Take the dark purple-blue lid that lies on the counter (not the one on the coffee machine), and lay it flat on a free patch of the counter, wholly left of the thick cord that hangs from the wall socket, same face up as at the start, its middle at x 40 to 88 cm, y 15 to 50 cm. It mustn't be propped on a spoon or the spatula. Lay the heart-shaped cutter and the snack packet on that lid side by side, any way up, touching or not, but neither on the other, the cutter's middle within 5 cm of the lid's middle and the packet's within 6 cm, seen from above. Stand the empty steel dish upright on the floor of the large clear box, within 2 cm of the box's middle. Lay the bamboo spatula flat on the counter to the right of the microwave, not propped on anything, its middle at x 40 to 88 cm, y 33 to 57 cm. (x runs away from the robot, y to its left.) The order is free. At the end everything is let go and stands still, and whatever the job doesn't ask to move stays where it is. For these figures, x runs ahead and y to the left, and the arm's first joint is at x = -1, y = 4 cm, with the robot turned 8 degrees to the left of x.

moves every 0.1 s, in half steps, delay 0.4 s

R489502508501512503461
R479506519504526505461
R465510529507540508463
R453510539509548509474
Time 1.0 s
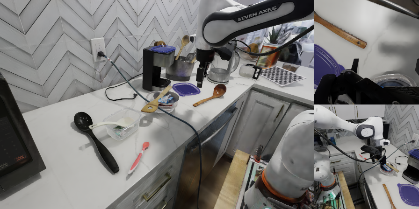C532 R555579425513598515459519411087e618493321

R448510545508554511484
R445510546508556511494
R446510549508558511500
R446510549508558511500
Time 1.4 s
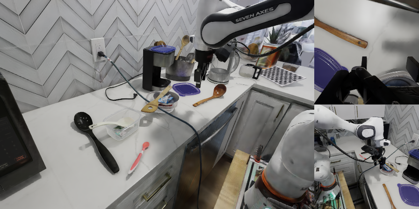C532 R553581427513598516446520418053e616493323

R446510549507558513500
R447508547507558513500
R447508547507558513500
R447508547507558513500
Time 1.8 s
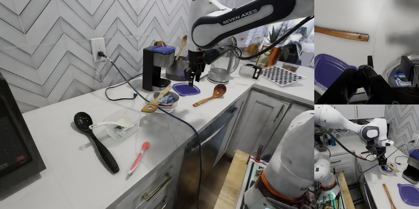C532 R546583432513598516425521437047e609492328

R448508545509558514500
R448508545509558514500
R448508545506558514500
R448506545506558514500
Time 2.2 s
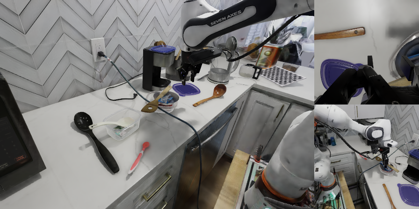C532 R540584438513598517410518461047e603492334

R445506546506558514500
R445506546506558514500
R442504547506558514500
R442504547506558514500
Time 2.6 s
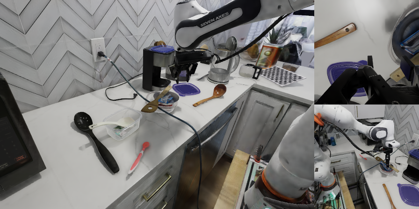C532 R534586443512598518402514489047e598493339

R445510546506556514500
R449514543504550513500
R456516538503542511500
R465520529503530508500
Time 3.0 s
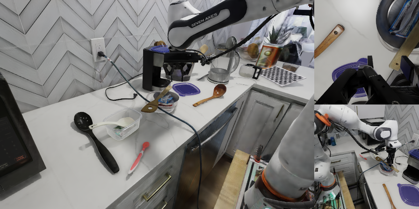C532 R527587448512598518402508517047e593494344

R473520522503520508500
R478520516501514507500
R484518514502512505500
R485516512500510504500
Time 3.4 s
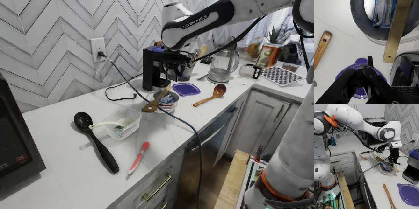C532 R522589453512598519408504538047e588496349

R486516513500510504500
R486516513500508504500
R487510511500508504500
R488506510500506504500
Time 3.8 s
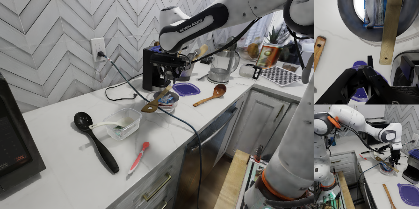C532 R521593454511598519410502543047e586497351

R491500509500504504500
R491498509500504504500
R491498509500504504500
R491498509
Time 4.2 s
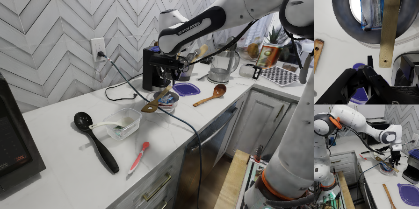C532 R520595454512598518410502544047e585498352

R492500507
R494500504
R495500502
hold
hold
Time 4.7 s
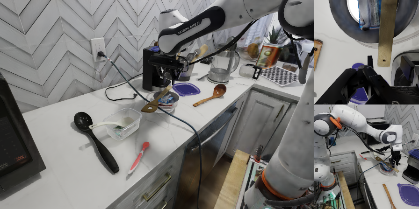C532 R520594455510598518411501546047e585498353

hold
hold
hold
R504516502
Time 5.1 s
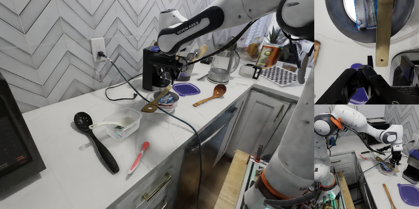C532 R519594456510598518411500546047e585498354

R504534505
R507548508
R509560509
R508552506
R508540502
R507522499502498501460
R508510497503498499460
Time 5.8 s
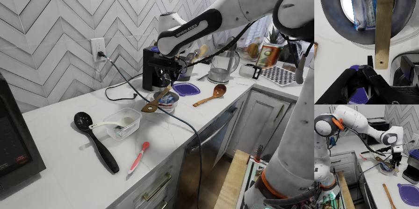C532 R519599457510598518411500546047e584499355

R509502496503498499460
R510500494503498499465
R510500494503498499474
R510500494501498498475
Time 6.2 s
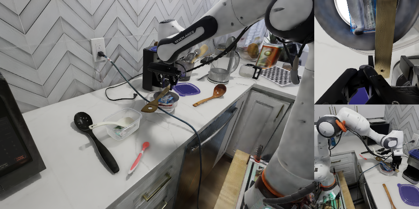C532 R519604458510598518411500546035e582500357

R510500494501498498475
R510500494
R510500494
R510500494
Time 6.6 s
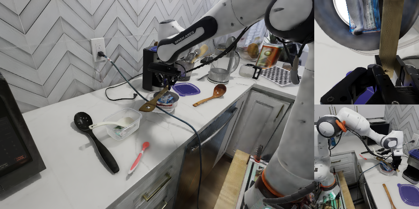C532 R519604458509598518411500546025e582500357

R506500496
R500482500
R496462503
R490432506
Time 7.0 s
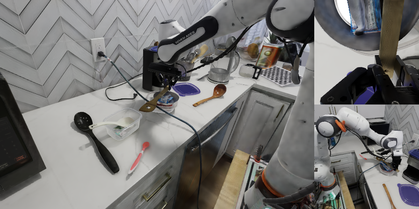C532 R520604458509598518411500546025e583500357

R486404509
R489416508
R490440506
R494468504
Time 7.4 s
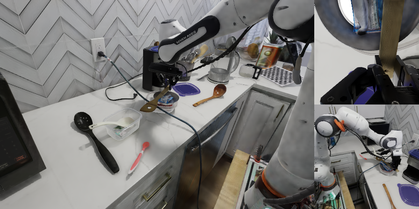C532 R520601458509598519411499546025e584499355

R495486502
R494490504
R494490504
R493490505
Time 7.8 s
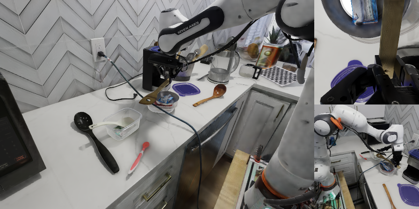C532 R519593458509597520411498546025e585498354

R492494507
R493500505
R494506504
R495506502
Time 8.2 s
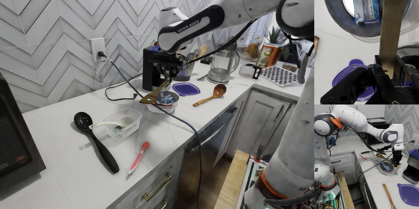C532 R519591458510598519411500545025e585498354

R496504498
hold
hold
hold
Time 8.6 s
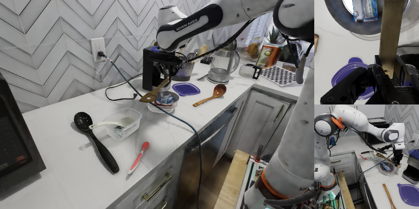C532 R519592459511598519411501545025e584499354

hold
hold
hold
hold
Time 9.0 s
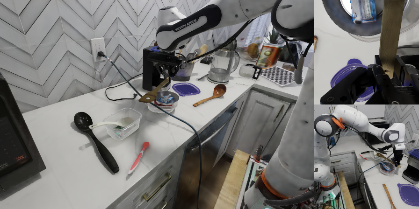C532 R518592459510598518411501545025e584499355

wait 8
R502502496
R502502496
R494502481
R485502468
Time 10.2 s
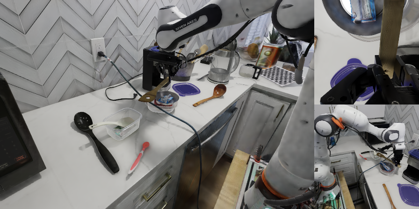C532 R518592458510598518411501545025e584499354

R470500444500496500490
R461500426
R458500415502496501490
R456500410
R458500411502498501490
R461500415504498502490
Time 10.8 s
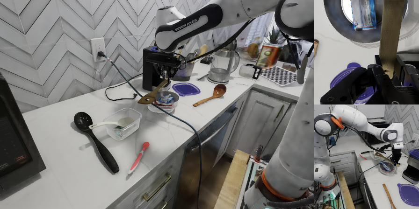C532 R515592453510598518409501542025e584498352

R462500417504498500490
R460500416504498500490
R459500418504498500490
R458500420504498500490
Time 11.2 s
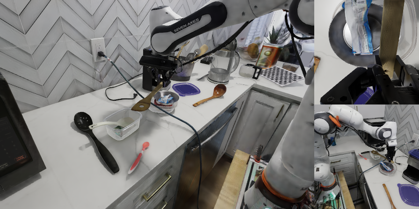C532 R507592439508598517408501538025e586496347

R460500421504498500490
R459500423
R460500421504498500490
R460500421504498500490
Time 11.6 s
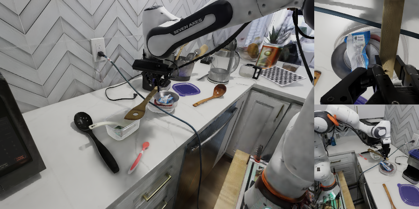C532 R501592425507598517406501535025e587495343

R460500421504498500490
R460502421504498500490
R457502422504498500490
R457502422504498500490
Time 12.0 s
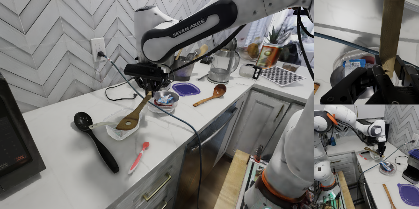C532 R494593412506598517405501531025e588495340

R457502422504498500490
R455502421504498500490
R456502423504498500490
R454504423504496500490
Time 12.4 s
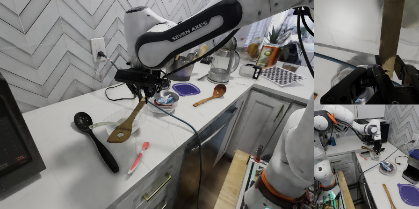C532 R487594399505598517404501527025e587495338

R453506424504496500490
R451508425504496500490
R448510426504496500490
R444514426504496500490
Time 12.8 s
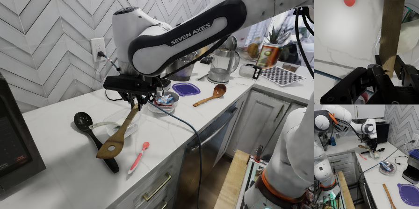C532 R481594385505598517403501522025e587495336

R440514429504496500490
R435514430504496500490
R429514432505494498490
R426514435507494499490
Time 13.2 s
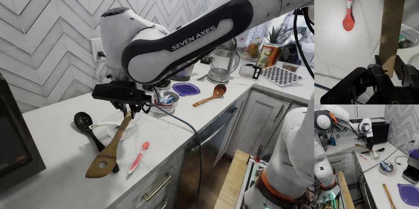C532 R476595372503598518402500517025e585495334

R420516437507494499490
R415516438504492500490
R411516441504492500490
R403518452504490500490
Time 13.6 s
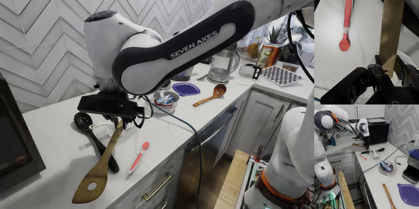C532 R469597357502598518401500511025e581496334

R394518461504488500490
R386520486504486500490
R380522510504484500490
R383536527504484500490
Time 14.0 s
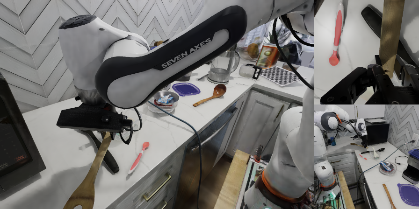C532 R461598348501598518400501504025e575498334

R390550535503482499490
R416544529503488499490
R434552523502492501490
R451554517
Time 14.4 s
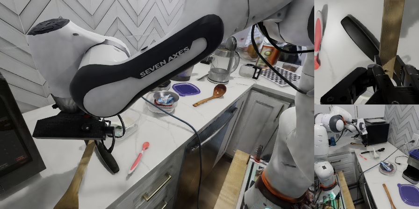C532 R449600346499598520400500496025e565503336

R459552515503496504490
R461548511504498505490
R462542512504498506490
R463538510504498506490
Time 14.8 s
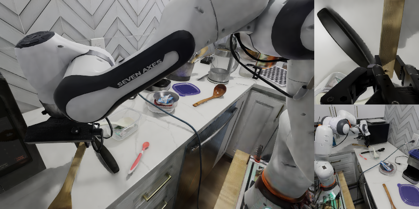C532 R442607348500598519400502491025e557508339

R466532509504500506490
R466530509504500506490
R466524509504500509490
R466524509504500509490
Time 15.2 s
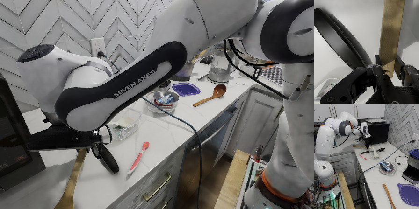C532 R442613349501598519401503490025e555511340

R469526509504500509490
R473526509504502506490
R473524509504502506490
R473520509504502506490
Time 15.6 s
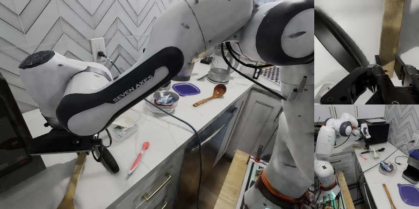C532 R441616349501598519401503489025e554512340

R473514509503502508490
R471512508504502509490
R473512509504502509490
R474512507504502506490
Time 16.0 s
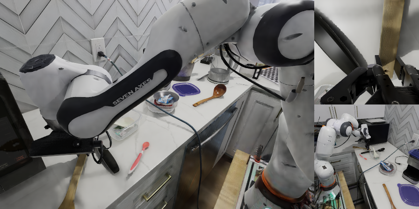C532 R441618349501598519401504489025e553512341

R479512505504502506490
R485508503
R487502503
R493498501
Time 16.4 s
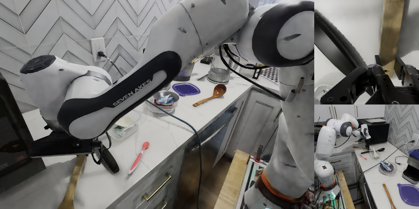C532 R439618349499598520401502489025e552513341

R496496500
hold
hold
hold
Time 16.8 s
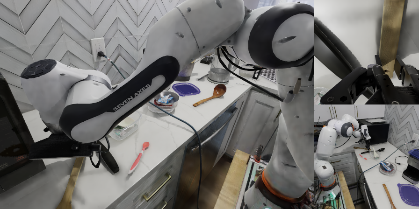C532 R438619350498598521401500489025e552514341

hold
hold
R502500501499500497519
R502500501499500497519
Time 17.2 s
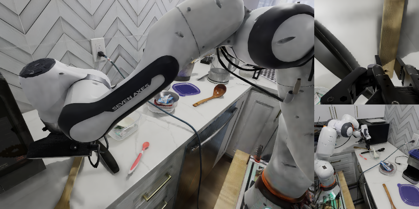C532 R437619350497598521401499489025e551514341

R502500501499500497519
R504500500499500497512
R504500500
R504500500
hold
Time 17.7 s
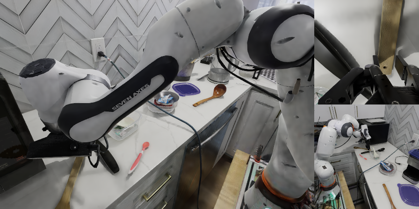C532 R437619350497598521401499489042e551514341

hold
hold
hold
hold
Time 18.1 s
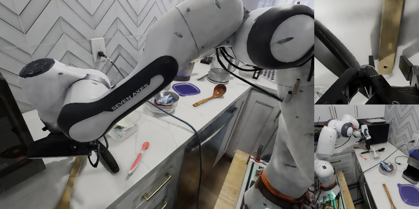C532 R437619350498598521401500490044e551514341

hold
R502476492
R504454488
R523434494497502501500
R545424500
R572426512497504501500
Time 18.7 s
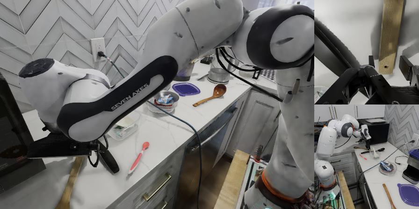C532 R437619350498598521401501490044e551514341

R596436523497506501500
R612450528497506501500
R621460531497506501500
R623466532496506503500
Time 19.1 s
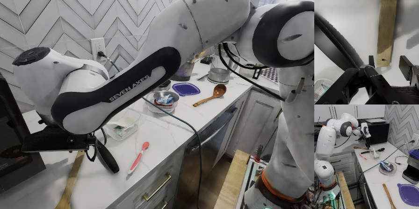C532 R438610350498598520400500491044e555511340

R621470531495506504500
R618474533496506507500
R617478535498506508500
R616480537498506508500
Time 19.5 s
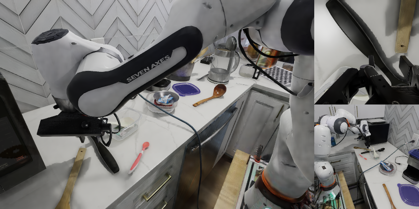C532 R453603354501598519400502495044e567503338

R614484541498506508500
R612484544498506508500
R609486547498508508500
R604488551497508510500
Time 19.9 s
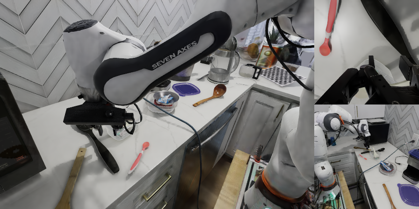C532 R467600359502599517400502499044e578497335

R600488554497508510500
R600490556499506511500
R596492558500506509500
R595494560500506509500
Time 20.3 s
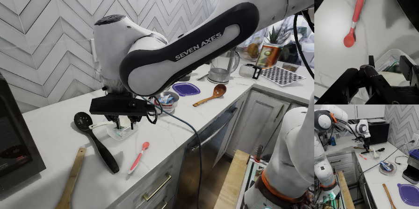C532 R479597365502599515400502502044e588494332

R591496560498508508500
R587498563497508510500
R584500564499508511500
R583500565500508509500
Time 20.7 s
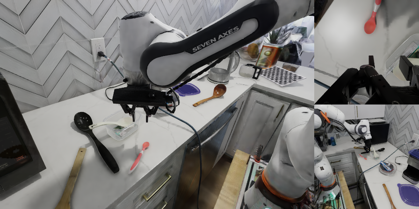C532 R491596374503599514400502505044e597493329

R581502566500508509500
R578502567500506509500
R575502568500506509500
R573504569500508509500
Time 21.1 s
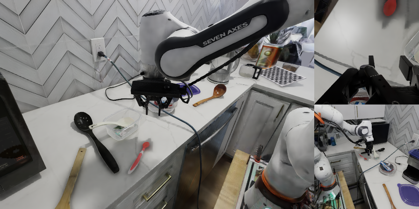C532 R504595386503599511401501510044e604492328

R570506570500508509500
R567506570500508509500
R567506570500506509500
R566508572501506507500
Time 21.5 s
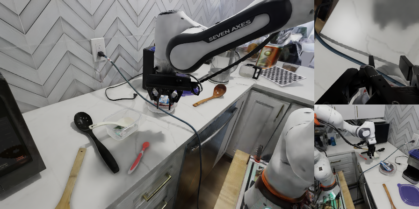C532 R513595396502599510401501513044e607492327

R566508572501506507500
R564510573501508507500
R562512577499508506500
R558512579500506504500
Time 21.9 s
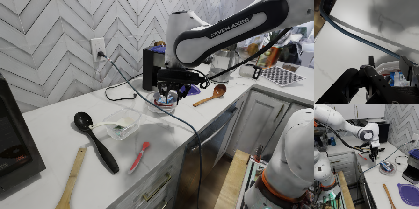C532 R522595407502600508401501517044e608492328

R554514584500506504500
R549514588500506504500
R548514590500508504500
R547516592500508504500
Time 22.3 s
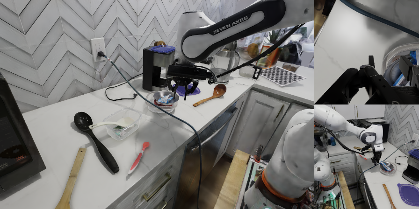C532 R532595417501600506402500521044e608492330

R547516592500508504500
R546516594500506504500
R546516594501506503500
R545518595501506503500
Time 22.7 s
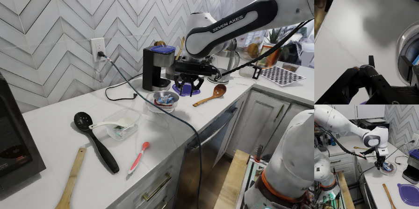C532 R541596429501600505403500524044e606492334

R545518595501508503500
R545520597501508503500
R546520598501508503500
R546520598501506503500
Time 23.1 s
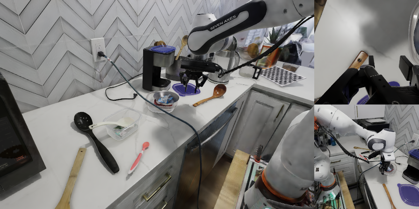C532 R549597441501600503404500527044e603493339

R546522598501506503500
R546522598499508502500
R546524598499508502500
R549526597497508501500
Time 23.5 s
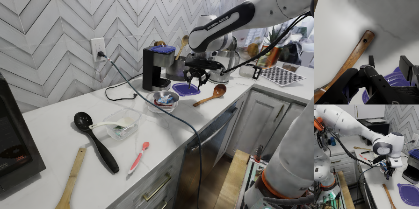C532 R557599455501600502405500530044e597495348

R550528595497506501500
R550528591498506499500
R538522567
R533522558497504501500
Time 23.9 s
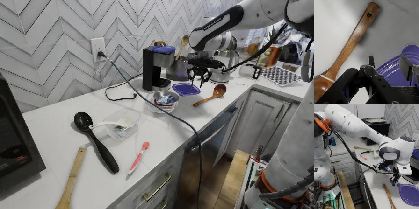C532 R562602466500600502406499533044e593497355

R528522550497504501500
R529520549497506501500
R530520542
R525522535
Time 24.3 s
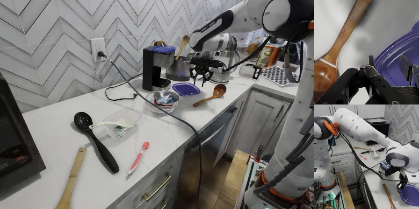C532 R568606478501600502406500535044e589502365

R522522527
R519522521
R518520518
R518518518
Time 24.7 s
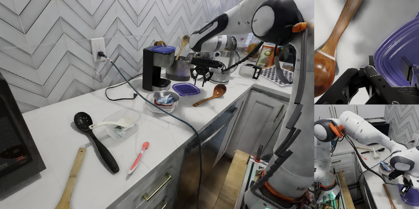C532 R571608483501600501407501537044e587505369

R518518518
R518518518
R517514515
R514510512
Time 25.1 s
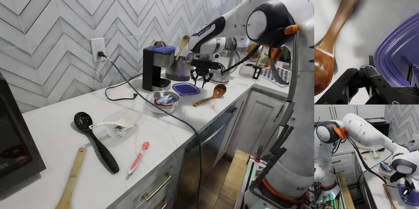C532 R572611485501600500407501537044e586506372

R512506511
R512502508
R512502508
R512502508
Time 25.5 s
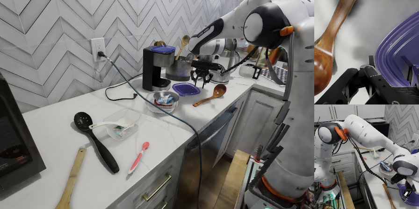C532 R572612486502600500407502537044e586507373

R510504507
R506504505
R502504505
R498502504
R496502503
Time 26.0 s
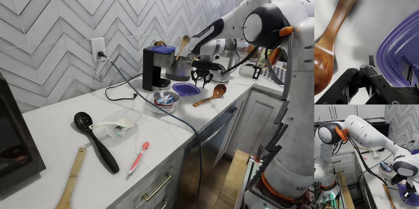C532 R574612486501600500407501537044e586508374

hold
hold
hold
hold
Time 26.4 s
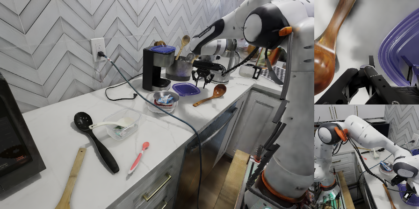C532 R574613487500600500407500537044e586508374

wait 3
R502516501
R502532505498498499500
R503542504
R503546504
R501542503
R500536500
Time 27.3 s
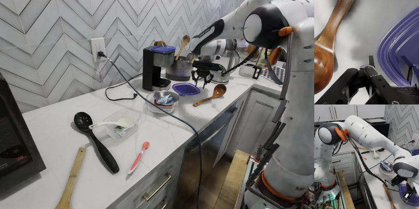C532 R574614487500600501407500537044e586508375

R500524500
R499514497501498503460
R500510496499498502460
R501510494500498500460
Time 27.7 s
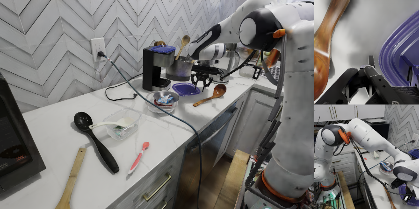C532 R574621488501600500407501537044e585510377

R505512491498500499469
R503514490498500499476
R503514490498500499477
R503514490498500499477
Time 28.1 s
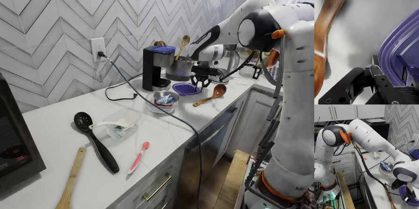C532 R574621489500600501407500537023e585511377

R503514490
R503514490
R503514490
R503514490
R503498490
R503482490
R503482490
R503482490
R503482490
R503482490
R503482490
R504486488
R505490491
R505496494
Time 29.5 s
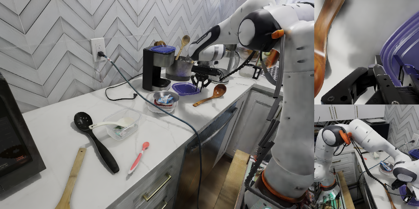C532 R574620489500600501407499537023e585510377

R506500496
R505504498
R504504497
hold
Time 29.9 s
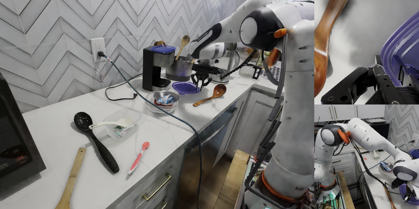C532 R574618488499600500407499537023e585510376

hold
hold
hold
hold
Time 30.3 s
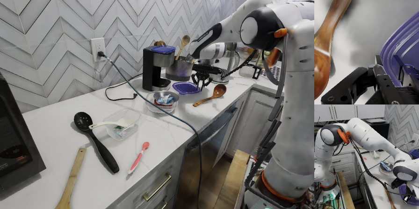C532 R575618488500600500407500536023e585509376

R506490485499500502490
R512480468
R515468449497502505490
R514458433496500507490
R507452420498500508490
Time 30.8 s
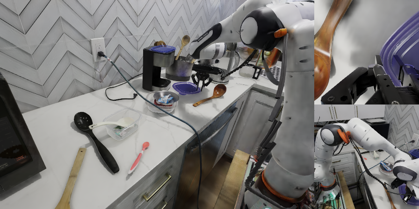C532 R575618487500600500407500536023e586509375

R501450415497498510490
R486450410497496510490
R476450407497494510490
R472456414498492508490
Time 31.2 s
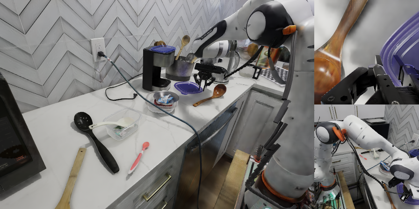C532 R577614481498600499407499537023e589505370

R462458417500492509490
R451458421501490507490
R446460425501490507490
R438460428503490508490
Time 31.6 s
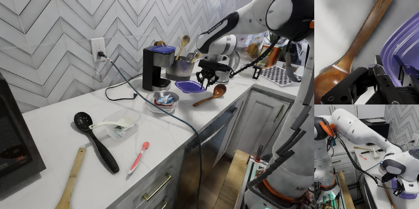C532 R574606468494600497406495534023e594498359

R434462432503490508490
R434464437504488506490
R430464439504488506490
R426466442504488505490
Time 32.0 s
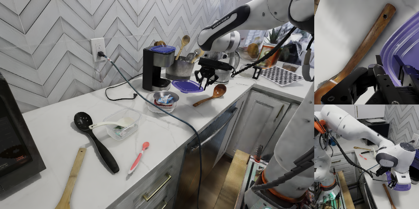C532 R566601457490599497405491528023e599495350

R425468446504488505490
R424470447504488505490
R423472449504488505490
R424472452506488505490
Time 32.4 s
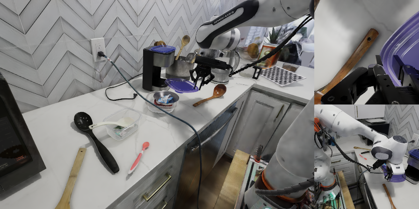C532 R554597448488599498403488522023e602493343

R420474454506490505490
R416476457506490505490
R415478459506490505490
R412480461508490506490
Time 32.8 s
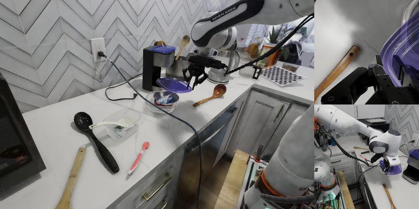C532 R544594441486599498402487515023e603493339

R410482465508490506490
R407484466508492506490
R406486469507492508490
R403486470507492508490
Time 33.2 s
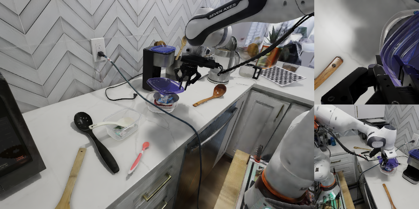C532 R532591433485599498401485508023e603492336

R401486474507492508490
R397488477507492508490
R392490478507494508490
R389492484506494505490
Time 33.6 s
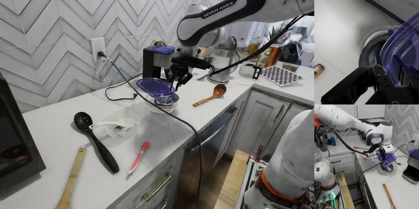C532 R518589425484599500401484501023e602492335

R385498488506494505490
R382504493504494505490
R382508498505494503490
R379514508
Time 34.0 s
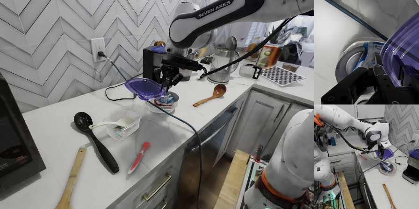C532 R506588418482598503402482496023e600492335

R377518516
R377522520504500500490
R382532536502506496490
R386542547500508496490
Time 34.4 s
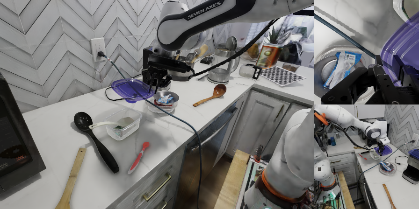C532 R494588414481598504402481492023e595493337

R398554562499514493490
R410566571496518491490
R427578559493520487490
R438586547492520485490
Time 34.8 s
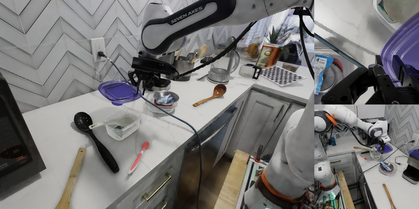C532 R481591414483598505402483493023e586496343

R455586526492518485490
R465578511492516485490
R473562504493512487490
R480548499494510490490
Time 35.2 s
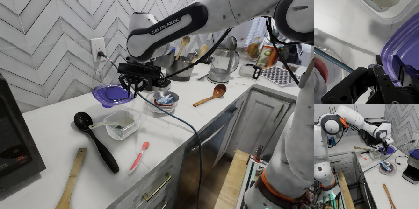C532 R472601421488599505401488502023e574501351

R485538499496508491490
R490532497496508494490
R491530500496506494490
R491528500496506494490
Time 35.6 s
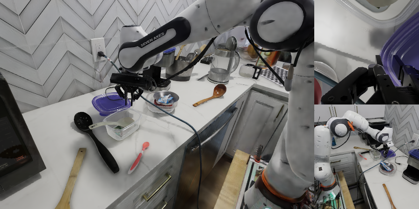C532 R470611420495600502400494508023e567506355

R493528501498504495490
R493526501498504495490
R492526498498504495490
R493524501497504496490
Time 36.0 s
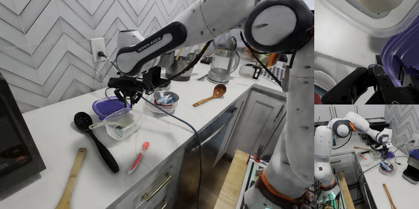C532 R470615418498600501401497511023e565507355

R492520503
R493516505
R493512505
R492510507
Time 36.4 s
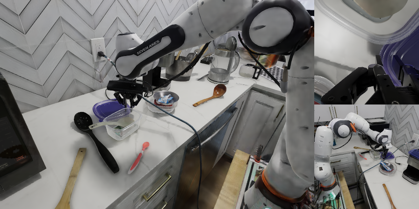C532 R470617417499600501401499512023e564508356

R492510507
R491506504
R492504503
R493500501
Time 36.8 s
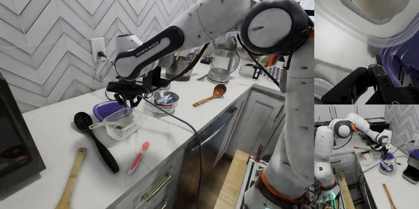C532 R470618417500600501401500513023e564509356

R496498500
hold
hold
hold
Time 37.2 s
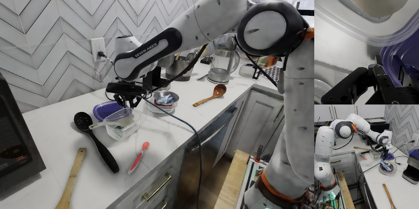C532 R469620418500600501401500513023e563510357

hold
hold
hold
hold
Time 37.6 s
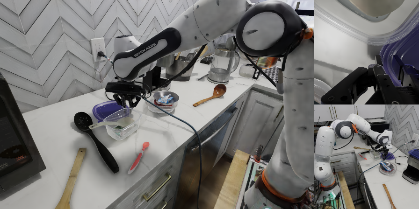C532 R469619418500600500401500513023e562510357

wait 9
R503500499500500500514
R503500499500500500513
R503500499500500500513
R503500499500500500507
hold
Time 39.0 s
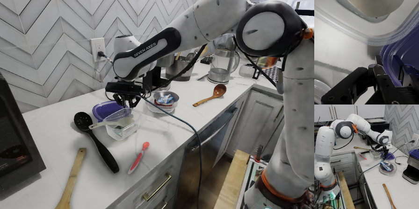C532 R469619418500600500401500514026e562510357

hold
hold
hold
hold
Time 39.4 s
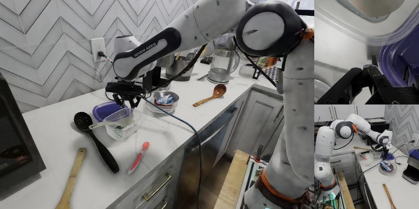C532 R469619418500600500401500514035e563509356

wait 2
R501474498
R501450498
R521416499497504501500
R540388500493508501500
R570384509489512503500
R594390514486516506500
R604418522483516507520
R603442526484516505520
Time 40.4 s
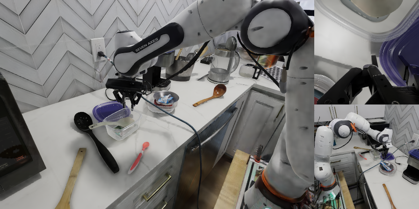C532 R472609418500600498401500516035e568506354

R595462526484514505518
R587474527485514503508
R586480530487512504500
R585482532487512504500
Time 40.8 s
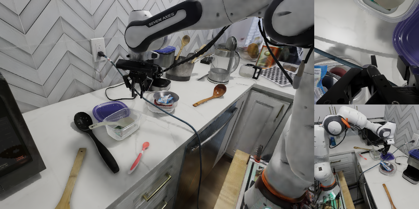C532 R485595421496600492403498525047e576501352

R586488533487512503500
R582490533487510503500
R575494529490508502500
R560496524492506503500
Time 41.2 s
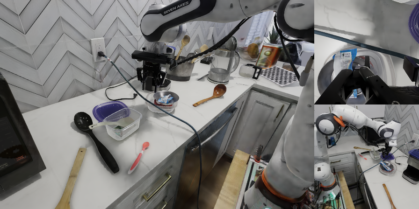C532 R499591427493598484406499534056e583498351

R544508516495504502500
R531518509
R524524506497502501500
R519524507
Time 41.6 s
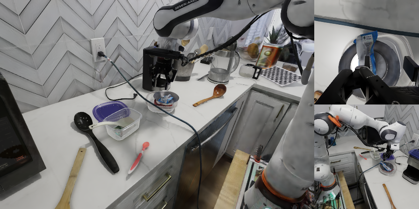C532 R510590431491597480408500539056e586497351

R514520512
R512518515501500503500
R510518516
R509518518501502503500
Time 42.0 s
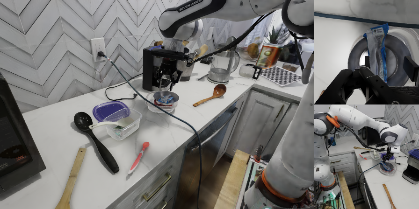C532 R514593431491597477409501541056e587497351

R508518520
R503514520
R501510521
R496508521
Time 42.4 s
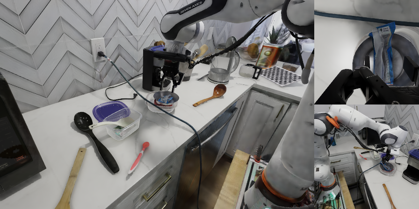C532 R516595430491596475409502542056e587497352

R496508521505498503500
R496508521505498503500
R496508521
R496508516
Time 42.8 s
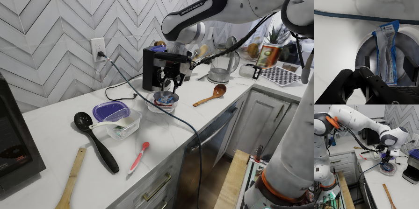C532 R517596430490596474409502542056e587497352

R496506512
R495506506
R495504502
R495502502
hold
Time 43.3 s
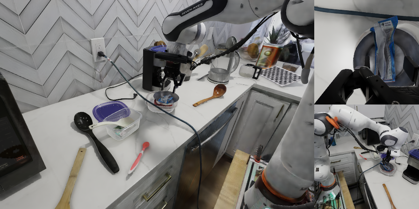C532 R517596433489597476409500542056e587497352

hold
R501498503
R501496503
hold
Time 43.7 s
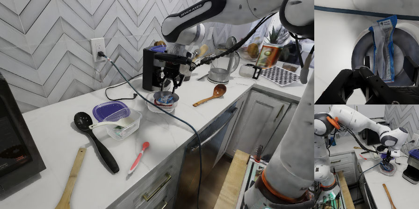C532 R517597432489597476409500541056e587497352

hold
hold
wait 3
R500522500498494499500
R500542504498486499500
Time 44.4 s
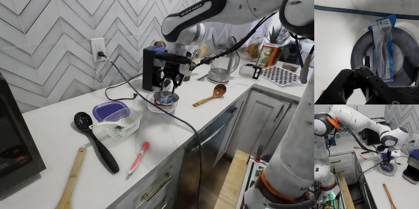C532 R517597433489597477409500542056e587498353

R498558499500488500500
R494568495500492500500
R493558492
R495546488
R497526489501500503460
R498512490503500504460
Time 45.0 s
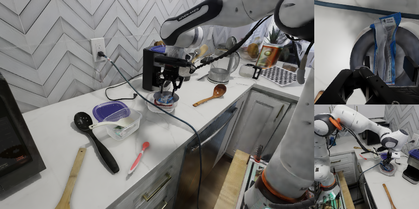C532 R516604433491597475407501537056e585499355

R499504493503500504460
R499502493503500504460
R500502491503500504461
R500502491501500503462
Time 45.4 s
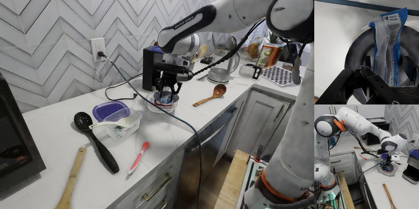C532 R516608433492597475407502536041e583500356

R501502489501500503462
R503502490
R503502490
R503502490
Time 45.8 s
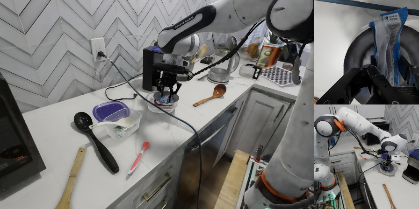C532 R516608433492597476407501536038e583500356

R504502493
R502480496
R502460501
R501428503
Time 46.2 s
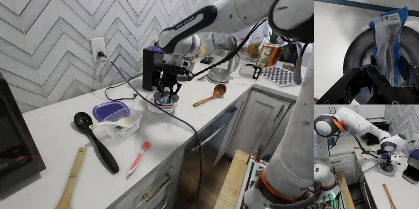C532 R516608432490597476407500536038e584499355

R503398504
R504408505
R505432507
R509462509498504495490
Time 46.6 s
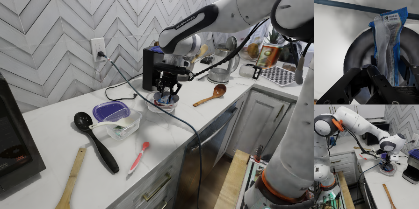C532 R516607431490597476407499536038e585499354

R509480509497504492490
R508488511499502493490
R504494509499502493490
R502500510
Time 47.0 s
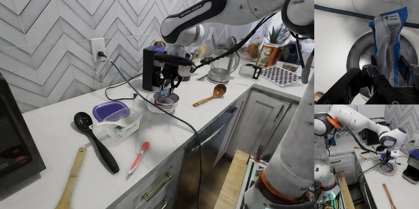C532 R515597431488596476406497535038e587497352

R499504506
R499506506
R498504504
hold
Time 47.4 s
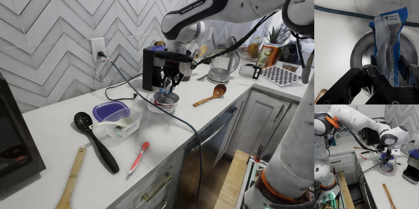C532 R516594431490596476407500537038e587497352

hold
hold
hold
hold
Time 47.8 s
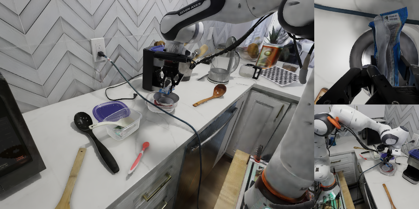C532 R516595432491597476407501537038e586498353

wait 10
R482494486504492502490
R463488476505486503490
R439484466509476505490
R423480461511470505490
R417480464512468506490
R414484470513466505490
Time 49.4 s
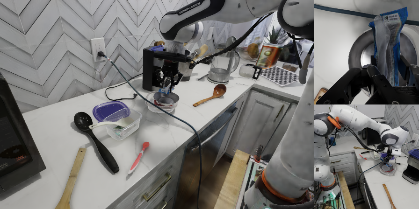C532 R514595431491597476406500535038e586498352

R412486475515464506490
R411490481514464507490
R404496485514462507490
R399502491512462506490
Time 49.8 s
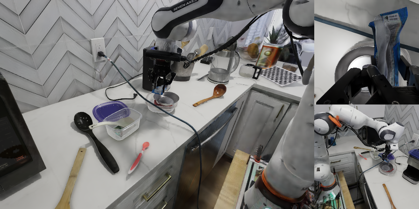C532 R502590422494598479402498520038e584497350

R397508494513462505490
R393514499513460505490
R389518501513458505490
R385522506513458505490
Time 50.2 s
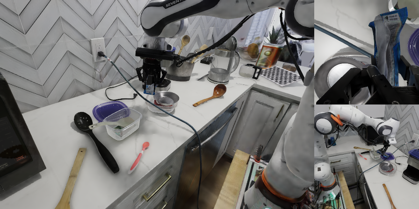C532 R490587416495599484400496503038e581498349

R380526510512458504490
R381528513512460504490
R382534516510460503490
R383536518510462503490
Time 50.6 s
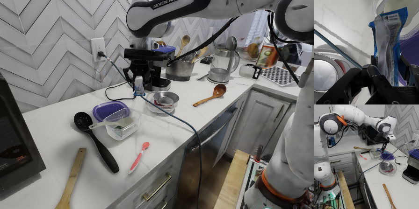C532 R479587413497599488401496486038e575501350

R384538519508462502490
R386542520506464501490
R386546520506464501490
R390548522505466498490
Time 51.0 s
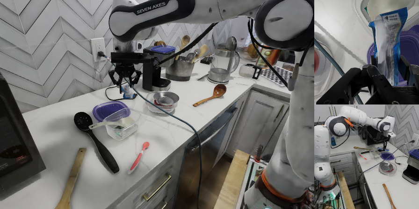C532 R464590412498600494405496468038e566506354

R397558521505468498490
R403568522504470497490
R422580521501476498490
R439584518500482500490
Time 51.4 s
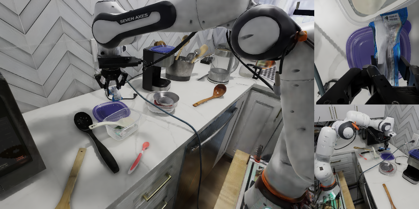C532 R450594413499600498411498454038e556515357

R458572517499486502490
R470562514499490502490
R476552512500492504490
R477546510500492504490
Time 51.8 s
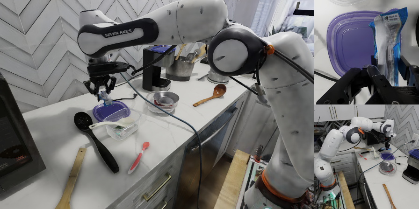C532 R440603414501600500416501445038e547525360

R478540511499492506490
R479540510499492506490
R481538511499494506490
R482538509499494506490
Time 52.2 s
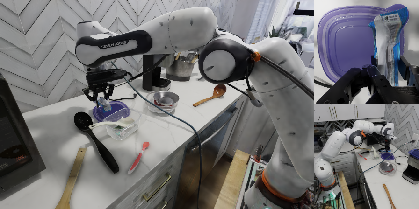C532 R439610414503600500417502444037e544530361

R485540508499494506490
R485540508499494506490
R487540507500494504490
R487534507500494504490
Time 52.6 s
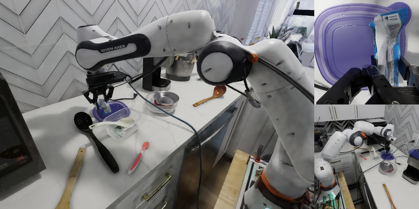C532 R438613415503600500418502443037e544531362

R487528507500494504490
R487524507499494506490
R488522505499494506490
R488522505499494506490
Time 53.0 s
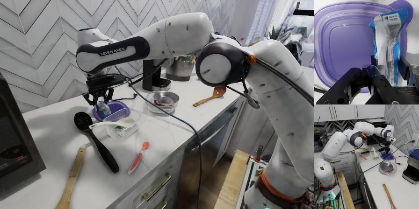C532 R438615415503600500418502443037e543532362

R488522505500494504490
R491520504498496504490
R494514504
R496506503
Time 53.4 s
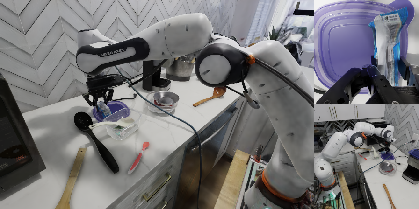C532 R438616415502600501418502442037e543532362

hold
R500496500
R498496499
R498496499
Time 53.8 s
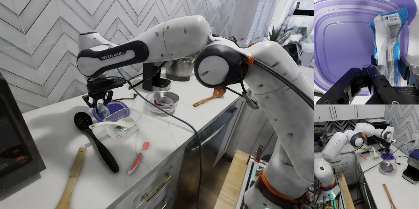C532 R437619416501600500419501441037e543533363

R500496500
R500496500
R500496500
hold
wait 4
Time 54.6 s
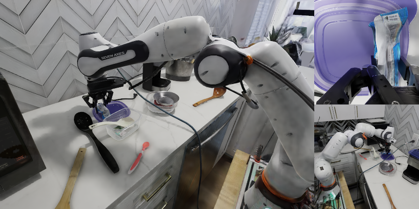C532 R436618416500600500419500441037e543533363

R503500499500500500515
R503500499500500500515
R503500499500500500515
R503500499500500500510
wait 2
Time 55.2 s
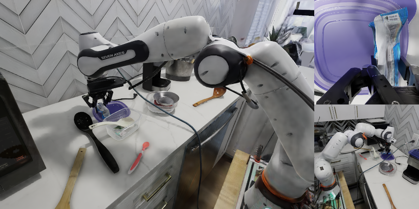C532 R436618416500600500419500441042e543533363

hold
hold
hold
hold
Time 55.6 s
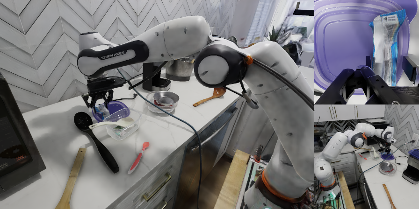C532 R436618416500600500419500441052e543533363

hold
R503476499
R503452499
R516430499500502500500
R530416498499506502500
R557424498499510506500
R581440495498516508500
R592454491499520511500
R603468488497522514500
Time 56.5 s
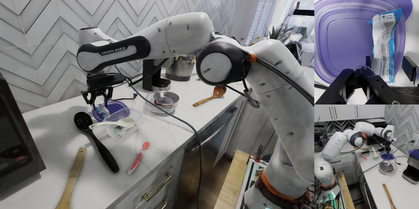C532 R436610416498600501419499441052e546529362

R607476485498524517500
R609480484498524517500
R611482485497526519500
R610482487497526519500
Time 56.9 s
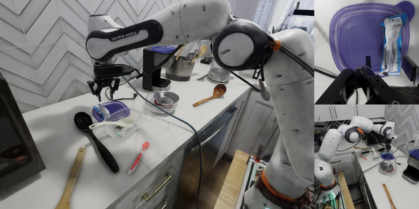C532 R446601418494600502416496446052e555517359

R607484488496526521500
R603484492498526521473
R601484496497526523473
R598482497497526523476
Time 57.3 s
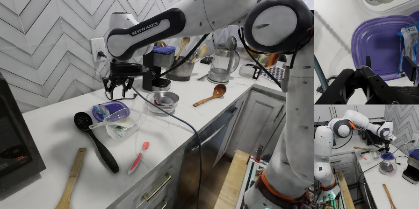C532 R463599418485599503411488456052e570504353

R598482501497524523486
R597482505497522523500
R593482507497520523500
R591482511497520523500
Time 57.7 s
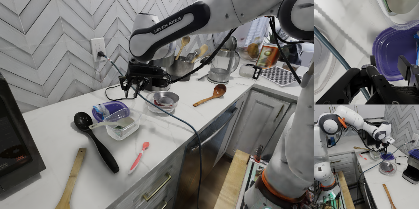C532 R478597419477597504407479468027e582497346

R590482513497520523500
R588482513497520523500
R587482515496520525500
R586480517496520525500
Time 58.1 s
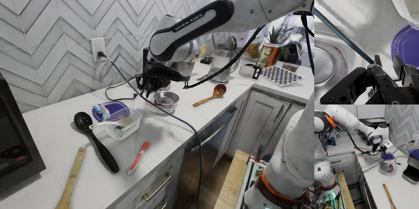C532 R493596421468595505407469480025e593494340

R584480521497520523500
R583480522495518522500
R582480524495518522500
R581480526495518522500
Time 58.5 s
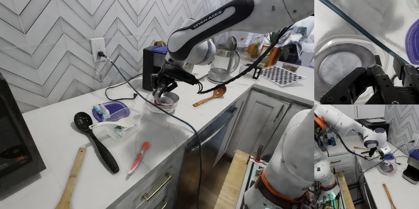C532 R508596423459591506409460491025e603492334

R578486527495516522500
R568490526496514521500
R555492524497512519500
R543490522498510517500
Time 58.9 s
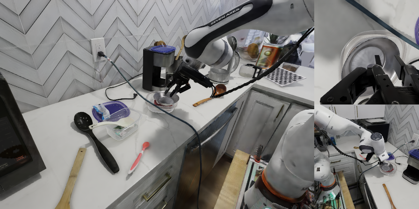C532 R520596426452588507412452500025e610492331

R532488521499510515500
R519492519501508512500
R511496519500506509500
R503500520501504507500
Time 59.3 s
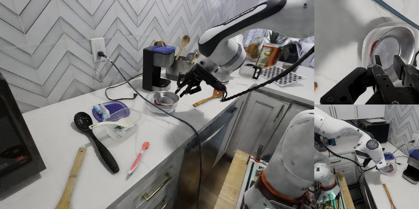C532 R532597428445583508417445509025e615493328

R500502522504504506500
R499502524504502506500
R498506526504504506500
R497504528502504505500
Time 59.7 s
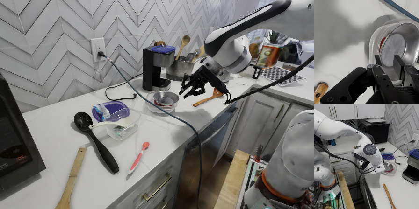C532 R535599428443582508419442512025e617493328

R493502528
R490498529
R488494528
R488494528
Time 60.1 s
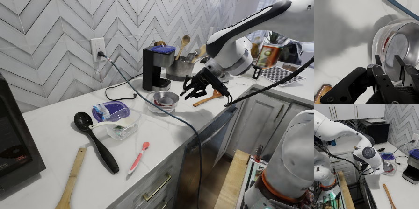C532 R537600428441581508421441513025e617493328

R488492528
R489492526
R491494522
R494496515
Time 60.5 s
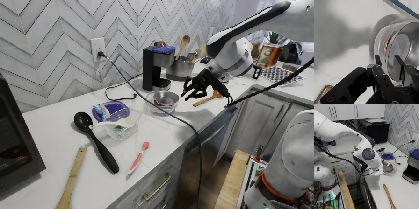C532 R537601429441580508421440514025e617493329

R496500507
hold
hold
hold
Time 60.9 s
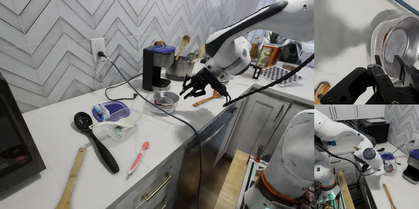C532 R535600432441580510421440513025e616493330

R502498496
R501498498
R502498496
R502498496
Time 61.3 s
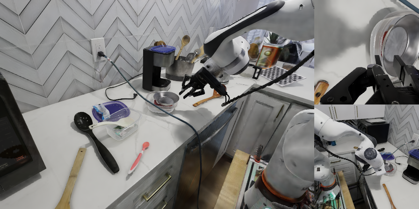C532 R535600432441580510421440513025e615493331

R502498496
R502498496
R502498496
R502498496
R502498496
R502498496
R502498496
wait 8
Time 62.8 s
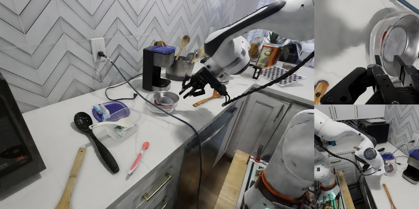C532 R535600431440580510421440513025e615493331

R490516502
R479532502
R468546506
R463558510
R470550514500500496474
R481536515501500494474
R488518519502500496476
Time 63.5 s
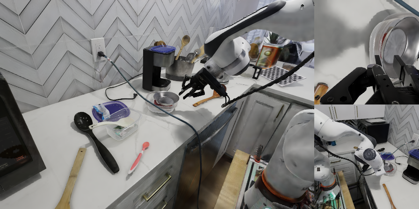C532 R534601431439579509422438513025e614493332

R490508520502500496487
R491508518
R492510516
R493510514
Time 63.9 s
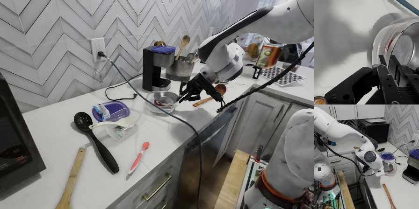C532 R531606430440579509422439513004e611492335

R496510512
R499512506
R501512503
R503512499
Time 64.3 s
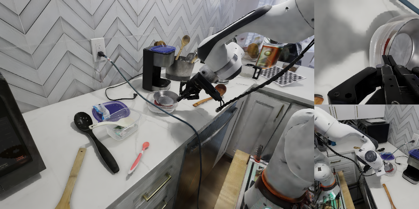C532 R530606431440579510422439512003e610492336

R506490496
R507468495
R507448495
R508428493
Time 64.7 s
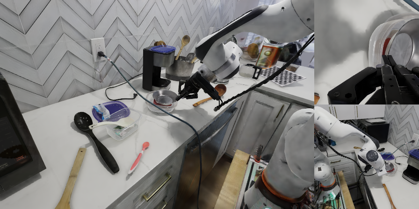C532 R529606433440580510421439512003e609492337

R507432490
R506442483
R506454480495500504497
R505464478495500504497
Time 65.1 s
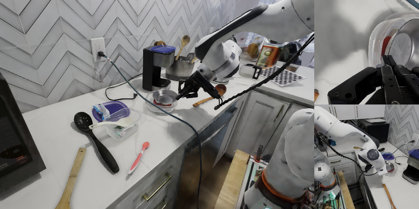C532 R530603434442581511420441511003e610492336

R505468478495500504497
R503470477494500504497
R504472479
R504478484
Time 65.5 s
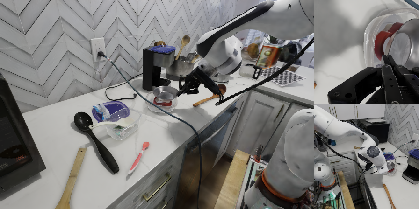C532 R530601435442581512420441512003e611492334

R504488488
R504498493
R502504496
R500506500
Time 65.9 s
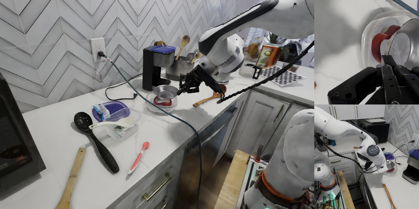C532 R530597433441580510421440513003e613492332

R498506504
R497504505
R497502505
R497502505
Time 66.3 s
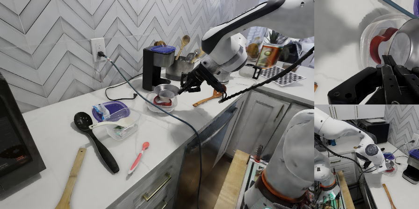C532 R531596432440580509421440513003e615493331

R497502505
R499502506
R499502506
R499502506
R499502506
R499502506
R497500505
R498500504
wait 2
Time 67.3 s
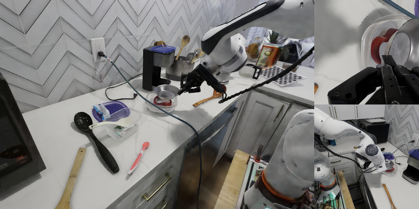C532 R531597432441580509421440513003e614493331

hold
hold
R515496514502496501497
R531496532501492498497
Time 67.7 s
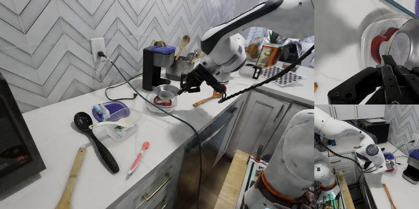C532 R531597432441580509421440513003e614492332

R553494550501488498497
R568496560499482497497
R574496563498480499497
R575498563496478498497
R574500565496478498497
R571502563496478498497
R566504568499478497497
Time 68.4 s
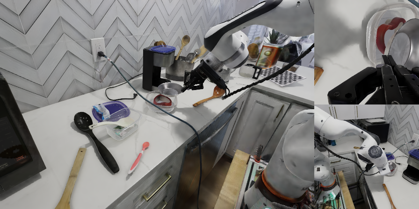C532 R539596440441581507420441510003e612493335

R565506571499476497497
R558506570498476499497
R546508582496476498497
R532508591497478501497
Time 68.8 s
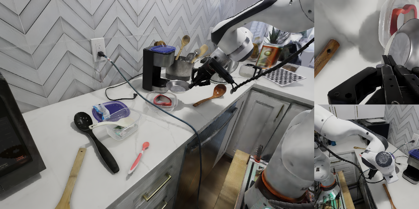C532 R550595449441581502419441504003e608493341

R518508597498480504497
R509522597498480504497
R503534594498482504497
R501554572498486504497
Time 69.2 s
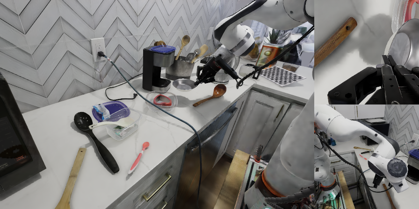C532 R558595459443582495418443497003e601496352

R498562553500488504497
R495552531499490506497
R494540517501492507497
R495528511502494510497
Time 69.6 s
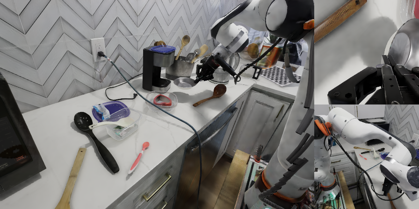C532 R560600471445583491418444493003e592501364

R494520508502496510497
R495512506502498510497
R495508506502498510497
R495508506503498511497
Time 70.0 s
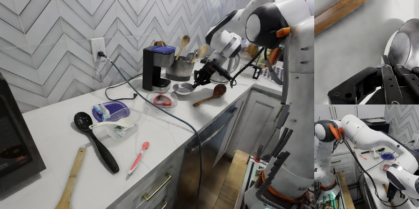C532 R560610475446584488417445491003e587506372

R495508506504498509497
R495510506504498509497
R495512506504498509497
R495512509504498509497
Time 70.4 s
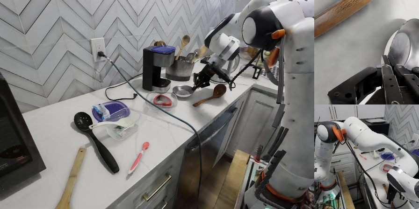C532 R560613475446583487417445491003e586508374

R495506509504500509497
R498502508505500507497
R498502508505500507497
R498502508505498507497
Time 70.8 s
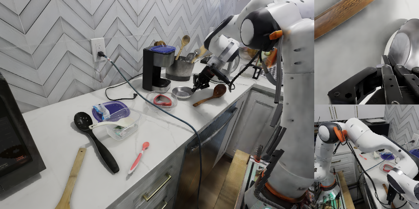C532 R560615474445583487418444491003e585508375

R498502508505498507497
R496500507504500506497
R499500506
R498498504
R498498504
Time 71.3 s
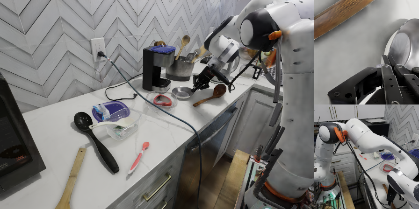C532 R560615475444582487418443490003e585509375

R497496501
hold
hold
hold
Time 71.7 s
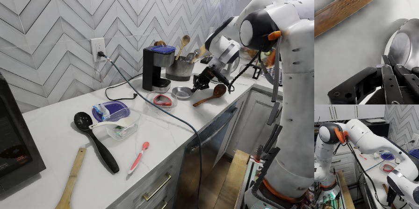C532 R560616475443581488419442490003e586509376

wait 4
R500498500500500500519
R500498500500500500519
R501498498500500500518
R501498498500500500508
hold
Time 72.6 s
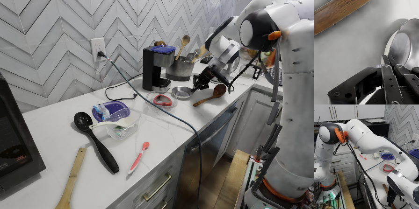C532 R559616476443581488419442490004e586509376

hold
hold
hold
hold
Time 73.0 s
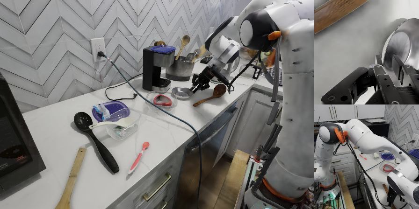C532 R559615476443581488420442490022e586509375

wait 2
R513482500
R526464502
R522442496498502495500
R513424489496504491500
R477434470491510482500
R447452455490514477500
R428472447489516474500
R421492444490520470500
R424500443490522470500
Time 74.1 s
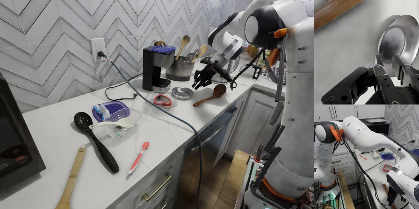C532 R560605476445583491417444492022e588505371

R430502444490524470500
R432500445493524470510
R433496447496526469510
R432494449496526469508
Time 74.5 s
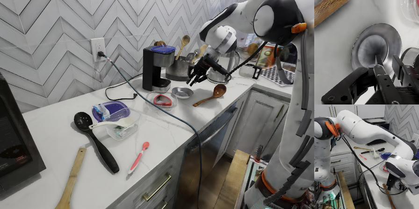C532 R548602470453588491412453501022e587502364

R430492448497526471500
R431492451498528470500
R433494455499528470500
R432494454499528470500
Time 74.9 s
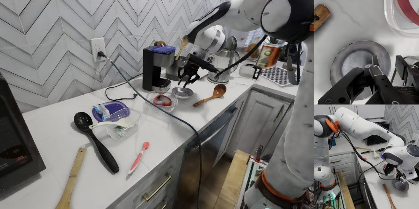C532 R534601462467594493406468514032e586499358

R430494457501528471500
R432492463501526471500
R433494468503526472500
R442496473503524472500
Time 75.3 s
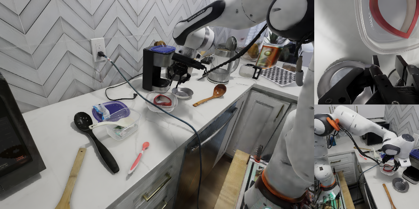C532 R522600454479598495406481527031e584499354

R455502479501520476500
R470516489500516478500
R482528495499512479500
R489534499498510481500
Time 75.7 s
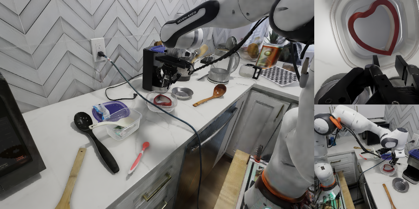C532 R512598448487599499408488536031e582499352

R493532501498508481500
R492528503499506484500
R492524503499506484500
R493522501501506485500
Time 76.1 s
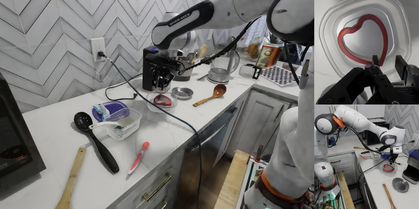C532 R506600445492600500410493542031e579500352

R493522501501506485500
R495522502500506487500
R497518505500504487500
R501514507499504488500
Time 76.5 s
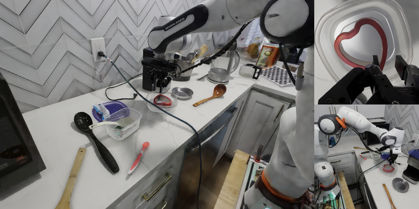C532 R505602444494600500410495544031e576501352

R503510508501502489500
R504508506501502489500
R504508506501502489500
R504508506501502489500
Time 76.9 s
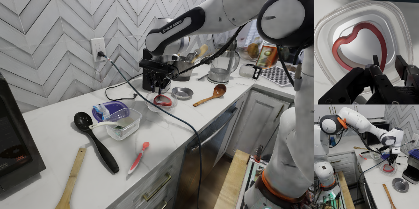C532 R504604444496600500411496545031e575501352

R503508504498502490500
R503506504499502493500
R503502504
R503500504
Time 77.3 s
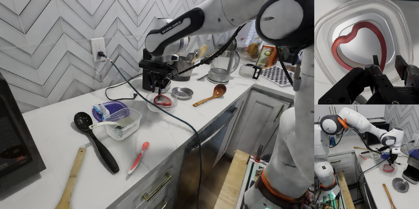C532 R504604444497600501411497545031e574502353

R504498502
R503496499
R503498499
hold
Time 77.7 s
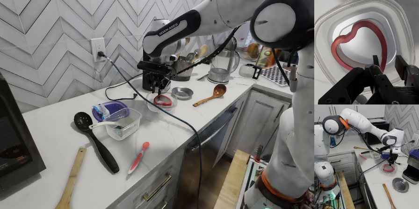C532 R504605445501600500411501546031e572503353

hold
hold
hold
hold
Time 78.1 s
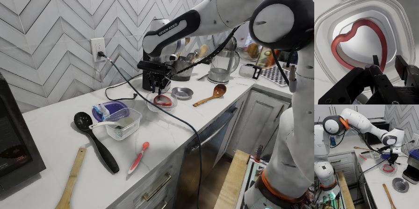C532 R504605445501600500411501546031e572503353

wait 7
R500516500
R498532504499504502500
R498548504
R494558508
R488556510
R485548512
R485532512502502505468
R484522510502502505468
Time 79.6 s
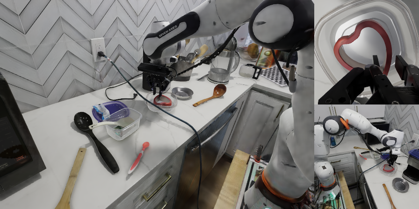C532 R505609444502600499412502547031e571503353

R484514510502500505470
R484510510502500505481
R484510510501500507488
R484510510501500507488
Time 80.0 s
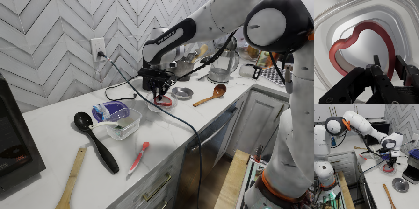C532 R506614444503600499412503547019e570505354

R486510509502500505488
R492510507
R495510506
R498510504
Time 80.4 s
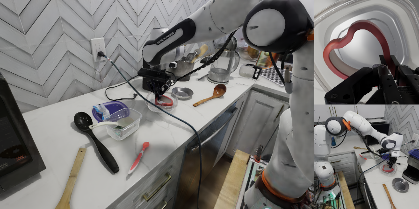C532 R505614444502600500412502548012e569505354

R498510504
R499488502
R499468502
R499440502
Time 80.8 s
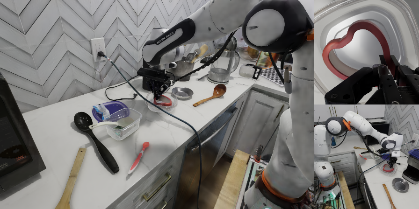C532 R504614445500600500412500548012e569505354

R499414502
R505400498
R513394493
R520416492
R523442494499502493490
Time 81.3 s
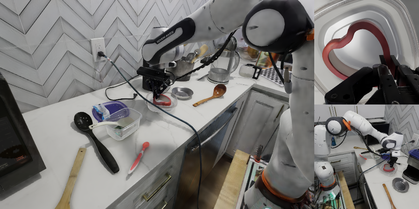C532 R502611446499600501412498548012e570504354

R525464495499502493490
R525476495500502491490
R523478494500502491490
R523478494500502491490
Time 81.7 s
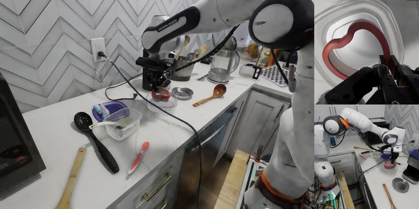C532 R501601446497600500412497547012e572503353

R518478496499504493490
R511482497
R504488497
R501496498
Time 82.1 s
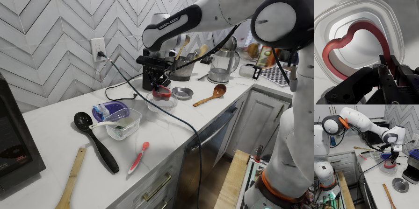C532 R503599446499600500412499547012e573502353

hold
R498504499
R498504499
R498504499
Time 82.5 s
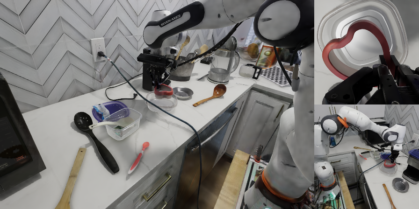C532 R504597446500600500412500548012e574502353

R500504500
R500504500
R500504500
R500504500
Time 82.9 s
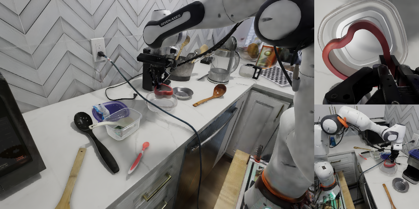C532 R504597445501600500412500548012e574502353

R500504500
R499504502
R499504502
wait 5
R486486488499496502490
R475472474499492502490
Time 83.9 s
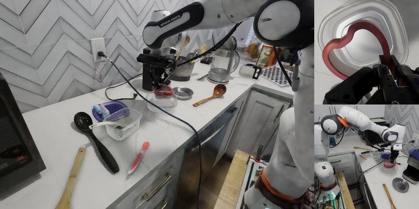C532 R504598445501600500412501548012e574502352

R450450448499486502490
R436430424500482500490
R431426415500482500490
R433432416500482500490
R441442427497484501490
R442458434498486499490
R440470438498486499490
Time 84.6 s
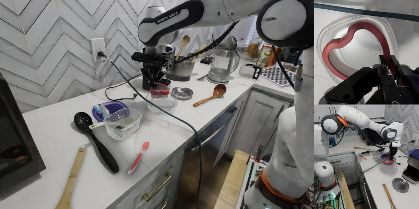C532 R493590435501600501408500540012e574501350

R436480440498486499490
R426490451499484497490
R416500466499484497490
R411508477499484497490
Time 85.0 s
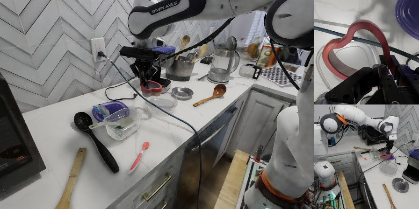C532 R485585426500600500406500534012e573501348

R404518498499486497490
R401524514496486498490
R399526522496486500490
R399530534493486501490
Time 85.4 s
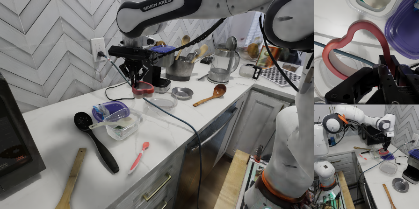C532 R473585419501600501403500526012e567504347

R399532543493484501490
R404534547493484501490
R406542546492486503490
R410552544492486503490
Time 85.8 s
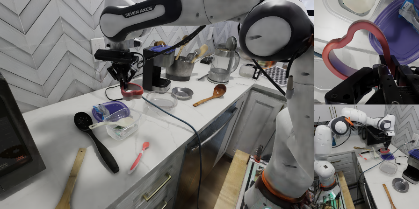C532 R460588421502600502402502521012e557512351

R425564536492488503490
R441568528494488504490
R460556517493490505490
R471546508493492505490
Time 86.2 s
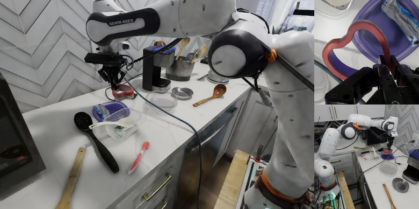C532 R451594426503600502402503518012e548523356

R478534504492494507490
R480528503493494510490
R482522504493494510490
R485520503493494510490
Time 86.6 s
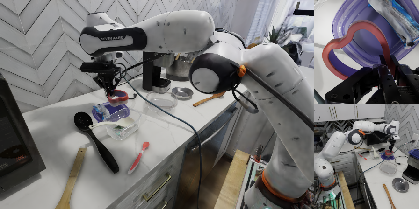C532 R445605429505600502401505515012e541534361

R486522502493496510490
R486522502493496510490
R487524500493496510490
R487526500493496510490
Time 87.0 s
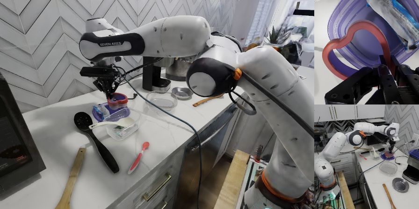C532 R445608429506600502401505515012e540536361

R489524499493496510490
R489518499493496510490
R490512497491496509490
R488506496491494509490
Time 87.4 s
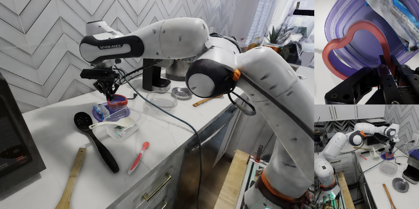C532 R445610430505600502401505515012e540536361

R488504496493494510490
R489504499493496510490
R489504499493496510490
R494502499495496506490
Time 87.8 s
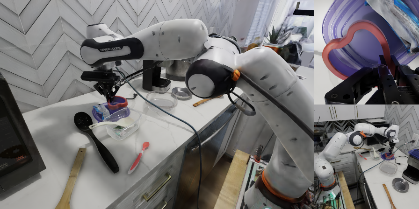C532 R445612430505600502401505515012e540537361

R498500499495498504490
R499500497
R499500497
R500500496
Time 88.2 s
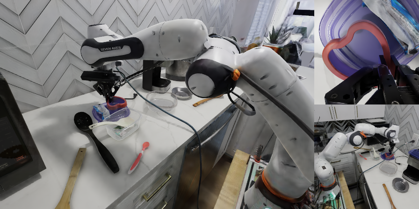C532 R443613430502600500401502514012e540537362

R500500496
R502500496
R502500496
hold
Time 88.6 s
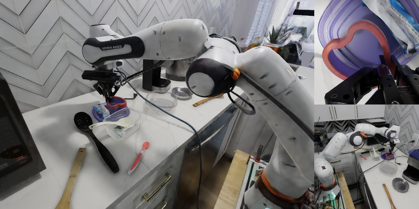C532 R443612430501600499401501513012e540537362

hold
R504500497500500500516
R503500499500500500516
R502498501500500500516
R500496500500500500508
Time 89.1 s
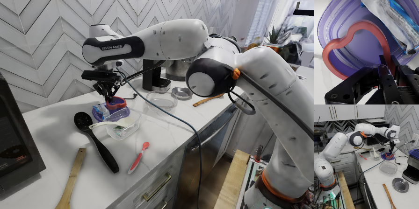C532 R443612430501600499401501513012e541536362

R499496502
R499496502
hold
hold
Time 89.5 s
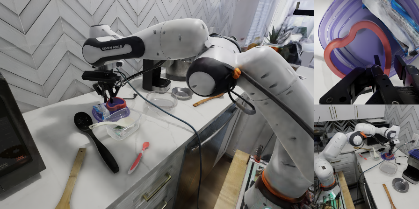C532 R443613429501600499401501513028e541536362

hold
hold
hold
R499476502
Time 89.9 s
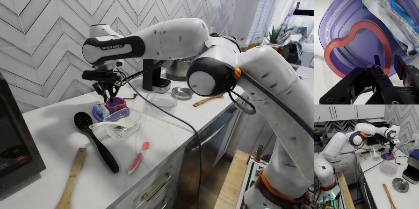C532 R443612429501600499401501513028e541535362

R499454502
R513430502
R527414500499498502500
R564410499497494505500
R598410494495490509500
R617428491495490511500
R622444486494490512500
R617460482495492513500
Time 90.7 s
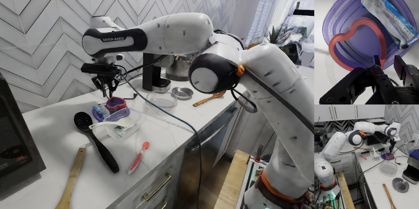C532 R445600430497600499401497511028e546528361

R614474484495492513500
R612482488497490514500
R608486495496490516500
R606490503496492516500
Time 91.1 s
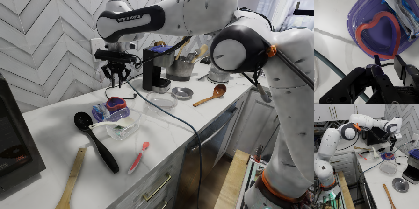C532 R458590431492600497401492507028e556516357

R605492511498492517500
R600494515498492517500
R596498523498492517500
R594502528501492516500
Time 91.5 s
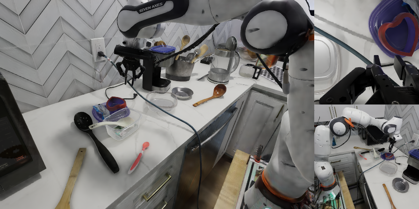C532 R473587432486599494401486502028e569505353

R591504533501492516500
R589506537501492516500
R585508539501492516500
R583508545501492516500
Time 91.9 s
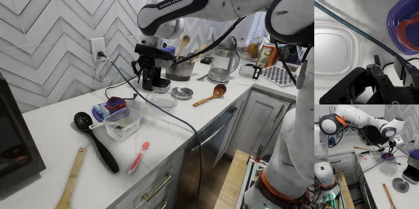C532 R488587435478597492402478499028e579500351

R582510546502494514500
R580512550503494515500
R578512549503494515500
R577512551503494515500
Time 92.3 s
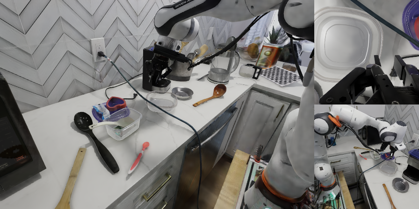C532 R501588441472595489404471495028e585497351

R579512552504494513500
R578512554503494513500
R578514554503492513500
R578516554501492512500
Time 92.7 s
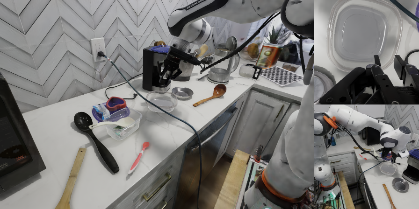C532 R514591447465593488407464491028e589497352

R578518554499492511500
R576522557499492511500
R577524560499492511500
R575524563499492511500
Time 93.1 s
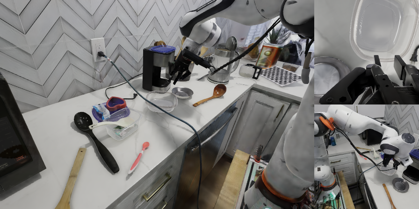C532 R526593454458590489411457488028e591497354

R574524567500492509500
R574524570500490509500
R572526571500490509500
R573530571498490508500
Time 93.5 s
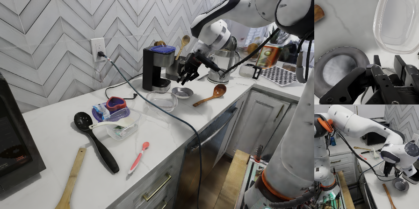C532 R539596460452587487414450485028e592498357

R569532571499492506500
R563532566499492506500
R549528557500492504500
R536530548498492504500
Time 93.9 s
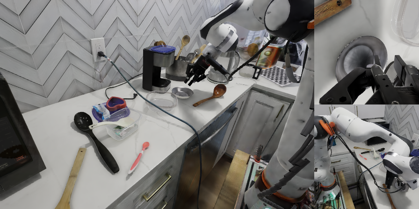C532 R550599467447583486418445482028e591501364

R525530542499494502500
R519530537
R515528532
R512524529498496499500
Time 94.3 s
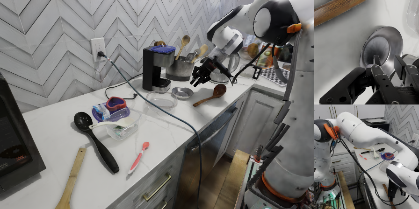C532 R559604473443581486421441480028e591505371

R511520526
R511518526497496501500
R512518524
R512518524
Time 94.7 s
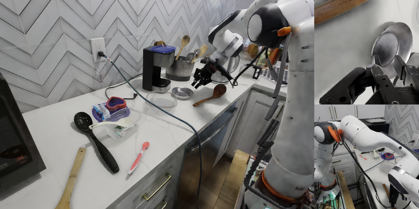C532 R561608476443581486422441479028e590507374

R509514522
R505510521
R502506519
R501502516
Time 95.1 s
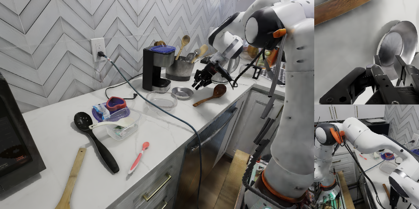C532 R563610477442580485423440479028e590509376

R501502516
R501502512
R501502507
hold
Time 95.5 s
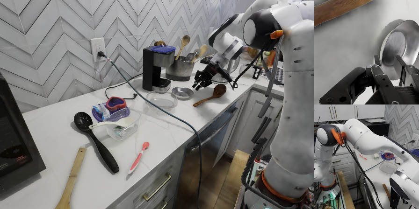C532 R563611478442580484423440479028e589510378

hold
R499496497
R499496497
R499496497
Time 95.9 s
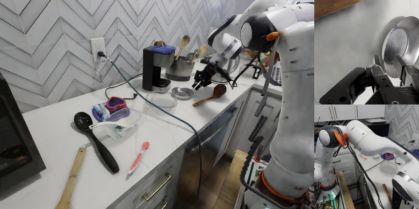C532 R563611479443580483423440478028e589511380

R500498496
R500498496
R500498496
R500498496
R500498496
R500498496
R500498496
R500498496
R500498496
R500498496
R499498497
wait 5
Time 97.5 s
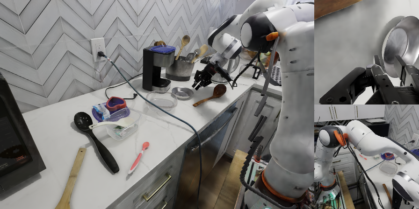C532 R563611479442580484423440479028e589511380

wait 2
R493514501
R482528500
R474540498
R470548501
R475544505
R479540510
R489530512504500500472
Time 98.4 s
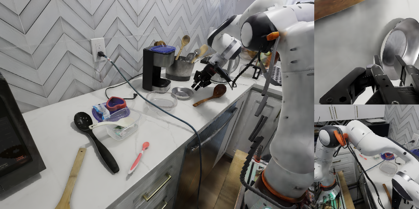C532 R561613477442580482423440479028e589511380

R496522516504500500472
R500518518504500500474
R500516518504500500485
R500516518504500500495
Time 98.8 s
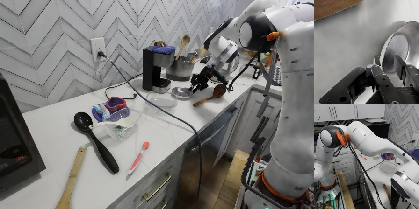C532 R558617476442580482423439479025e588512380

R502516519
R503516517
R503516515
R504514513
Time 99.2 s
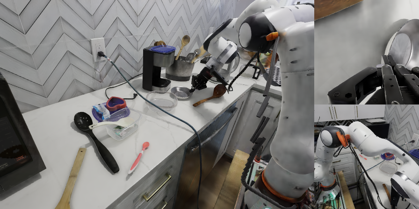C532 R557617476442579482423439480003e588512380

R506514510
R507514508
R506514505
R509492505
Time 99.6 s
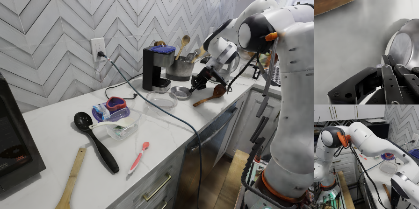C532 R557617477441579483424439479003e587512380

R509468505
R510440503
R509414500
R506400492
R506392480495498497497
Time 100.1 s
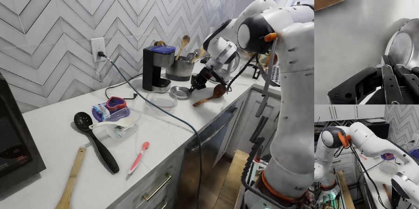C532 R557617478441579484424439479003e587512381

R505412473492500498497
R505438469492500498497
R505460469490500497497
R506474467490498497497
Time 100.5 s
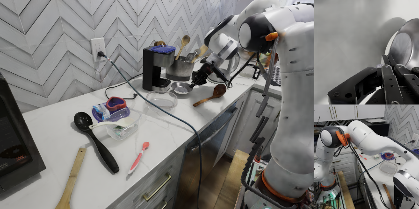C532 R558608482441580487424440476003e588511379

R506476467490498497497
R505476469490500497497
R504476475492500498497
R500478482
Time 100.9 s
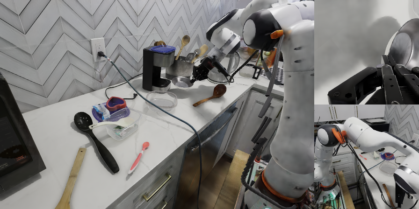C532 R558604482441580487424440476003e589509378

R499486488
R501496494
R500504496
R501508498
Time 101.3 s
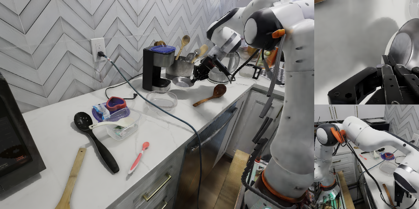C532 R558601479442580484423440478003e590509377

R500506500
hold
hold
R500500504
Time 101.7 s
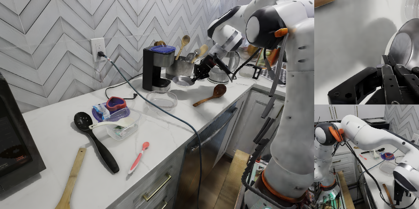C532 R558600478442580483423440479003e590508376

R500500504
R500500504
R500500504
R500500504
R500500504
R500500504
R500500504
R500500504
R500500504
R499490484505492496497
R500480462506482492497
R486470439507474486497
R473462421508468484497
R453466417506470485497
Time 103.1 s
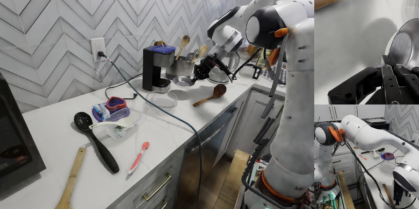C532 R558600478443580483423440478003e590507375

R436472422505470487497
R430480430504474488497
R426488437504478488497
R425490441502480487497
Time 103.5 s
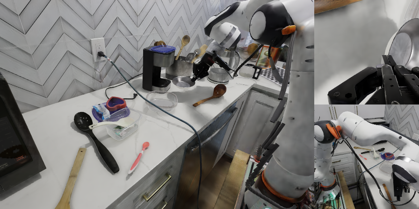C532 R553595469453585478423448463003e589504369

R425492444501482489497
R425492446501484489497
R426492446501486489497
R427492449501486489497
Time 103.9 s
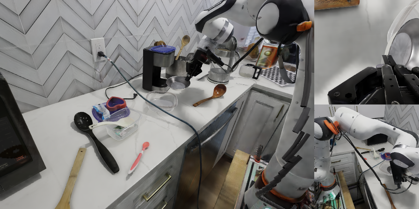C532 R541592461461588473427453450003e588502364

R434514453501488489497
R441534461500490491497
R464556475499494493497
R485570486499500493497
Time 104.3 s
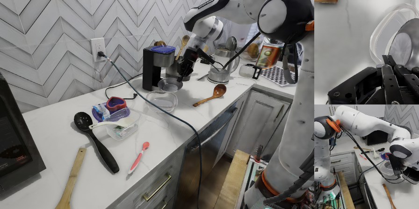C532 R530591454466589471431455444003e586501362

R500562496499502493497
R504560500
R502552501
R500548500
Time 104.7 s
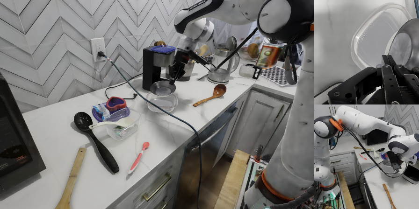C532 R522597449470590470433457440003e584502361

R498538499
R498536499
R496532498
R496532498
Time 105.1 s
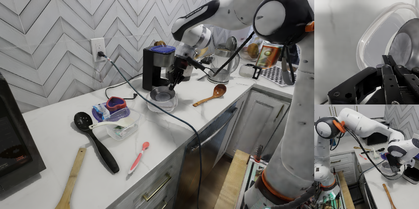C532 R523603449472591470431459440003e582503362

R496532498
R496532500
R494530499
R494524499
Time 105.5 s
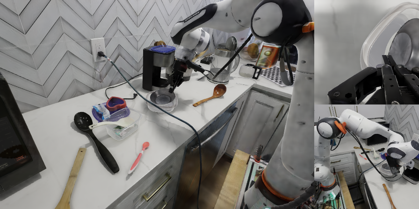C532 R523606449472591470431459440003e581503363

R492518498
R492514498
R492512498
R494510499
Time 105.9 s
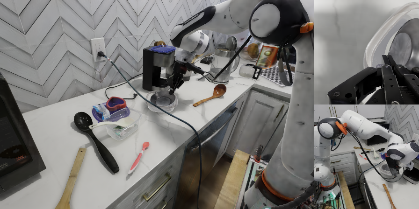C532 R524608449473592470431460440003e581503363

R496508500
R499504502
hold
hold
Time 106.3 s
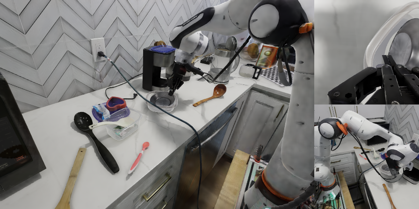C532 R523610448473591470431459440003e581504364

hold
hold
hold
hold
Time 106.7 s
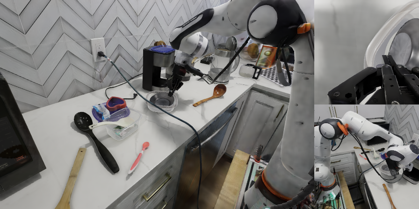C532 R523611449472591470431459440003e580504364

hold
hold
R500498500500500500514
R500498500500500500514
R500498500500500500514
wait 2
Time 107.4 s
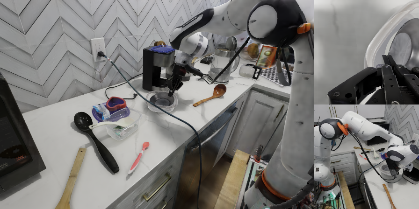C532 R523611449472591470431459440003e580504364

hold
hold
hold
hold
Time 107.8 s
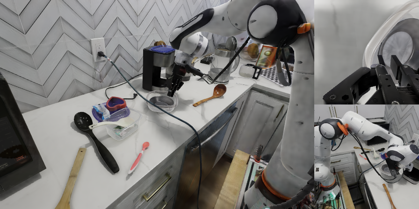C532 R523610449472591470431459440017e581504364

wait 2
R508480506
R513458514
R517420515
R520388513
R521380506
R521386502496500494500
R520404497496502491500
R518420496496502491500
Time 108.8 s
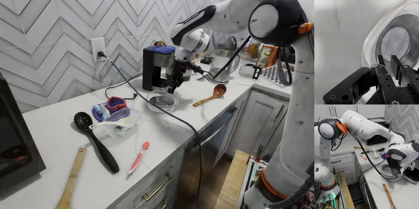C532 R523602452469590471433457440017e582503364

R516452495497502489500
R518478496497502489500
R518496496497502489500
R518504496497502489500
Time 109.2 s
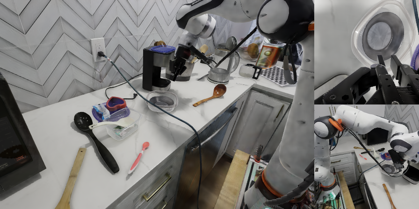C532 R523585452467590470434456439017e585501362

R518506496497502489500
R516506495497502489500
R513504497496502491500
R507502499498500495500
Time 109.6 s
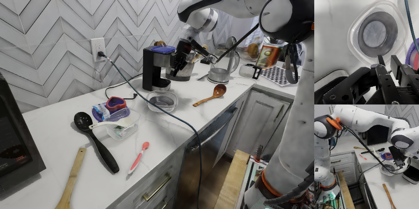C532 R523582452467590471434456439017e586501361

hold
hold
R496502503
R496504503
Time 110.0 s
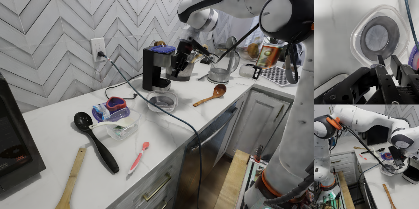C532 R526582451471591469432458440017e586501361

R497502501
hold
hold
hold
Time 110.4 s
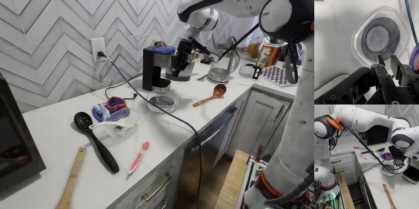C532 R526582452471591469432458440017e586501361

hold
hold
hold
hold
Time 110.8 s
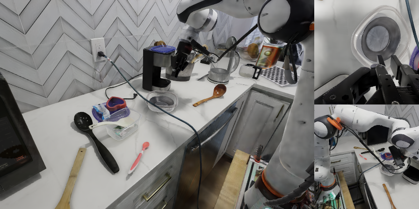C532 R526582452472591469432458440017e585501361

hold
hold
hold
hold
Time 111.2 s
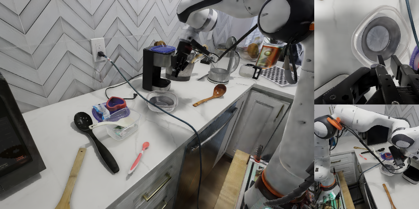C532 R526582452472591469432458440017e585501361

hold
hold
hold
hold
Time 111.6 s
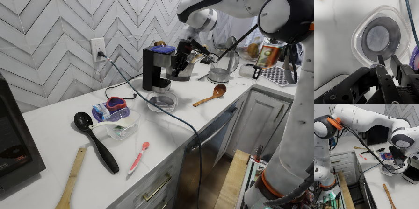C532 R526582452472591469432458440017e585501361

done
